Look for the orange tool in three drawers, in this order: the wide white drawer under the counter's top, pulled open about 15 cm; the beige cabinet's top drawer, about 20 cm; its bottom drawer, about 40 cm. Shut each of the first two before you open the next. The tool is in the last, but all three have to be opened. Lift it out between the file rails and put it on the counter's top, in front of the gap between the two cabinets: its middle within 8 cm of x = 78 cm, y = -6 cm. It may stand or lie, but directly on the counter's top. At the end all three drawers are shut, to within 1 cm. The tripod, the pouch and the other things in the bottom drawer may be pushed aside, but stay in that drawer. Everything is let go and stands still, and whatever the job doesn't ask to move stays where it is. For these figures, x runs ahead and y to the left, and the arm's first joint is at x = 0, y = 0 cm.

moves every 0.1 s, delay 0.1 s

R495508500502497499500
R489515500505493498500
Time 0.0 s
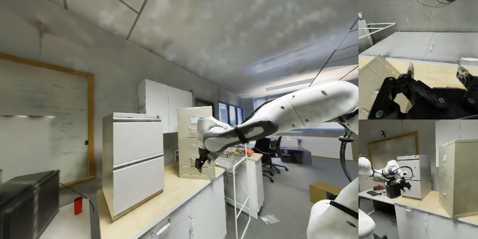C497 R538574419504593536422525442088e617499308

R481526500508488497495
R476535499511484496495
R479531499509486496495
R478533499510486496500
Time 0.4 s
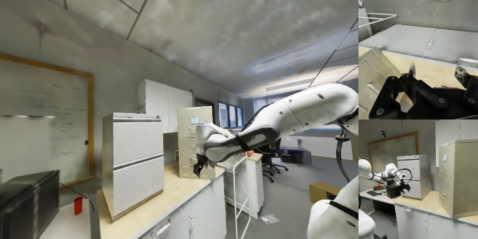C497 R532582418501590544431532435083e616498309

R476533500511485496500
R478530501510486497500
R477533500511486496492
R476535502511485496492
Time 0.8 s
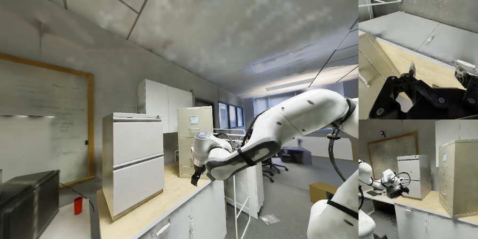C497 R525592417497585552443541429081e613498311

R479531503510487497494
R477534502510486497500
R475535503511485497500
R478531503510487497500
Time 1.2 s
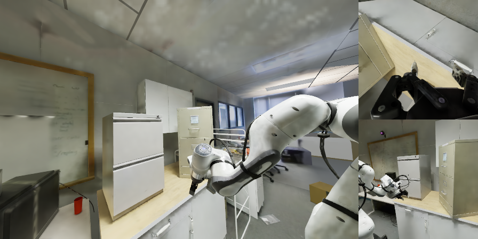C497 R518601417492579561456552427075e607497314

R476535502509486497493
R473536502509485497493
R474531503508486498495
R470532503508486498500
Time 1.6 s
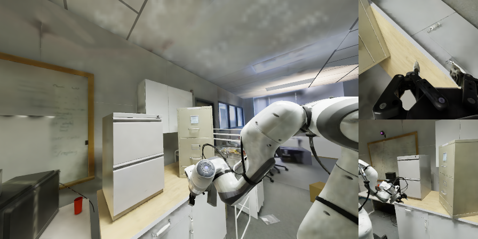C497 R513612416486572568470562428068e600497320

R466533504509484498500
R467529505508486499500
R466532505508486499492
R464534506509486498492
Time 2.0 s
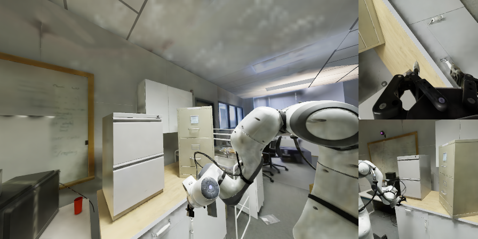C497 R507621415477566571484570430067e594498331

R467531506508487499494
R465535504509486499500
R463537503510485498500
R466533501509486499500
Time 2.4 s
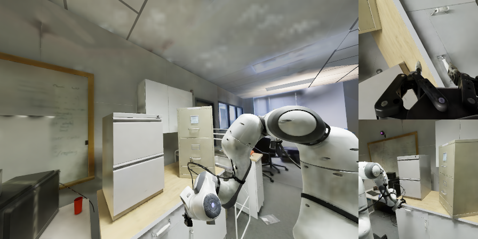C497 R500630416469560574497577437060e589501345

R464536500508485498493
R463537500509484498493
R466532501509486498495
R466536501509486498500
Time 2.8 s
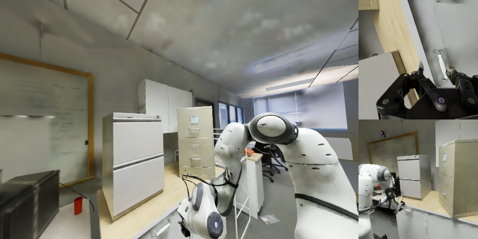C497 R493638415460554574508582444053e585506356

R467538502509485497500
R470535503509486497500
R473534504509487497493
R475530504508489497493
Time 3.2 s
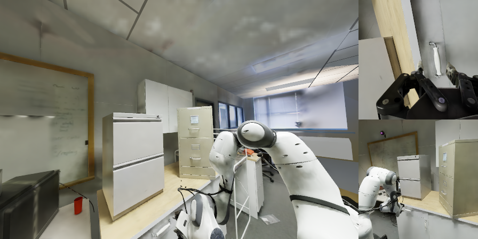C497 R485649414449548571518587454052e578514368

R477526504508490497495
R480521504507491497500
R482517504506493497500
R486511505505495498500
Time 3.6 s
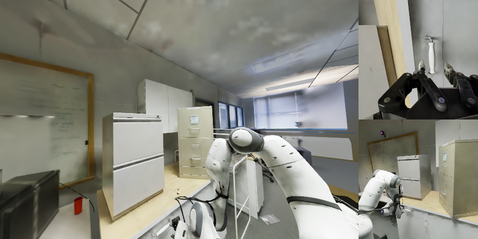C497 R480656413444546569523589460047e574521374

R488508505505495499500
R489507504505495499500e487508500
R490508504505495499500e487508499
R489508504505496499500
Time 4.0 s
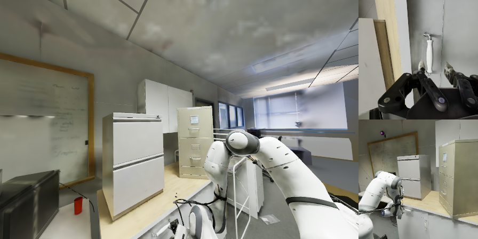C497 R478658414442545568526589463047e572524376

R488507503504496499500
R490505503503497500500
R492504504503497500500
R494502505503498500500
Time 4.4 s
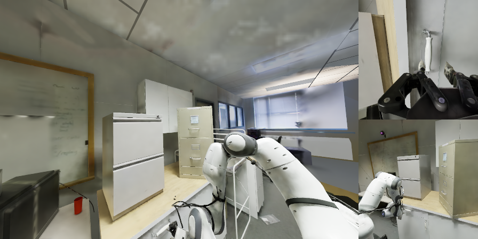C497 R476660413440544567528590466047e569525375

R496501505e494502497
R496500504e494501497
R495499504
R495499503
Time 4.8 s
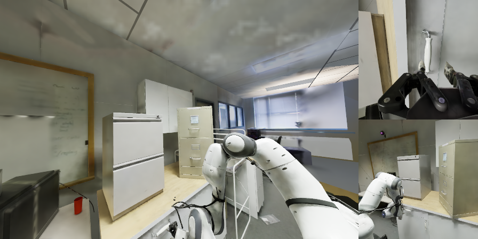C497 R476661414440543567528590468047e569526375

R497499502
hold
hold
hold
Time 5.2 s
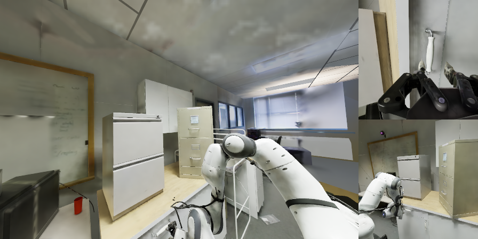C497 R475660414440542568528591469047e568526375

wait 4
R495503505
R490507510
R481513519
R474519525
R472523526e481527509
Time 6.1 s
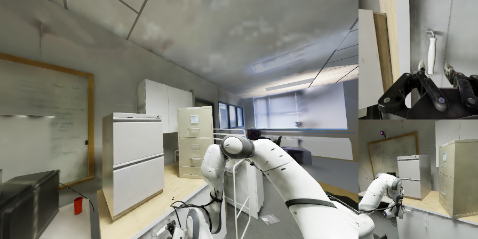C497 R473661418439541568527591469047e567528376

R472524524e480527507
R475522520499499497500
R478517515
R485512509
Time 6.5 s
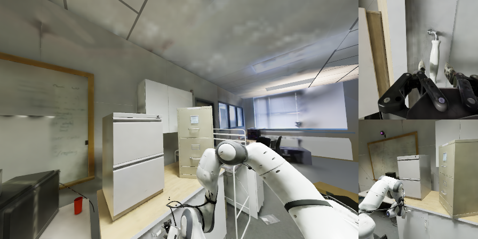C497 R465667425440540569526591469047e562535379

R491508506
R495506502499499498500e493502495
R497504501499499498500e493499493
R498502499499499498460
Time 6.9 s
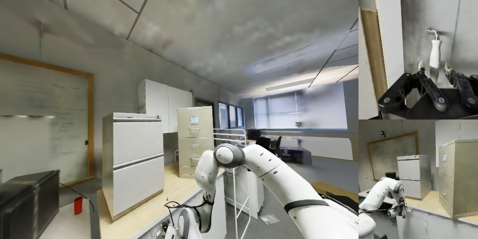C497 R463669427440541569527591469047e560538379

R498500497498499498460
R500499498498500499460
R502498500498500499466
R504497500499501499476e496493491
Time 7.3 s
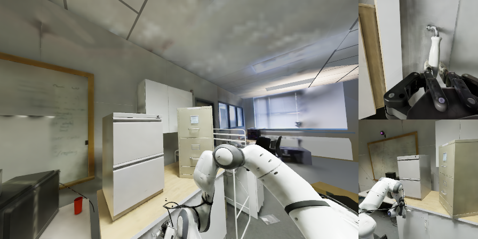C497 R462669427439541568528591469015e559538378

R505498499499501499485e495493489
R512499490499501499488
R520499482499501499488
R529499471499501499488
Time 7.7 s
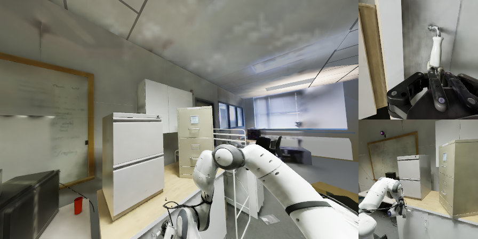C497 R462669427439541568528591469013e558537376

R539499461
R544499455
R548499450e503472475
R550499448e502472473
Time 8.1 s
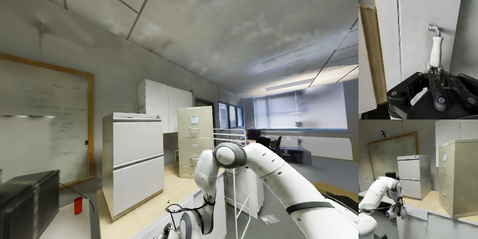C497 R468669419439541568528591469013e558533373

R551499447
R541499458
R539498460
R535498464
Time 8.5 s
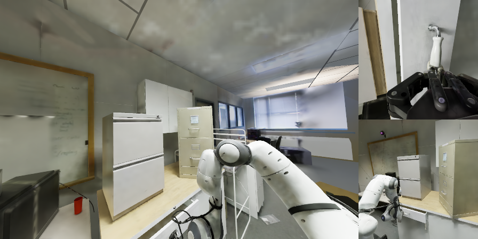C497 R477669410439541568528591469013e558529368

R534498466
R532498468e501485482
R530498470e500486482
R526498475
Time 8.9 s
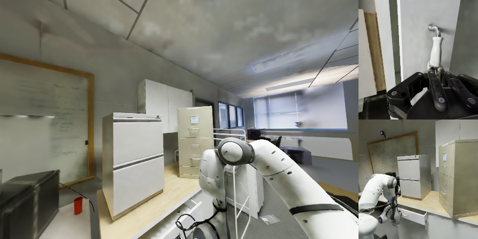C497 R482669404439542568528591469013e557527365

R523498477
R521498480
R520498481
R520498481
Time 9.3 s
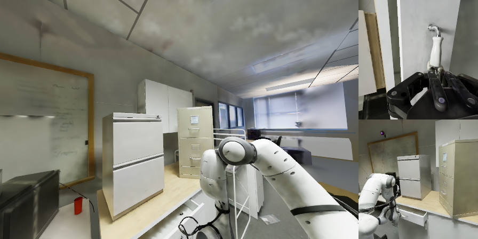C497 R485669401439542568528591469013e557526363

R521498480e500491485
R521498480e499491485
R519498482
R517498484
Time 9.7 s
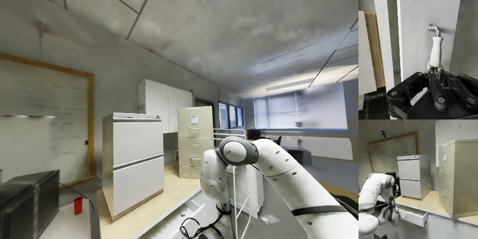C497 R487669399439542568528591469013e556525361

R515498487
R513498488
R513498489
R512498490
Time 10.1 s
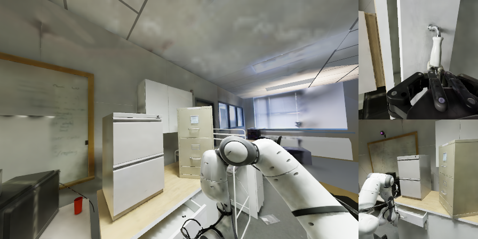C497 R488669398440542568528591469013e556524360

R511498491
R510498493
R508498494
R507498496
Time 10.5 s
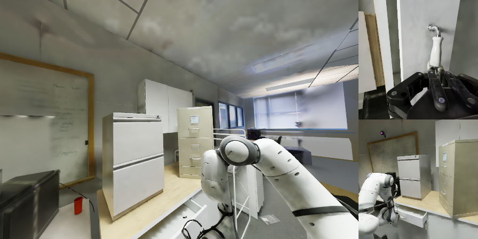C497 R489669396440542568528591468013e556524359

R506498497
R506498497
R505498498
R505498498
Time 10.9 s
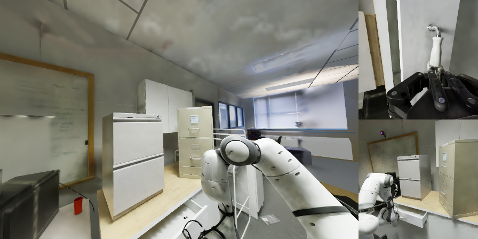C497 R490669396440543567528591468013e556524359

R504498499
R504498499
R497498507
R490498515
R480498526
R470498537
R465498543
R458498551
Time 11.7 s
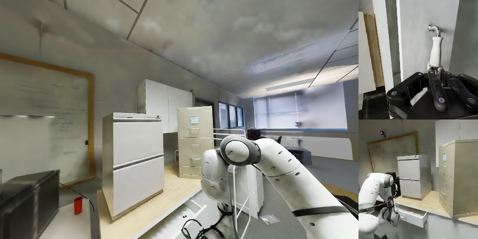C497 R487669398440544567529590467013e556524360

R454497556e494516515
R453497556e492518515
R451497559503499501490
R450497560503499501490
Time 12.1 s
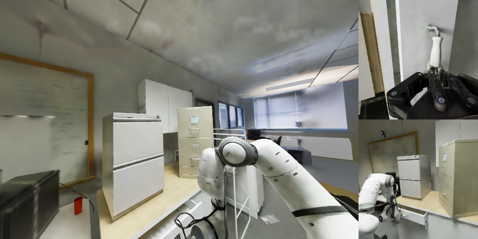C497 R479669407441545567529589466013e556526361

R455497555503499501490
R459497550503499501490
R462497547503499501490
R466497542503499501490
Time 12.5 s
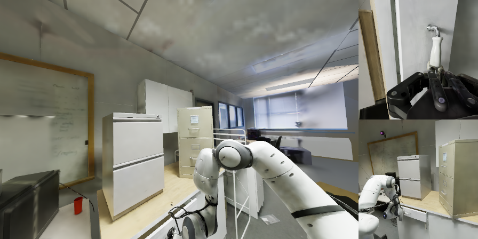C497 R471669416441545567529589465013e554529364

R468497540503499501490e491519510
R470498538503499501490e491518508
R471498537503499501490
R475498532503499501490
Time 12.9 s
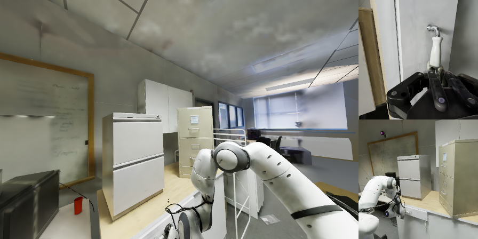C497 R467669421441545567529589465013e553532365

R476498531503499501490
R478498529503499501490
R478498529503499501490
R480498527503499501490
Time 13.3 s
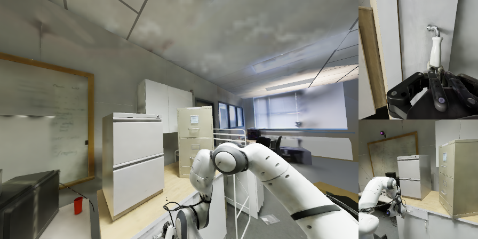C497 R464669424441545567529589465013e552533365

R480498527503499501490
R480498527503499501490e492514503
R479498528503499501490e491515503
R480498527503499501490
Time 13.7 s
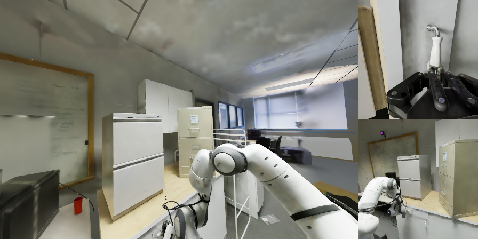C497 R463669426441545567529589465013e551534365

R482498525503499501490
R484498523503499501490
R484498522503499501490
R484498522503499501490
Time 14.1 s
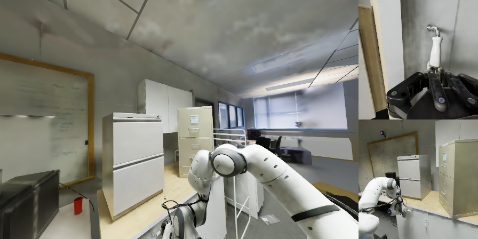C497 R462669427441545567529589466013e550535365

R484498522503499501490
R484498522503499501490
R484498522503499502490
R484498522503499502490
R493498512503499502490
R502498502503499502490
R502498501503499502490
R503498501503499501490
R502498501502499501533
R502498502502499501533
R509498493502499501532
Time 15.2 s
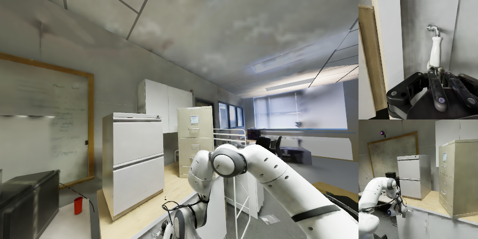C497 R463670426441544567529590466023e550534364

R515496488502499501522
R523494480502499501513e502485485
R528492475e504481483
R532491472
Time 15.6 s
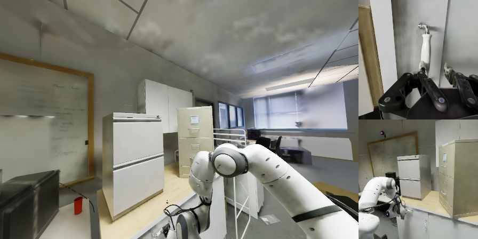C497 R467670420440544567529590467045e550532362

R539478480503503501500
R543460495505506501500
R539441517506509502500
R535428533506510502500
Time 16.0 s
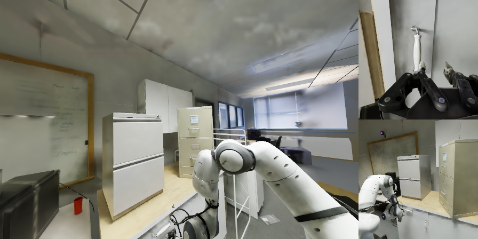C497 R478666413443544569528590466045e554525357

R524440531506507502500
R522441534505507500500
R523443536505508499500
R525438542505509499500
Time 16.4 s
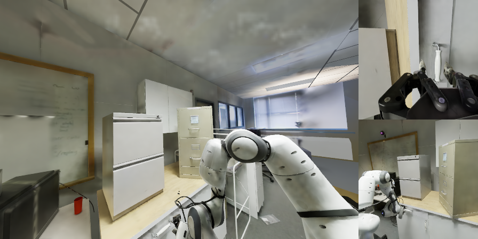C497 R484650421447539576522592468045e563515353

R527433546505510499500
R528430547505510499500
R529429546505510498500
R529429545505510498500
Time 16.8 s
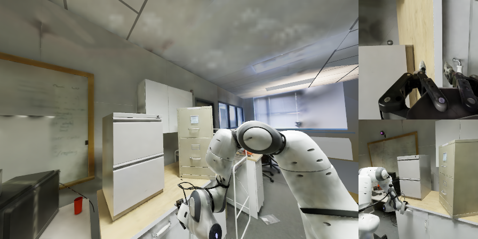C497 R490632432455535582517594470045e573508349

R529429545505510498500
R529430545505510498500
R529431545505510498500
R529431546505510498500
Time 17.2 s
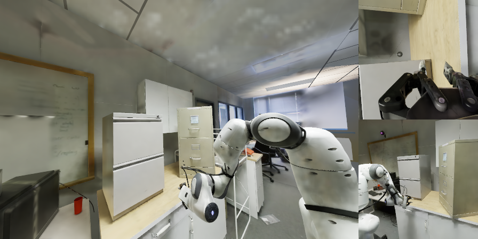C497 R496615442463532587513595471045e583503346

R527431547505509498500
R526430548505509498500
R525430549505509498500
R525430549505510498500
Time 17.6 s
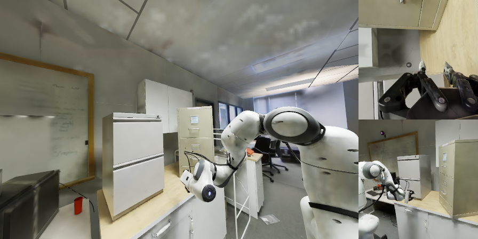C497 R505594454473527592509596475045e593499341

R525431549505510498500
R525431550505510498500
R525431550504510498500
R525431551504509497500
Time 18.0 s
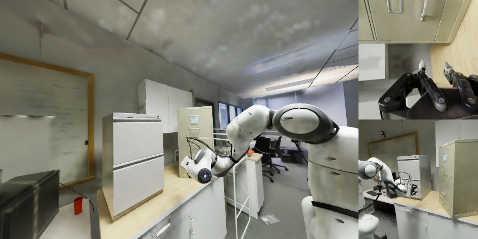C497 R512575465483522596505597478045e599498339

R525431551504509497500
R525431551504509497500
R525431551504510497500
R525431551505510497500
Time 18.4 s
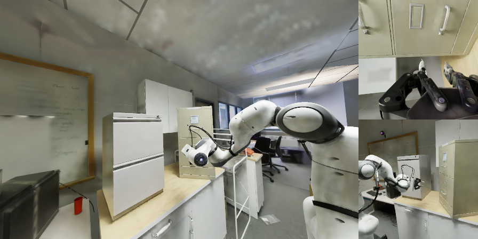C497 R519556476492519598502598481045e601497338

R525431551505510497500
R525431552505510497500
R526432553505510497500
R525432554505511497500
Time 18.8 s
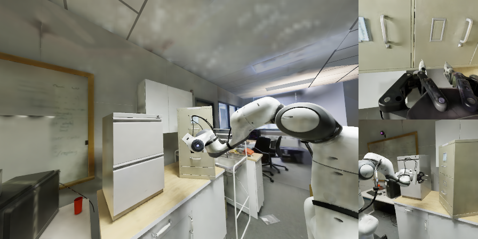C497 R526537486501516599498599484045e602497339

R524433556505511497500
R522437555505511496500
R521439554505511496500
R518449548504510496500
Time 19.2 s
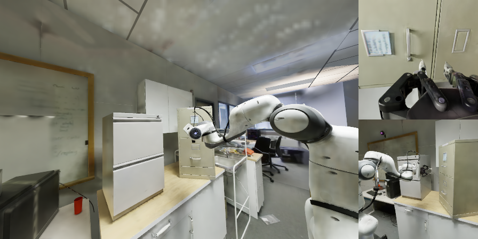C497 R532521496509513599496599488045e601498341

R515457543504508496500
R510471534503506496500
R507481527502505495500
R506489521501504495500
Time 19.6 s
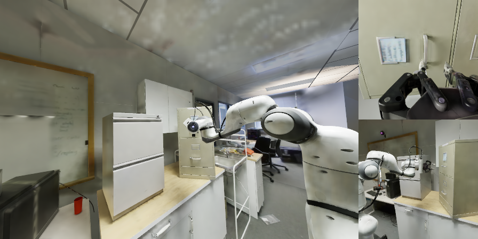C497 R535510503514510598495599490045e597499345

R506492518501503495500
R506492516501503496500
R507492515501503496500
R506492514501503496500
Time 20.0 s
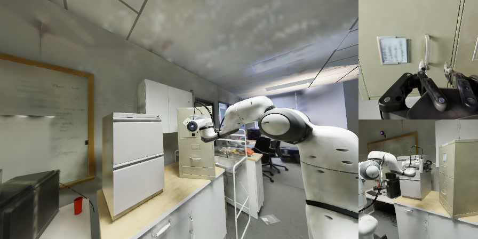C497 R536510505516510598497599490045e596500347

R503494510501502497500
R500496506
R499497501
R499498499
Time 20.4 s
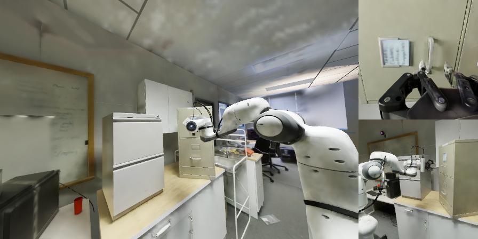C497 R537508509518509598499600491045e594500349

R500499497
R500500497
R500501497
R501501497
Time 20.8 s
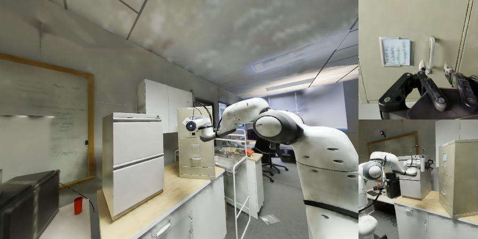C497 R537508509518509598499600491045e594501349

R501501497
R502501498
R502501498
R502501498
R501501497
R501501497
R501501497
R501501498
R501501498
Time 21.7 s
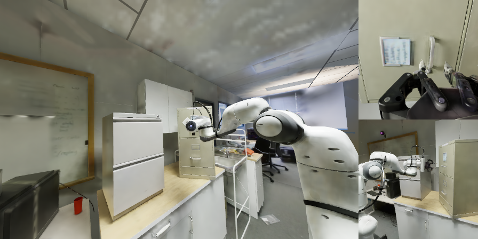C497 R537508508518509598499600491045e594501349

hold
hold
hold
hold
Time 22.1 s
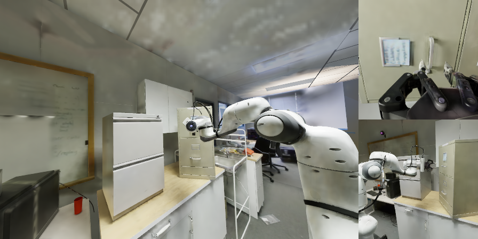C497 R537508508518509598499600491045e594500349

hold
R501501508
R503502516
R506504530500499501500
R506506542
R503505548
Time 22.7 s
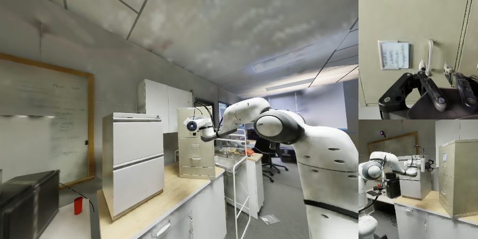C497 R540510511519510598498599490045e594501350

R500503549
R496501544502498499500
R493499539502498499500
R491497530502497498500
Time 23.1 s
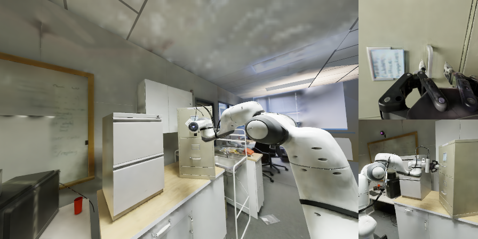C497 R543512520519510598497599490045e591504356

R490495522502497499500
R490495516501497498500
R491495513501498499500
R492495511501498499460
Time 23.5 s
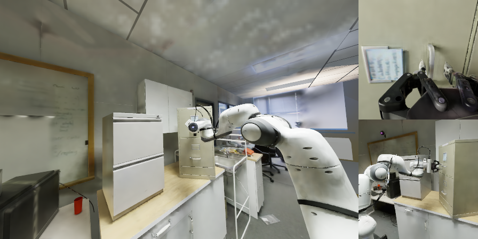C497 R542512523519510598497599490045e589505359

R493496510501498498460
R494497509501498498460
R495498506501499499468
R497498503501499500478
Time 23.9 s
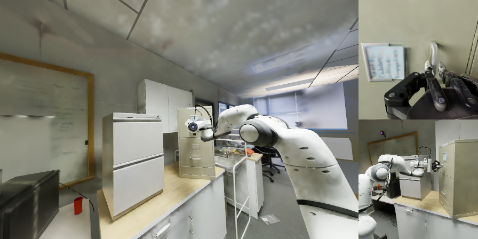C497 R541511526517509598499600491013e589506360

R498499499500500500488
R496499488500500500489
R494499476500500500489
R491499462500500500489
R489499447
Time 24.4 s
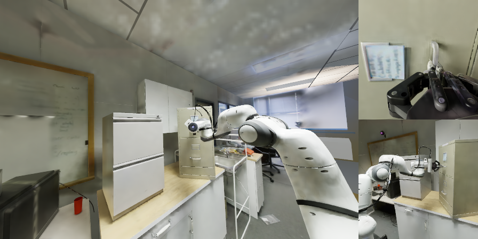C497 R541511525517509598499600491011e589506360

R486499433
R485499423
R484499417
R486499430
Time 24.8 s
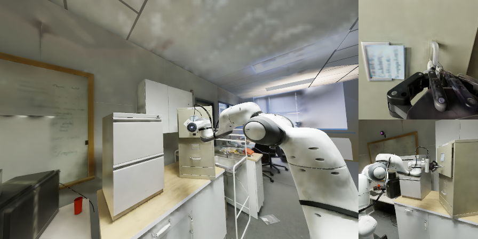C497 R540511517519509598499600491011e591503355

R486499429
R488499441
R487499437
R487499432
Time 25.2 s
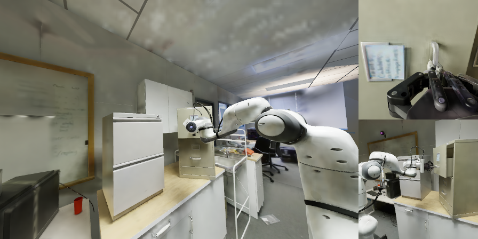C497 R538511506519510598499599490011e595500347

R486499425
R487499432502498501490
R487499431502497501490
R488498434502497501490
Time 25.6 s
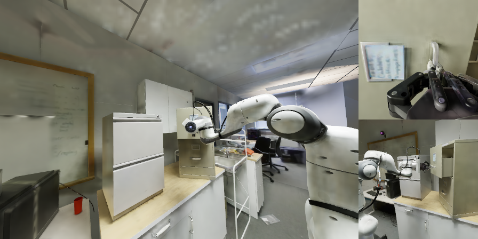C497 R535511494519511598499599489012e600498341

R488498437502497501490
R489498440502498500490
R490498445503498500490
R491498452502498500490
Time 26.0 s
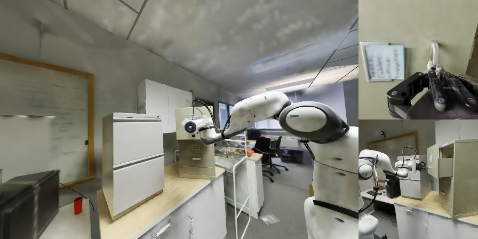C497 R534511486519511598499599489012e603497336

R492498456502498501490
R493498459502498501490
R493498460502498501490
R493498460502498501490
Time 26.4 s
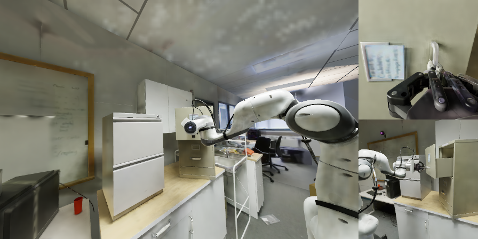C497 R533511481519511598499599489012e605497334

R493498460
R493498459
R493498461
R494498464
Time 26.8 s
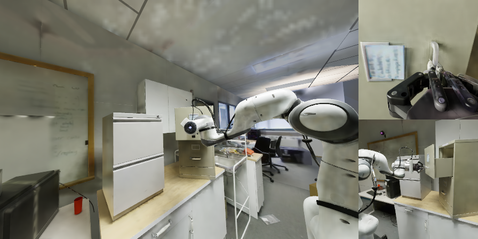C497 R533511479518510598499599490012e606496333

R494498467
R495498469
R495498470
R495498470
R495498470
R495498470
R495498470
R497498480
R498498490
R501498505
R503498520
R505498528
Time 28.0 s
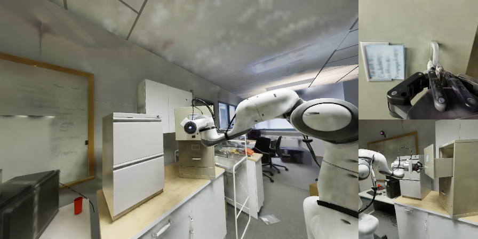C497 R532511478518511598499599489012e606496333

R507498542
R509498552
R509498554
R510498558503500499490
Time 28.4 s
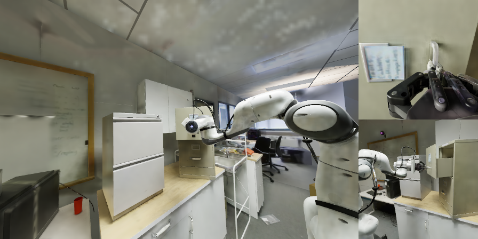C497 R534511487516512598498599489012e604497336

R510498560503500499490
R509498556503500498490
R509498557503501498490
R509498558503501498490
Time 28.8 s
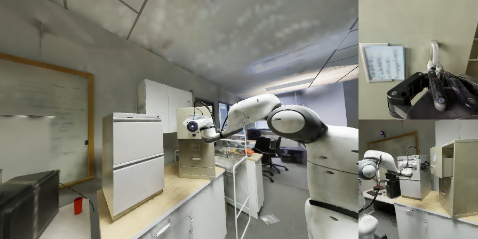C497 R536511501516511598497599489012e598499344

R508498554503501498490
R508498554
R508498551
R505498540
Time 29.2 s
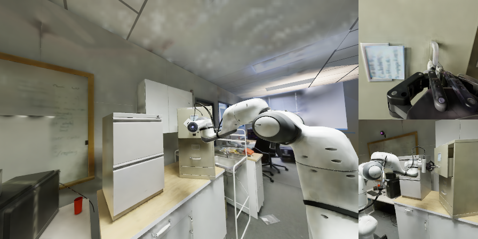C497 R539511513517510598498600490011e593502351

R504498534
R503498529
R502498526
R502499526
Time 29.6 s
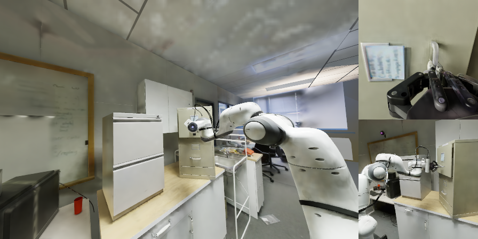C497 R540511521517509598498600491011e590504357

R501499521
R501499520
R501499519
R501499518
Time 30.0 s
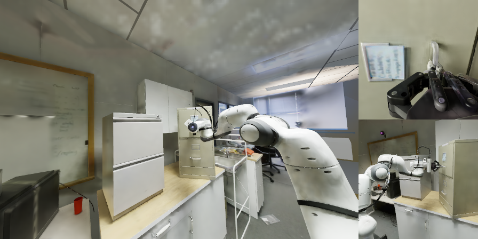C497 R541511525518509598498600491011e588506360

R500499515
R500499515
R500500500500500500490
hold
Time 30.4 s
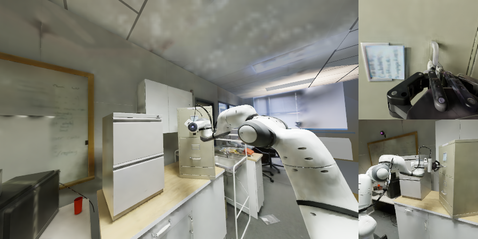C497 R541511526518509598498600491011e588507361

R500500499
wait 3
R500500500
hold
R500500500500500500534
R500500500500500500534
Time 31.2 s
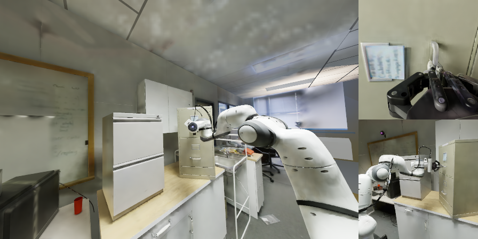C497 R541511526518509598498600491012e588507361

R499500490500500500533
R497500479500500500524
R495500464500500500515
R495500450500500500505
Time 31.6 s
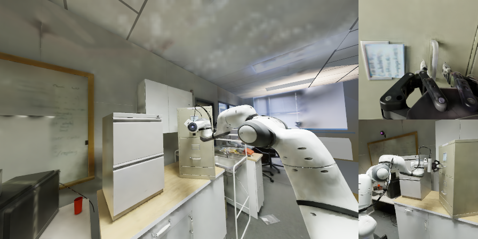C497 R539511525516509598499600491046e588506359

R498501443
R501512441499502501500
R503524443498502502500
R505532448497502502500
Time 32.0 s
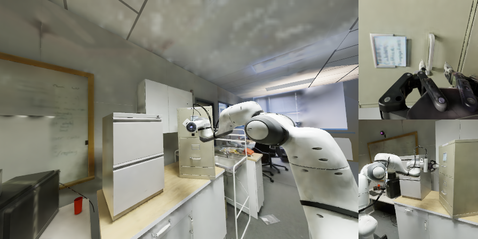C497 R535512513516510598499600490045e591503353

R507541460496502502500
R508546470496502501500
R509549477496501501500
R508551481496501501500
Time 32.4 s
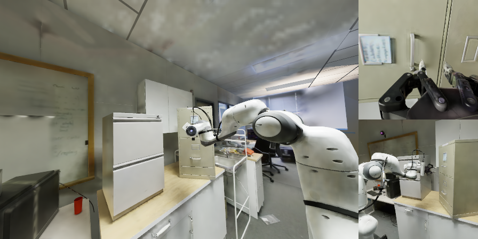C497 R535525507516515597498599485045e593501349

R507550483496501502500
R506549485496501502500
R504549487496501502500
R503551489497501502500
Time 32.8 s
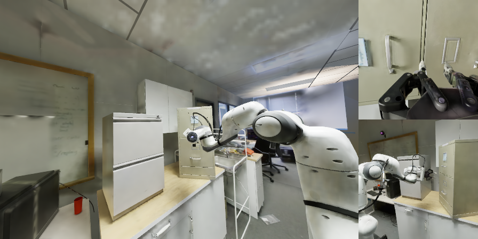C497 R536539505517521596497598479045e593501350

R502551490497500502500
R501552491496500502500
R501551491496500502500
R501550492496499502500
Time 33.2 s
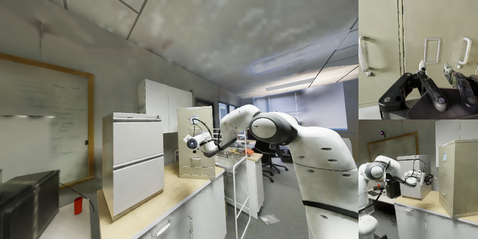C497 R536554504517526595496597475045e591502352

R502551493496499502500
R503551493496499502500
R503551494496499502500
R504549501496499502500
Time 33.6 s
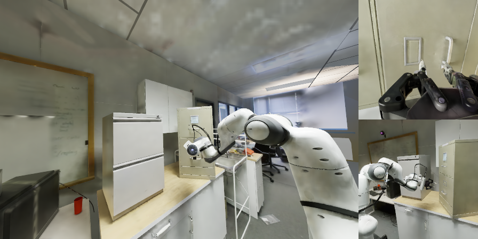C497 R536569504517531594496595470045e588504355

R505547508497500502500
R505540513
R506531524499500501500
R505523534
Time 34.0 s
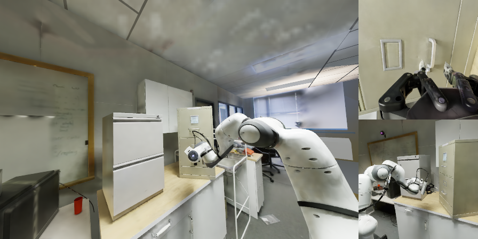C497 R538582506517534592495594466045e585507360

R504516536
R504514539
R503514540
R501512537
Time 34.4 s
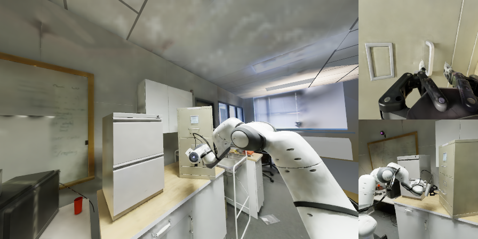C497 R540588517518535592495593465045e581513368

R500510533
R498506522
R497502513
R497499506
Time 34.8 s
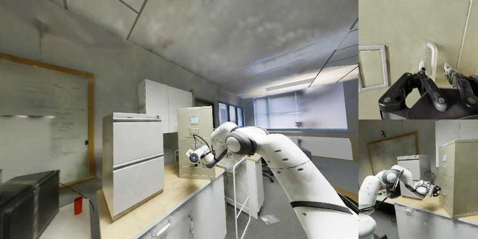C497 R541591525517535592495594465045e579517373

R498497502
R499497500501499502460
R500497498501499502460
R500498498501499501460
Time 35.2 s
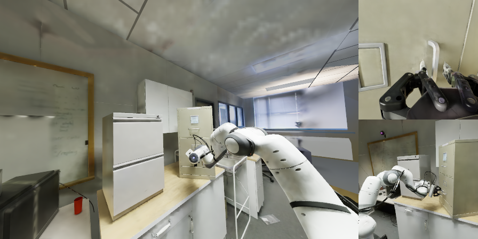C497 R540591526517535592495594466037e579518374

R501498497501499501468
R501498496500500501478
R501497496500500500487
R499497484500500500488
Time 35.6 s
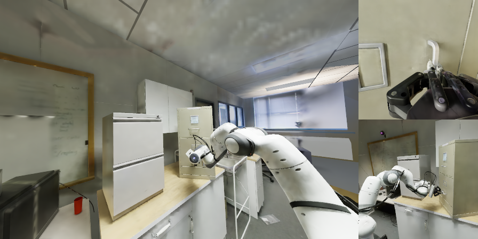C497 R540591526516534593495594466013e579518374

R497497472500500500488
R494497457
R492497443
R490497430
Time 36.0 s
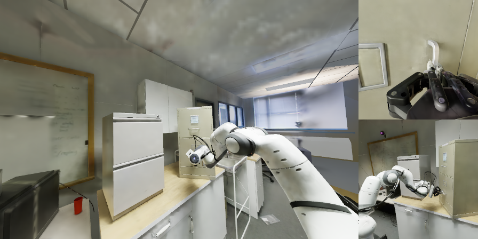C497 R540591525515533593495594467013e579517373

R491497436
R490497432
R490497429
R489497426
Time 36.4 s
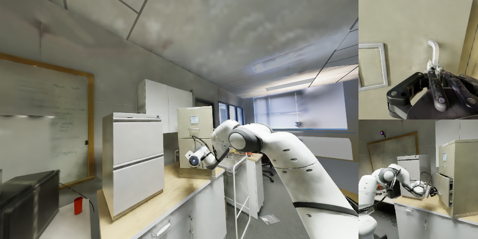C497 R538591513516533593495594467013e581512366

R491497434
R491497431
R490497429
R490496426
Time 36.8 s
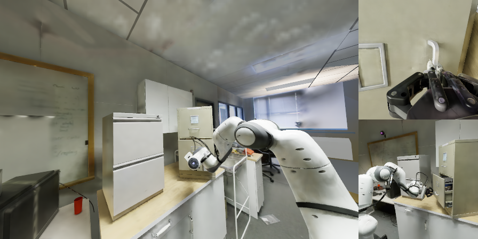C497 R536591502516534593495594467013e583508360

R491496434
R491496431
R491496429
R490496425
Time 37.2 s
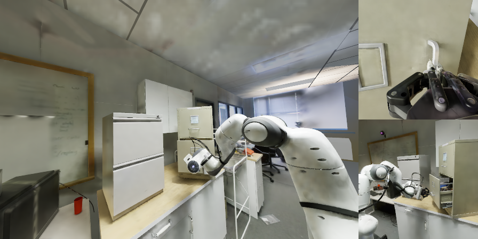C497 R533591489516533593495594467013e586504353

R492496434
R492496431
R491496429
R491496426
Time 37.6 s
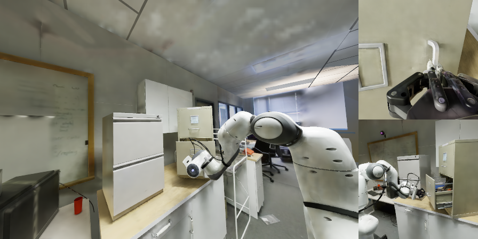C497 R532591479516533593495594467013e589501348

R493496434
R492496432
R492496430
R492496427
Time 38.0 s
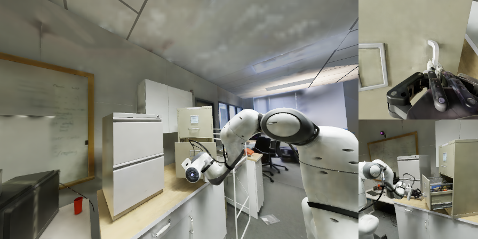C497 R529591465516534593495594467013e593499343

R493496435
R493496433
R493496431
R492496428
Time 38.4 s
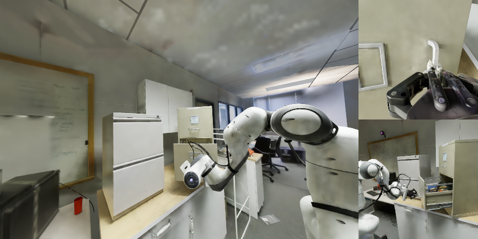C497 R527591453517534593495594467013e595498338

R494496437
R494496437
R495496440
R495496443
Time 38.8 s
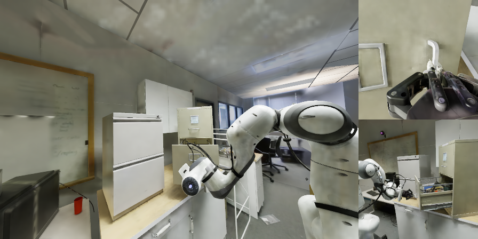C497 R525591441517534593494594466013e598497334

R496496447
R497496451
R499496460
R499495464
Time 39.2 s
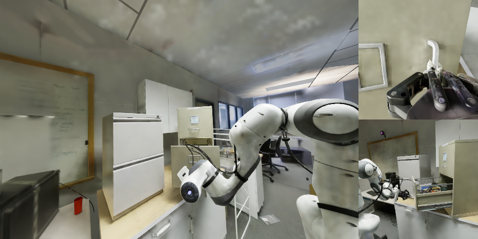C497 R524591434517534593494594466013e599497332

R500495466
R500495467
R500495467
R500495466
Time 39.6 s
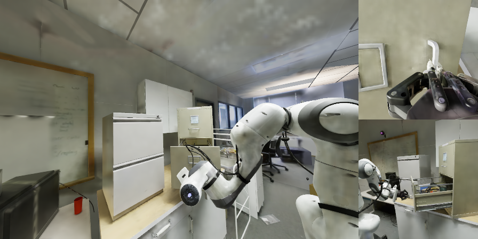C497 R523591430516534592494594466013e600497331

R500495465
R500495467
R501495470
R501495473
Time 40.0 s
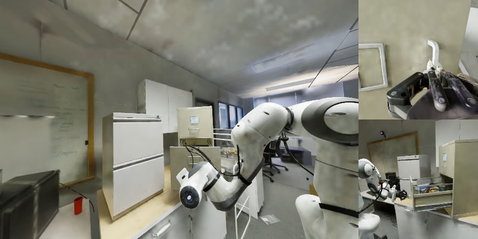C497 R522591428516534592494594466013e600497330

R502495476
R502495477
R502495477
R502495477
R502495477
R502495477
R504495488
R506495498
R506495498
R506495499
R506495499500499500533
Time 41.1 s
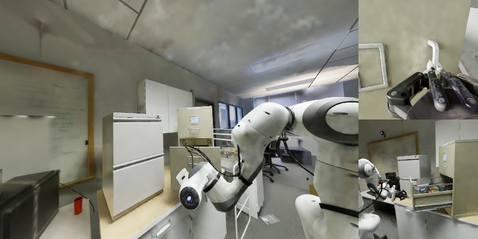C497 R522591427516534592494594466013e600497330

R506495499500499500533
R503496488500500500532
R502498477500500499522
R499500463500500499513
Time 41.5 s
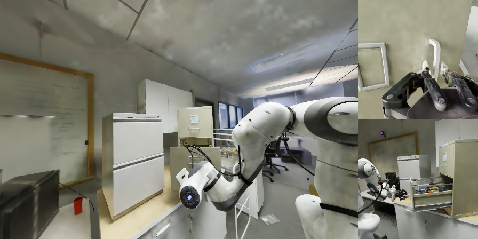C497 R521590427515534593493594466041e601496329

R499502451
R501502446
R504484446498502498500
R506467450495503499500
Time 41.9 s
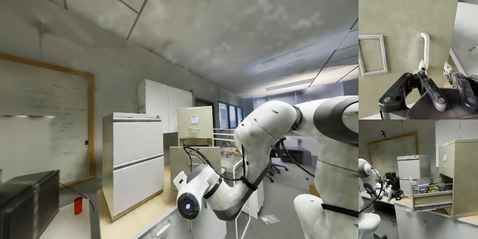C497 R517591416513536593493593465045e602496327

R511445465491503499500
R514429480489502499500
R517420491487502499500
R519420495485501499500
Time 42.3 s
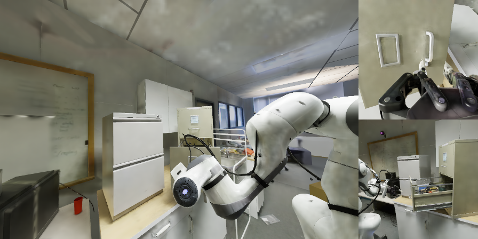C497 R516577406513543590491590458045e612496323

R519424496484501499500
R517428495483501498500
R514431493483501498500
R511433493483500497500e507502499
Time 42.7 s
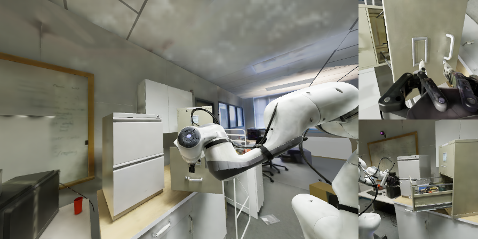C497 R519551407511554583487584447045e625498320

R510435497481500497500e497499502
R510436502480500498500
R515444518478500498508
R518451531475500498508
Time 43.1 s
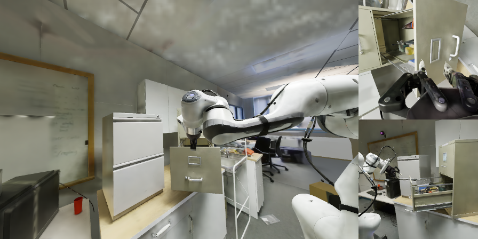C497 R523526409509567573485574434047e627499320

R517471540476500498514
R513487542478500498508
R510499541481499497506
R503505525485499496500
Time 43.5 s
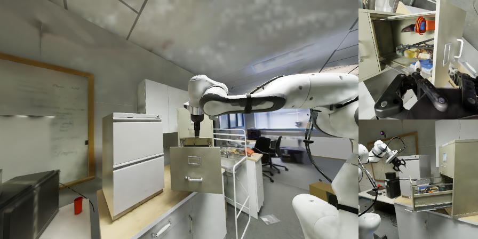C497 R530517422507579561483561423061e624498324

R503508524486499496508
R505509525486498497508
R509510531484498498506
R507509523487498498500
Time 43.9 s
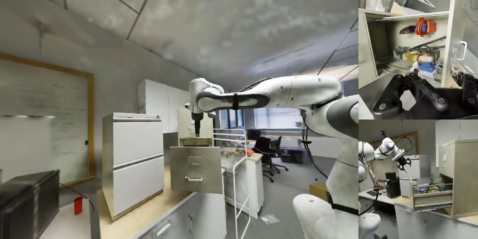C497 R534517434506585552483552417069e618497329

R506508523487498498508
R503508519488498498508
R502508518488498498506
R502508516489498498500
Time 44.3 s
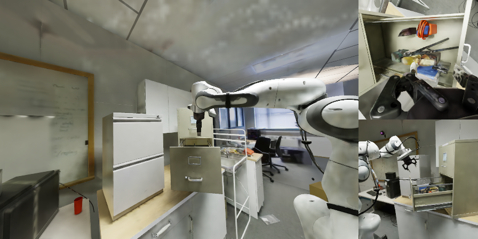C497 R537518442506588546482547413077e614497332

R500508513489498498500
R497507506491497497500
R496507503491497497500
R496507501492497498500
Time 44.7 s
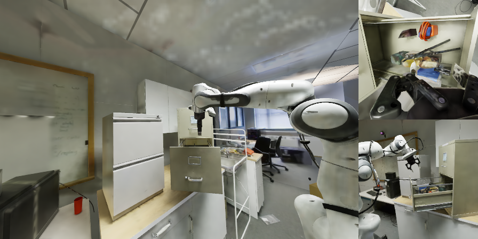C497 R539519448505591542482542411077e609497335

R497507501492497498500
R498507501492498498500
R498507501492498498500
R497507501492498498500
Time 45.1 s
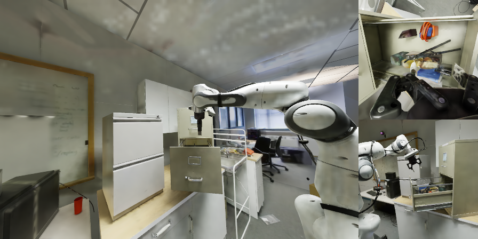C497 R540519451505592540482540410077e607497337

R496507498493497498500
R495507496493497498500
R494507493494497498500
R494507492494497498500
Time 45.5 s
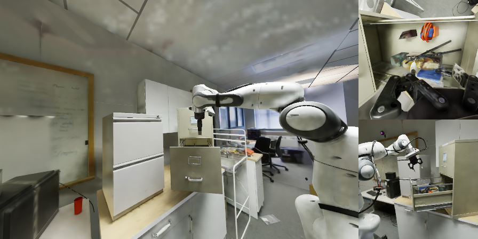C497 R541519453506592538482539410077e604497339

R494507491494497498500
R495507491494497499500
R495506494495498499500
R497504497497499499500
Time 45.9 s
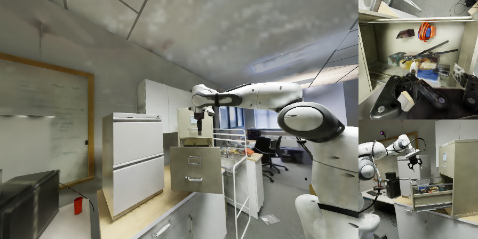C497 R539520451505594535484535408077e603497339

R499502499
hold
hold
hold
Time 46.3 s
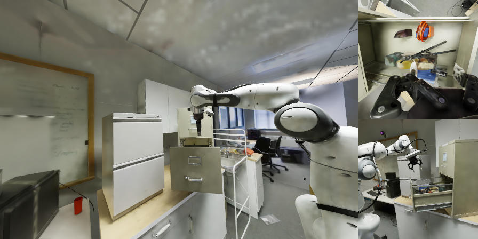C497 R539521451506594533485534407077e602497340

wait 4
R504509505498502500500
R509518512495504500500
R513529520492506499500
R516536526491507499500
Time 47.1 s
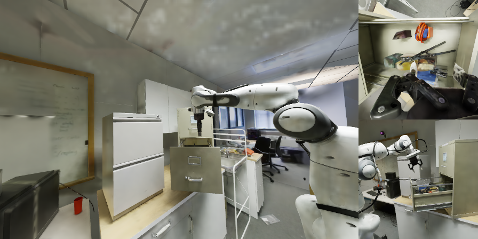C497 R541524452506595529482530406077e601498342

R516539530490508498500
R510528524493506498500
R509526524493506498500
R510526524492507498500
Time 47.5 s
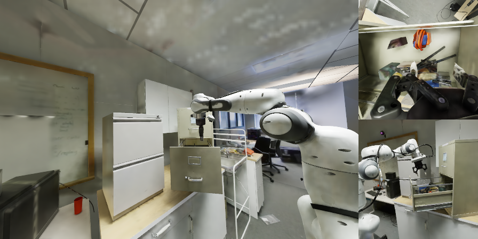C497 R546535459509598520475521405077e596500347

R513530527491508498500
R511525524493506498500
R511528526493506498500
R511530525492506498500
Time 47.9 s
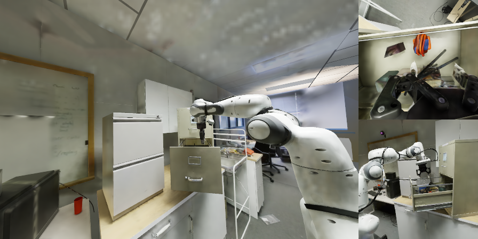C497 R550543465510599510469513406077e590503354

R513534526490506498500
R511527523492505498500
R510528521492504499500
R507527517493503500500
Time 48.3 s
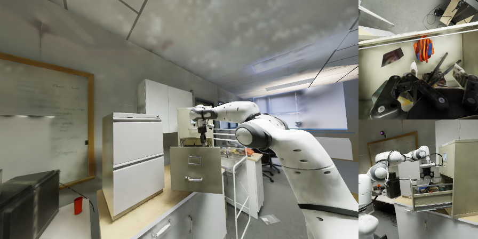C497 R554553471510599500465503407077e585508362

R506525514493502501500
R507523513494502501500
R506519511495502501500
R504512509496502500500
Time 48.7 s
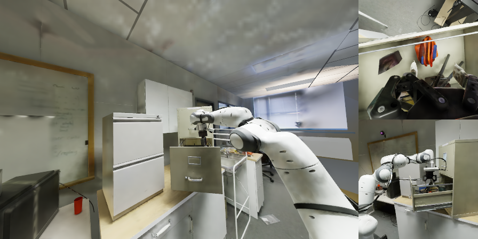C497 R556561474508599492463496407077e583512368

R503509507497501500500
R502507506498501500500
R501508505498501501500
R502508504498501501500
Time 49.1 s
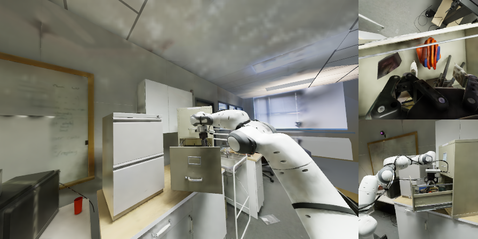C497 R556564475507599489463493408077e583515372

R502508504497501501500
R502508504497501500500
R501507504
R500504504
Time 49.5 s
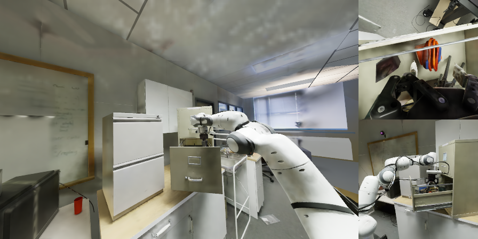C497 R557567475506599486462490408077e582516373

R499502503
R499500503
R500499502
R500499502
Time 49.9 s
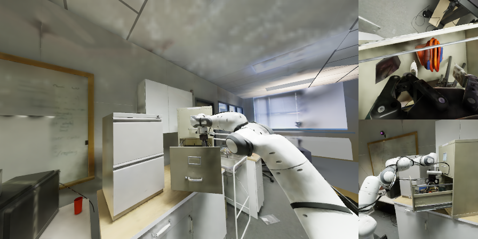C497 R557568476507599486463489408077e582517375

hold
hold
hold
hold
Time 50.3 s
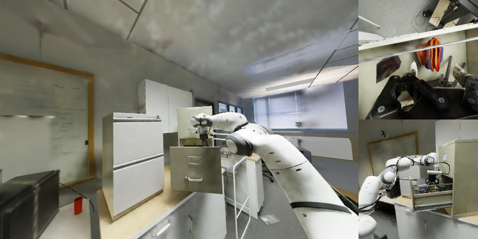C497 R557567476506599486463489408077e582517375

hold
hold
hold
hold
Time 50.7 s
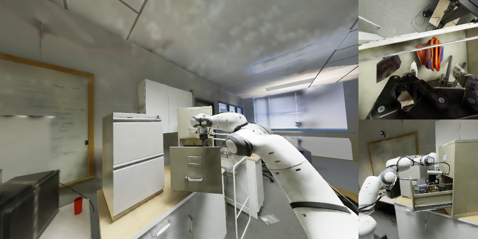C497 R557567476507599486462489408077e582518375

hold
R501506497497501501500
R500512496495501502500
R500521494492501504500
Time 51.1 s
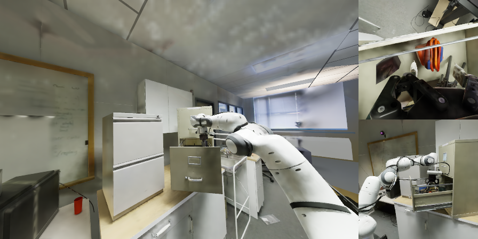C497 R557568476507599485462488408077e582518376

R498527494491501505500
R498528495492501504500
R498526495494500504500
R497523494496499503500
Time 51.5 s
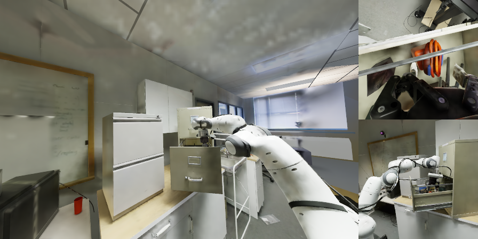C497 R557575474504597477460480411077e583520378

R497520492497499503500
R497514494498499503500
R497509496499499504500
R497505498500499504460
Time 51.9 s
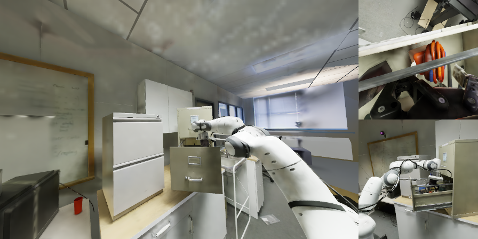C497 R557580472504596472459476412077e582521379

R497503500501499504460
R498503500501499503460
R498502500501499503460
R499502499501498503460
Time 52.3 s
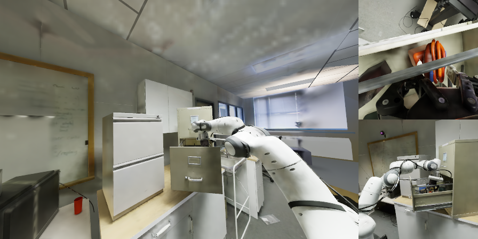C497 R557581473503596473460476412045e582521379

R499500498501499502460
R500498497500499502464
R501500501501500500469
R501501504501500499470
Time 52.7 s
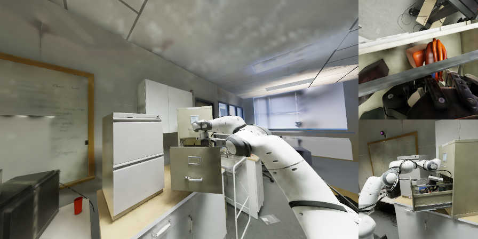C497 R556580471500596472461474412029e583520378

R501502505502500498471
R498492504504500497472
R494482503506499496490
R488463500510499495490
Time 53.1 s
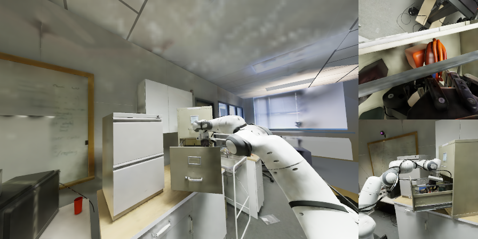C497 R556579471500596473462475411027e583518377

R484445496513499494474
R484430491516499494478
R486418486518499494484
R492432484513500496485
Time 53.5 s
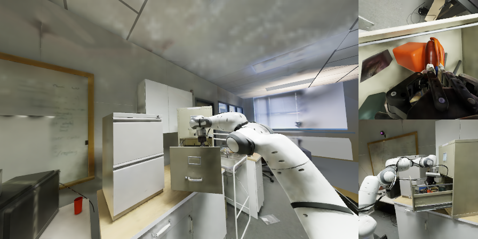C497 R550567472506599487465490407015e582515371

R496430482514499497485
R499430483515498498490
R501425482518500498490
R499419478520502499490
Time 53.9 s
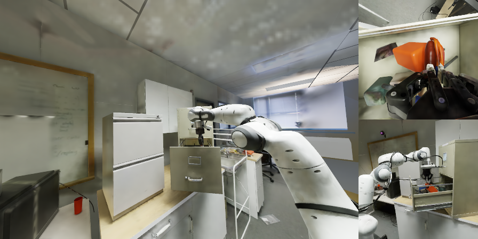C497 R547551469508600500468502405015e584509363

R498421473520508502490
R499426470519513504490
R502436469517517506490
R504445471516520506490
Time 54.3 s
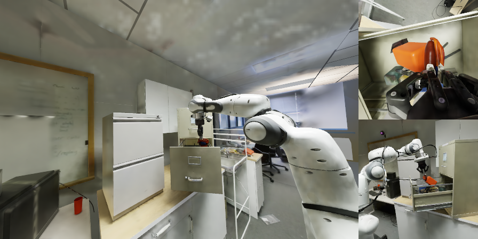C497 R545529463507598520460521411015e591502352

R505451474516522507490
R505454475516523507490
R504455477515522507490
R504456477515521507490
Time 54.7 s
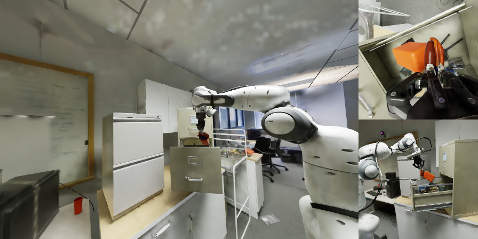C497 R545517456506594533441530425015e599498343

R505461481513518506490
R506466486511515505490
R507475492508510503490
R507482497506507501490
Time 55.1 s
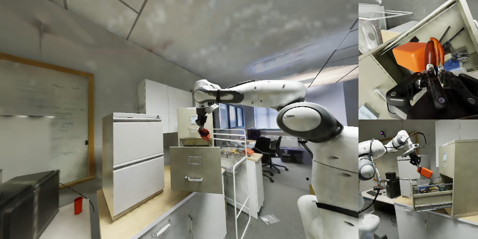C497 R544510451506591540430532437015e604497339

R507486500504504500490
R506487501503503499490
R506486501503503499490
R506485501503503500490
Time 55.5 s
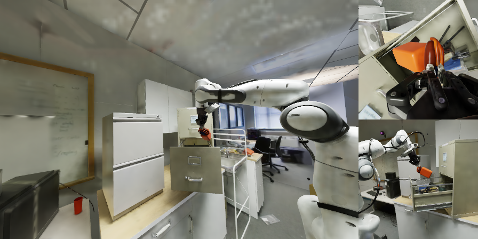C497 R545510451507591541429533438015e605497338

R505485501503502500490
R503487500
R501491499
R500496499
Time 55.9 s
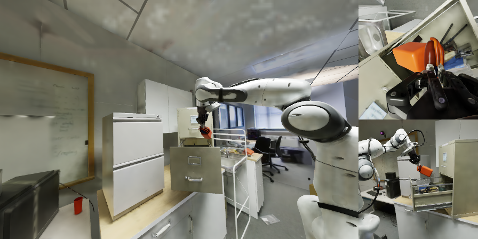C497 R546507451507590543428534440015e605497337

hold
R501503499
R501503500
R500502501
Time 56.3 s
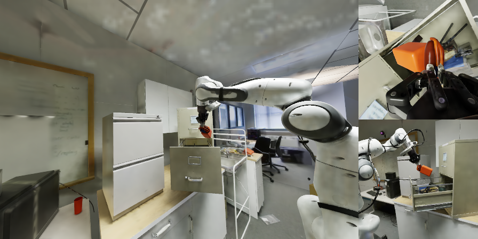C497 R546506451507590543428534440015e605497337

hold
hold
hold
hold
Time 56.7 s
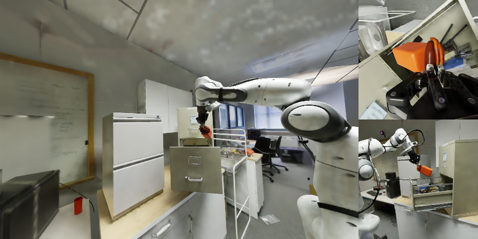C497 R546507451507590543428535440015e605497338

hold
hold
hold
hold
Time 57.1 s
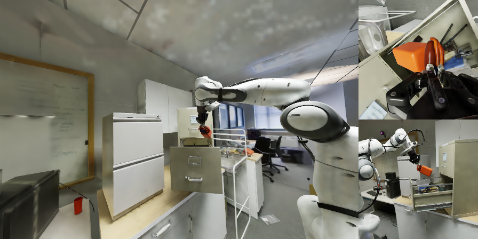C497 R546506451507590543428535440015e605497338

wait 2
R501500494500504502490
R500499488501508503490
R499498476501514506490
R498497464502518509490
R497496455502521511490
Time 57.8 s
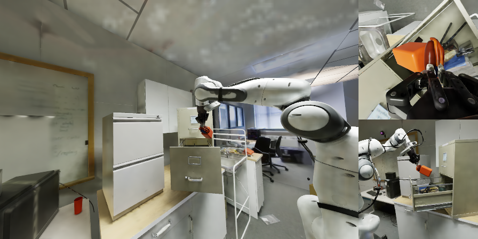C497 R546506448509590543420532450015e606497337

R499497449502522512490
R500499447502523513490
R501501447502523513490
R501503448503523512490
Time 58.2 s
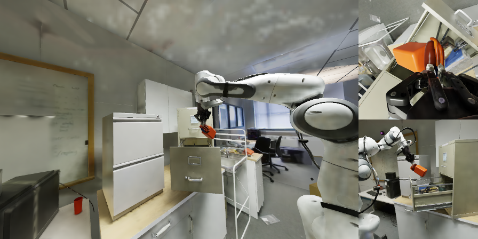C497 R544503436508590543407522472015e610496332

R502504448503523512490
R502505448503524511490
R502505448502524511490
R503505450502524511490
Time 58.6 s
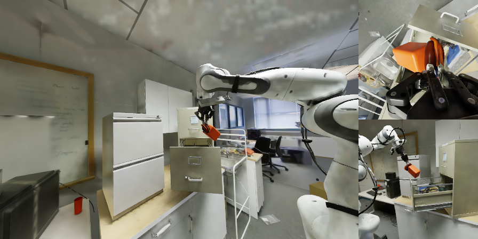C497 R543502424507590543401511493015e615496327

R503505451503524511490
R504507454503524511490
R504510455502524511490
R505514459502525511490
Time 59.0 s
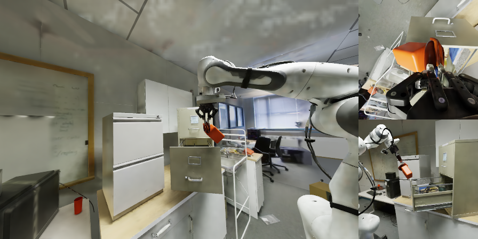C497 R542500410507590543402498521015e619497322

R505518462501525511490
R505524466500525511490
R505529468500524512490
R506535473499524512490
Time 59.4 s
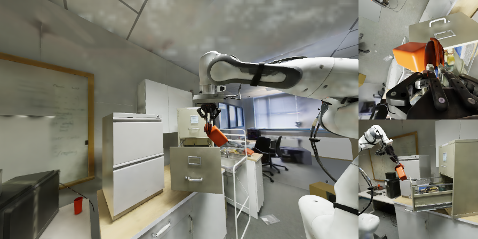C497 R543503401509590543412487546015e623498317

R507539477499525512490
R507545484499525512490
R507550489500525512490
R507555494499524512490e518512466
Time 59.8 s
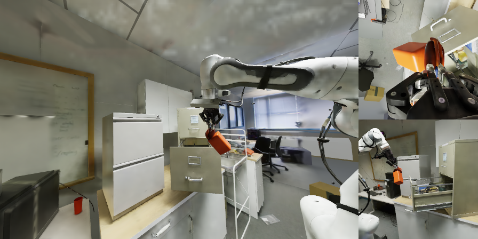C497 R544511398510591540429479567015e626499313

R508559497499524512490e517512466
R507548496499517510490
R508548496499518510490
R507550496499519511490
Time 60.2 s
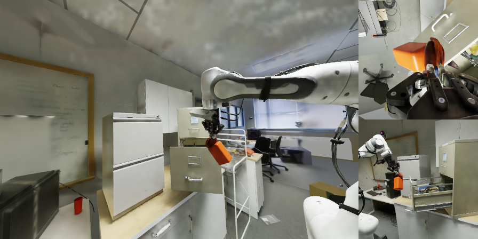C497 R546524400511592538446474580015e629501308

R506541494499515509490
R506546495499517510490
R507549496499519511490
R506542495499516510490
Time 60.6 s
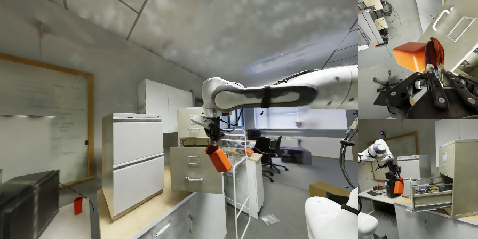C497 R547534401510593536463470588015e630502305

R507546496499517510490
R507549496499520511490
R506541494499516510490
R507545495499517510490
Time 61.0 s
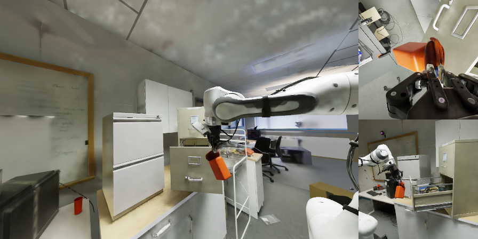C497 R548545403510594534481468593015e631503302

R507548496498518511490
R506543495498517510490
R506548497498515510490e500509478
R506550498498514509490e499508480
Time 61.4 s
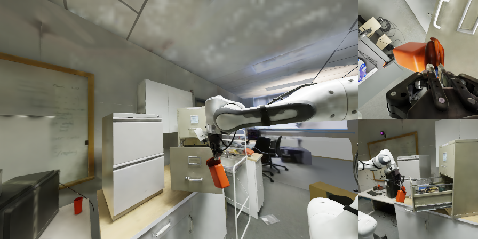C497 R549554405509594532495468595015e631504300

R506555499498514509490
R506545497499511507490
R505546497498509506490
R504547499498507506490
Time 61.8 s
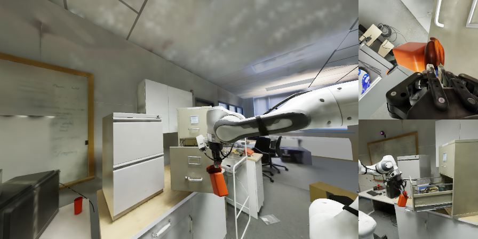C497 R551567408508595530507469595015e629504299

R503551501498507506490
R502542499497506505490
R503539504497505505490
R504534509497505505490
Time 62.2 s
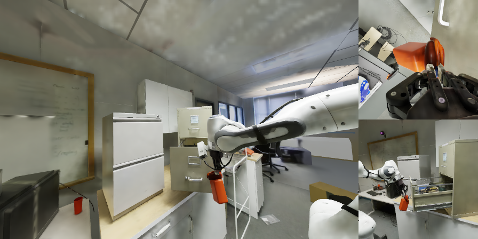C497 R552577410508595529511470595015e627503299

R504526512498504505490
R505519512498504504490
R505513510498503503490
R505509509499502503490
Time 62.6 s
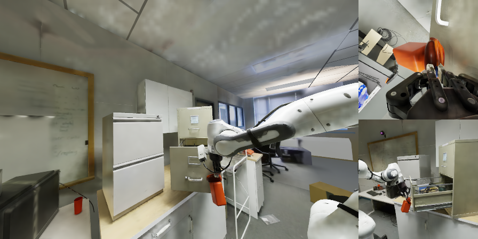C497 R552583416506596528514471595015e625501302

R505506510499501503490
R505504513
R508504527
R511504541
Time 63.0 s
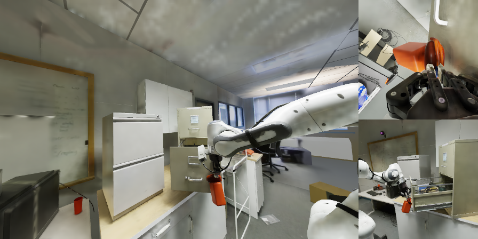C497 R552583416506596528515472595015e623501304

R513504554
R515504564
R516504567
R516505568
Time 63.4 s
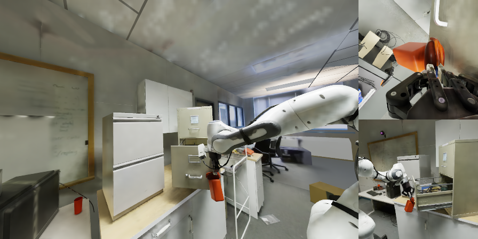C497 R554583426505596527515472595015e620499310

R516505566
R515505563
R515505562
R515505561
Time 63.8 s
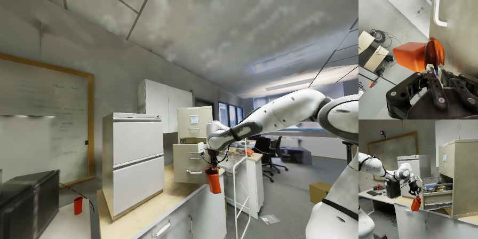C497 R557583443505596527515472595015e614497322

R514505560
R514505561
R514505561
R513505560
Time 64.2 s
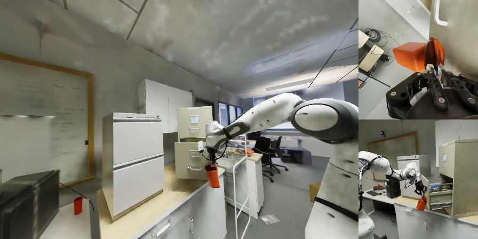C497 R560583458506596527515472595015e609496332

R512505561
R512504561
R511504560499501503490
R511505560499501503490
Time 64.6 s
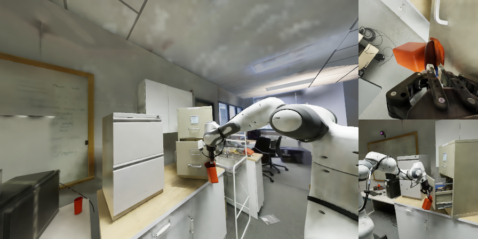C497 R562583472506596528514472595015e604498343

R511505561
R511505559
R511505558
R511505558
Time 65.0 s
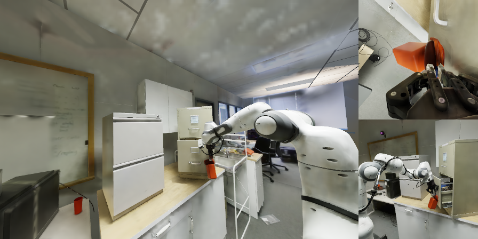C497 R565583487506596528515471595015e599502354

R510504557
R510504557
R510503555
R507503544
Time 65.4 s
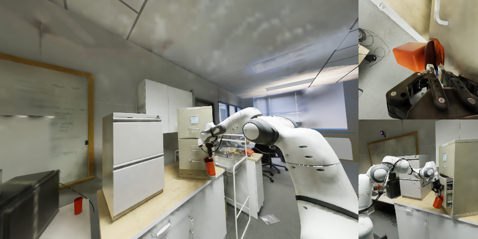C497 R567584500507596527515472595015e596507365

R506503536
R505503530
R504502526499501503490
R504500525500501503490
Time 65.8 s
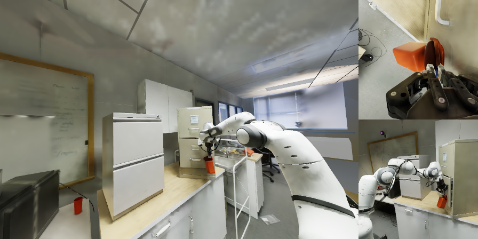C497 R569585509507596527515472595015e593512372

R503500520500500503490
R503500520500500504490
R502500519500500504490
R502500518500500504490
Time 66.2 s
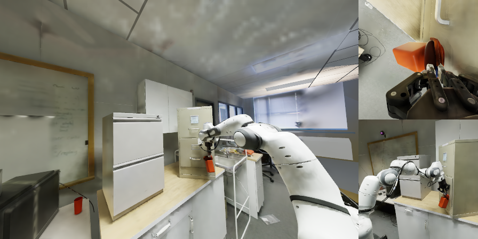C497 R570585513507596527515472595015e593515376

R502500515500500503490
R502500515500500503490
R501500515500500504490
R502500519501500504490
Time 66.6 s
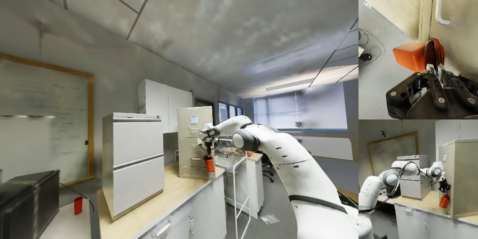C497 R570585514508596526515473595015e592517378

R502500522501500504490
R502500522502500504490
R502501523503500504490
R502501524504499504490
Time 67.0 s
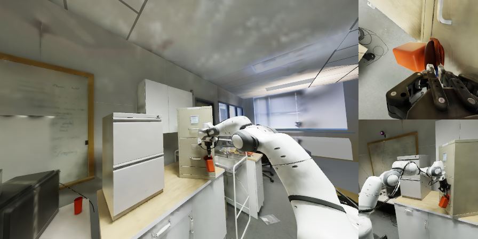C497 R570584513508597523516476596015e592518379

R503501525504499504490
R503501525504499504490
R503501525505499504490
R503501525505500504490
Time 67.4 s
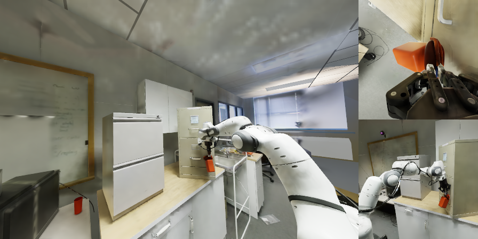C497 R570584513508597523516476596015e592518379

R503501525505500504490
R499502515505500504490
R495502505505500504490
R490503491505500504490
R485503477505500504490
R484502464504500503490
R479501450502500503490
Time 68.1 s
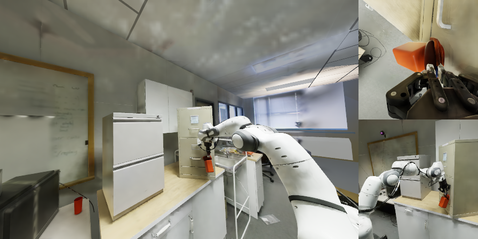C497 R567586514507596527514472595015e592516377

R474500441502499504490
R471499438502499505490
R465502443504497505490
R461505450506495506490
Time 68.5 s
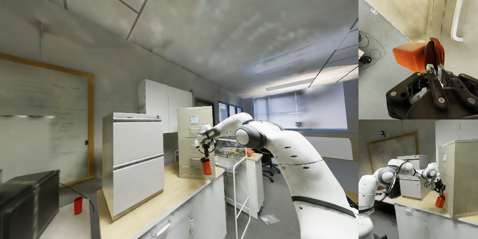C497 R559587505505595529511470595015e592511370

R458507457507494506490
R457509463507493507490
R457509468508493507490
R457508472508493507490
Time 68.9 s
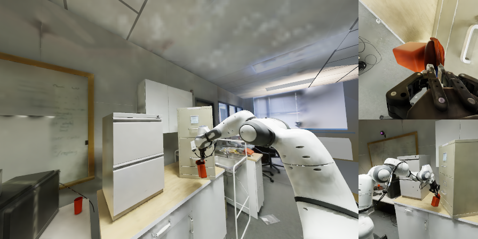C497 R544590498498593537503463593015e591507364

R457508474508493506490
R456507474508493506490
R456506475508492507490
R455506476509492507490
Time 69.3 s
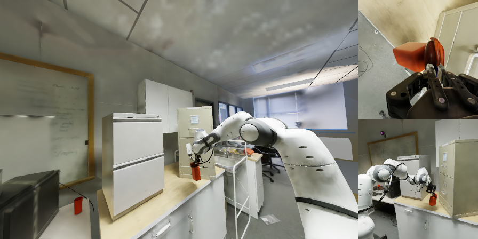C497 R529594495491589545495455589015e590507362

R456506478509492507490
R456507480508493507490
R455509481508493507490
R455510483508493507490
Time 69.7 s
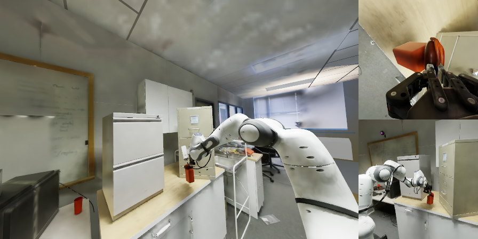C497 R517596492484585551488447584015e587507362

R456509484508493507490
R462516485507494507490
R469519486506496507490
R480517488504498506490
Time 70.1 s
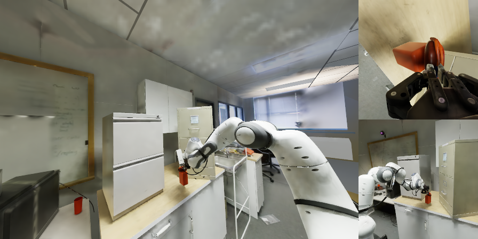C497 R502601490475579556481440577015e583510365

R491518490502500505490
R499515492501501504490
R504512493501502504490
R505506493500503504490
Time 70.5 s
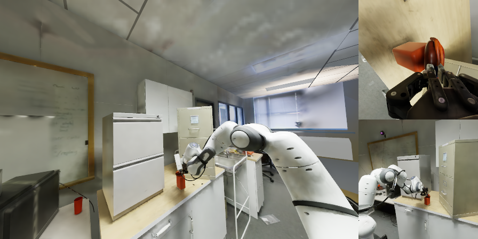C497 R498609489473578556480438576015e580513367

R504504492500503505490
R503502491500503505490
R503501491500503505490
R504503490500503504490
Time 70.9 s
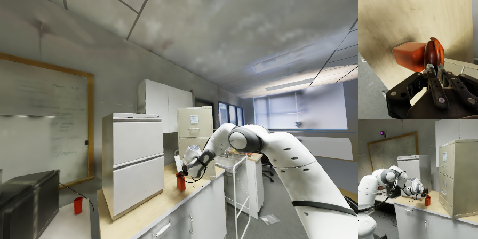C497 R498611490473578557480438576015e579514368

R504506490500503504490
R505509490499502504490
R505509490499502504490
R506509489498503504490
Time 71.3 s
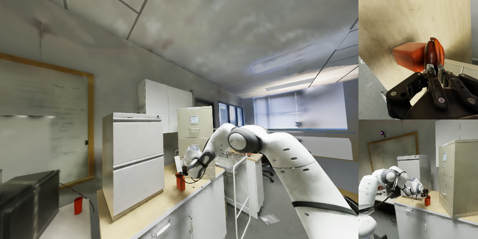C497 R498611490472577558480437575015e578514368

R507509489498503503490
R507509489498503503490
R507509489498503503490
R507509489498503503490
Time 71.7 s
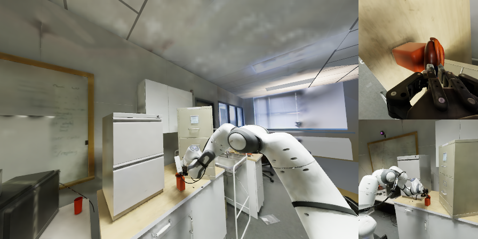C497 R498611490472577558481436575015e578514368

R507509489498502502490
R506508489498502501490
R506508489
R505508490
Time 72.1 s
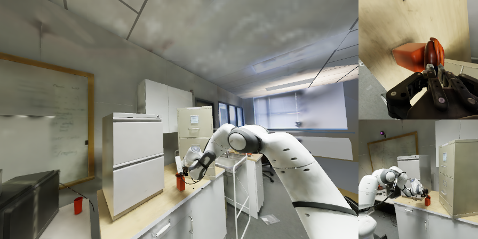C497 R498612490471575559484435575015e578514368

R504508491497501499490
R504508492497500499490
R504508492497500499490
R504508493497500498490
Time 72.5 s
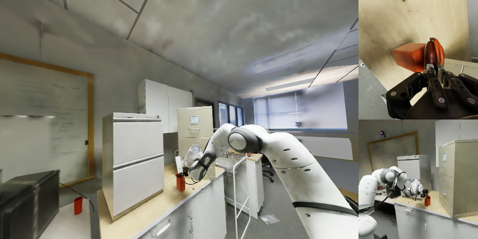C497 R498612489470575559485435575015e578514368

R503505494497500498525
R502502496497500498525
R501500498497500498525
R498493502498500499516
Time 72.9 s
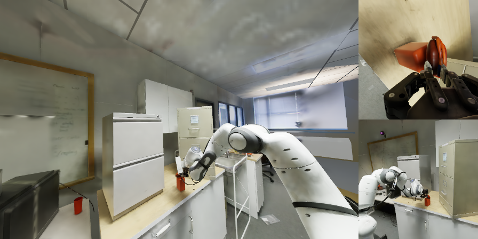C497 R499613488471576558484437576029e578514367

R500482499499500500510
R503476494
R508462484500499500518
R514451474500499500515
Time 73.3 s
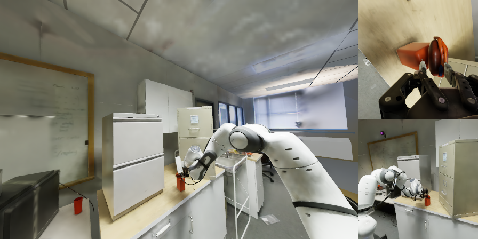C497 R500611486472577557484438577046e580511365

R518444467501499500533
R521442462501499500524
R519450466501499499529
R516459471500499499523
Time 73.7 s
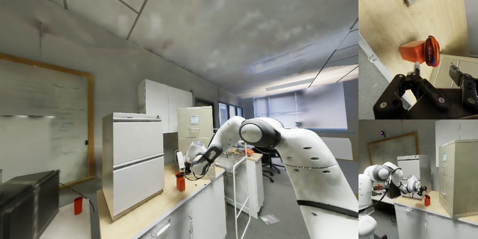C497 R504598477471577557486438577074e587505357

R510472482501499499514
R505482491501499499505
R501488498
R499491502
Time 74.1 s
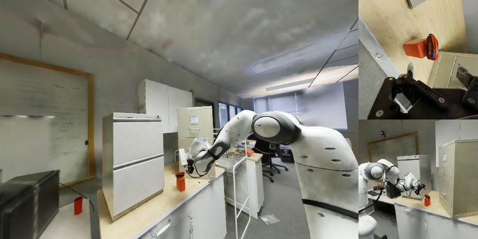C497 R507593472471577557486438577088e593501350

R497490505
R497489505
R497489506
R498490506
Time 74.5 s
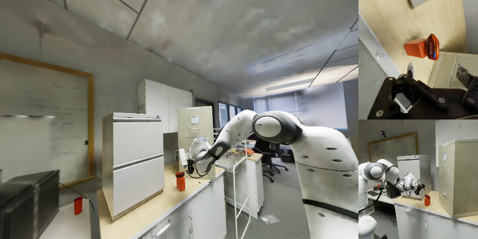C497 R507593471471577557485438577088e593501350

R498493505
R499497504
R500500503
R501502502
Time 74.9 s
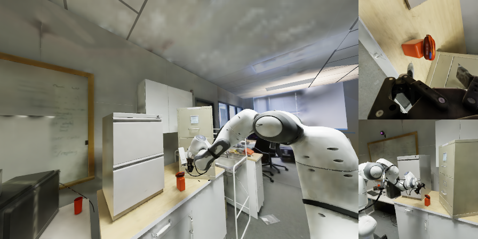C497 R506590472471577557485437576088e593501349

R501503502
R500502501
R499502501
R499502501
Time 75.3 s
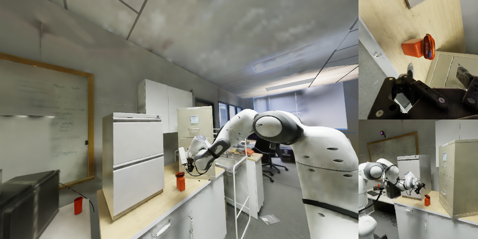C497 R507590473472577557485437576088e593501350

R499502501
R499502501
hold
hold
hold
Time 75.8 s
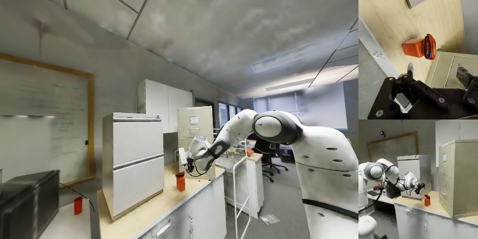C497 R507591473472577557484437576088e593501350

hold
hold
hold
hold
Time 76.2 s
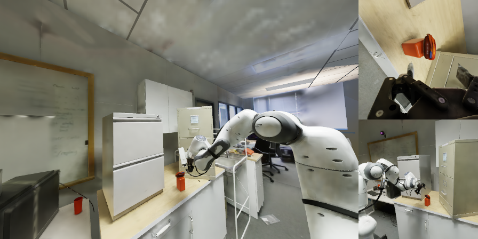C497 R507591473472577557484437576088e593501350

hold
hold
hold
hold
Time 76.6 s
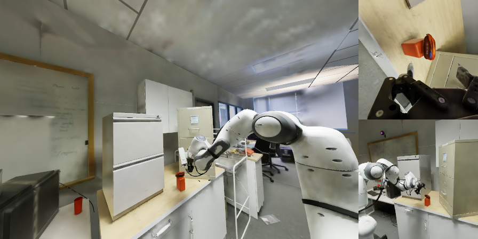C497 R507591473472577557484437576088e593501350

hold
hold
hold
hold
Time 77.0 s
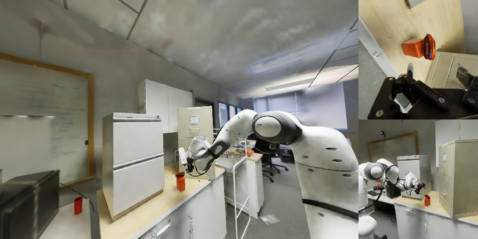C497 R507591473472577557484437576088e593501350

done
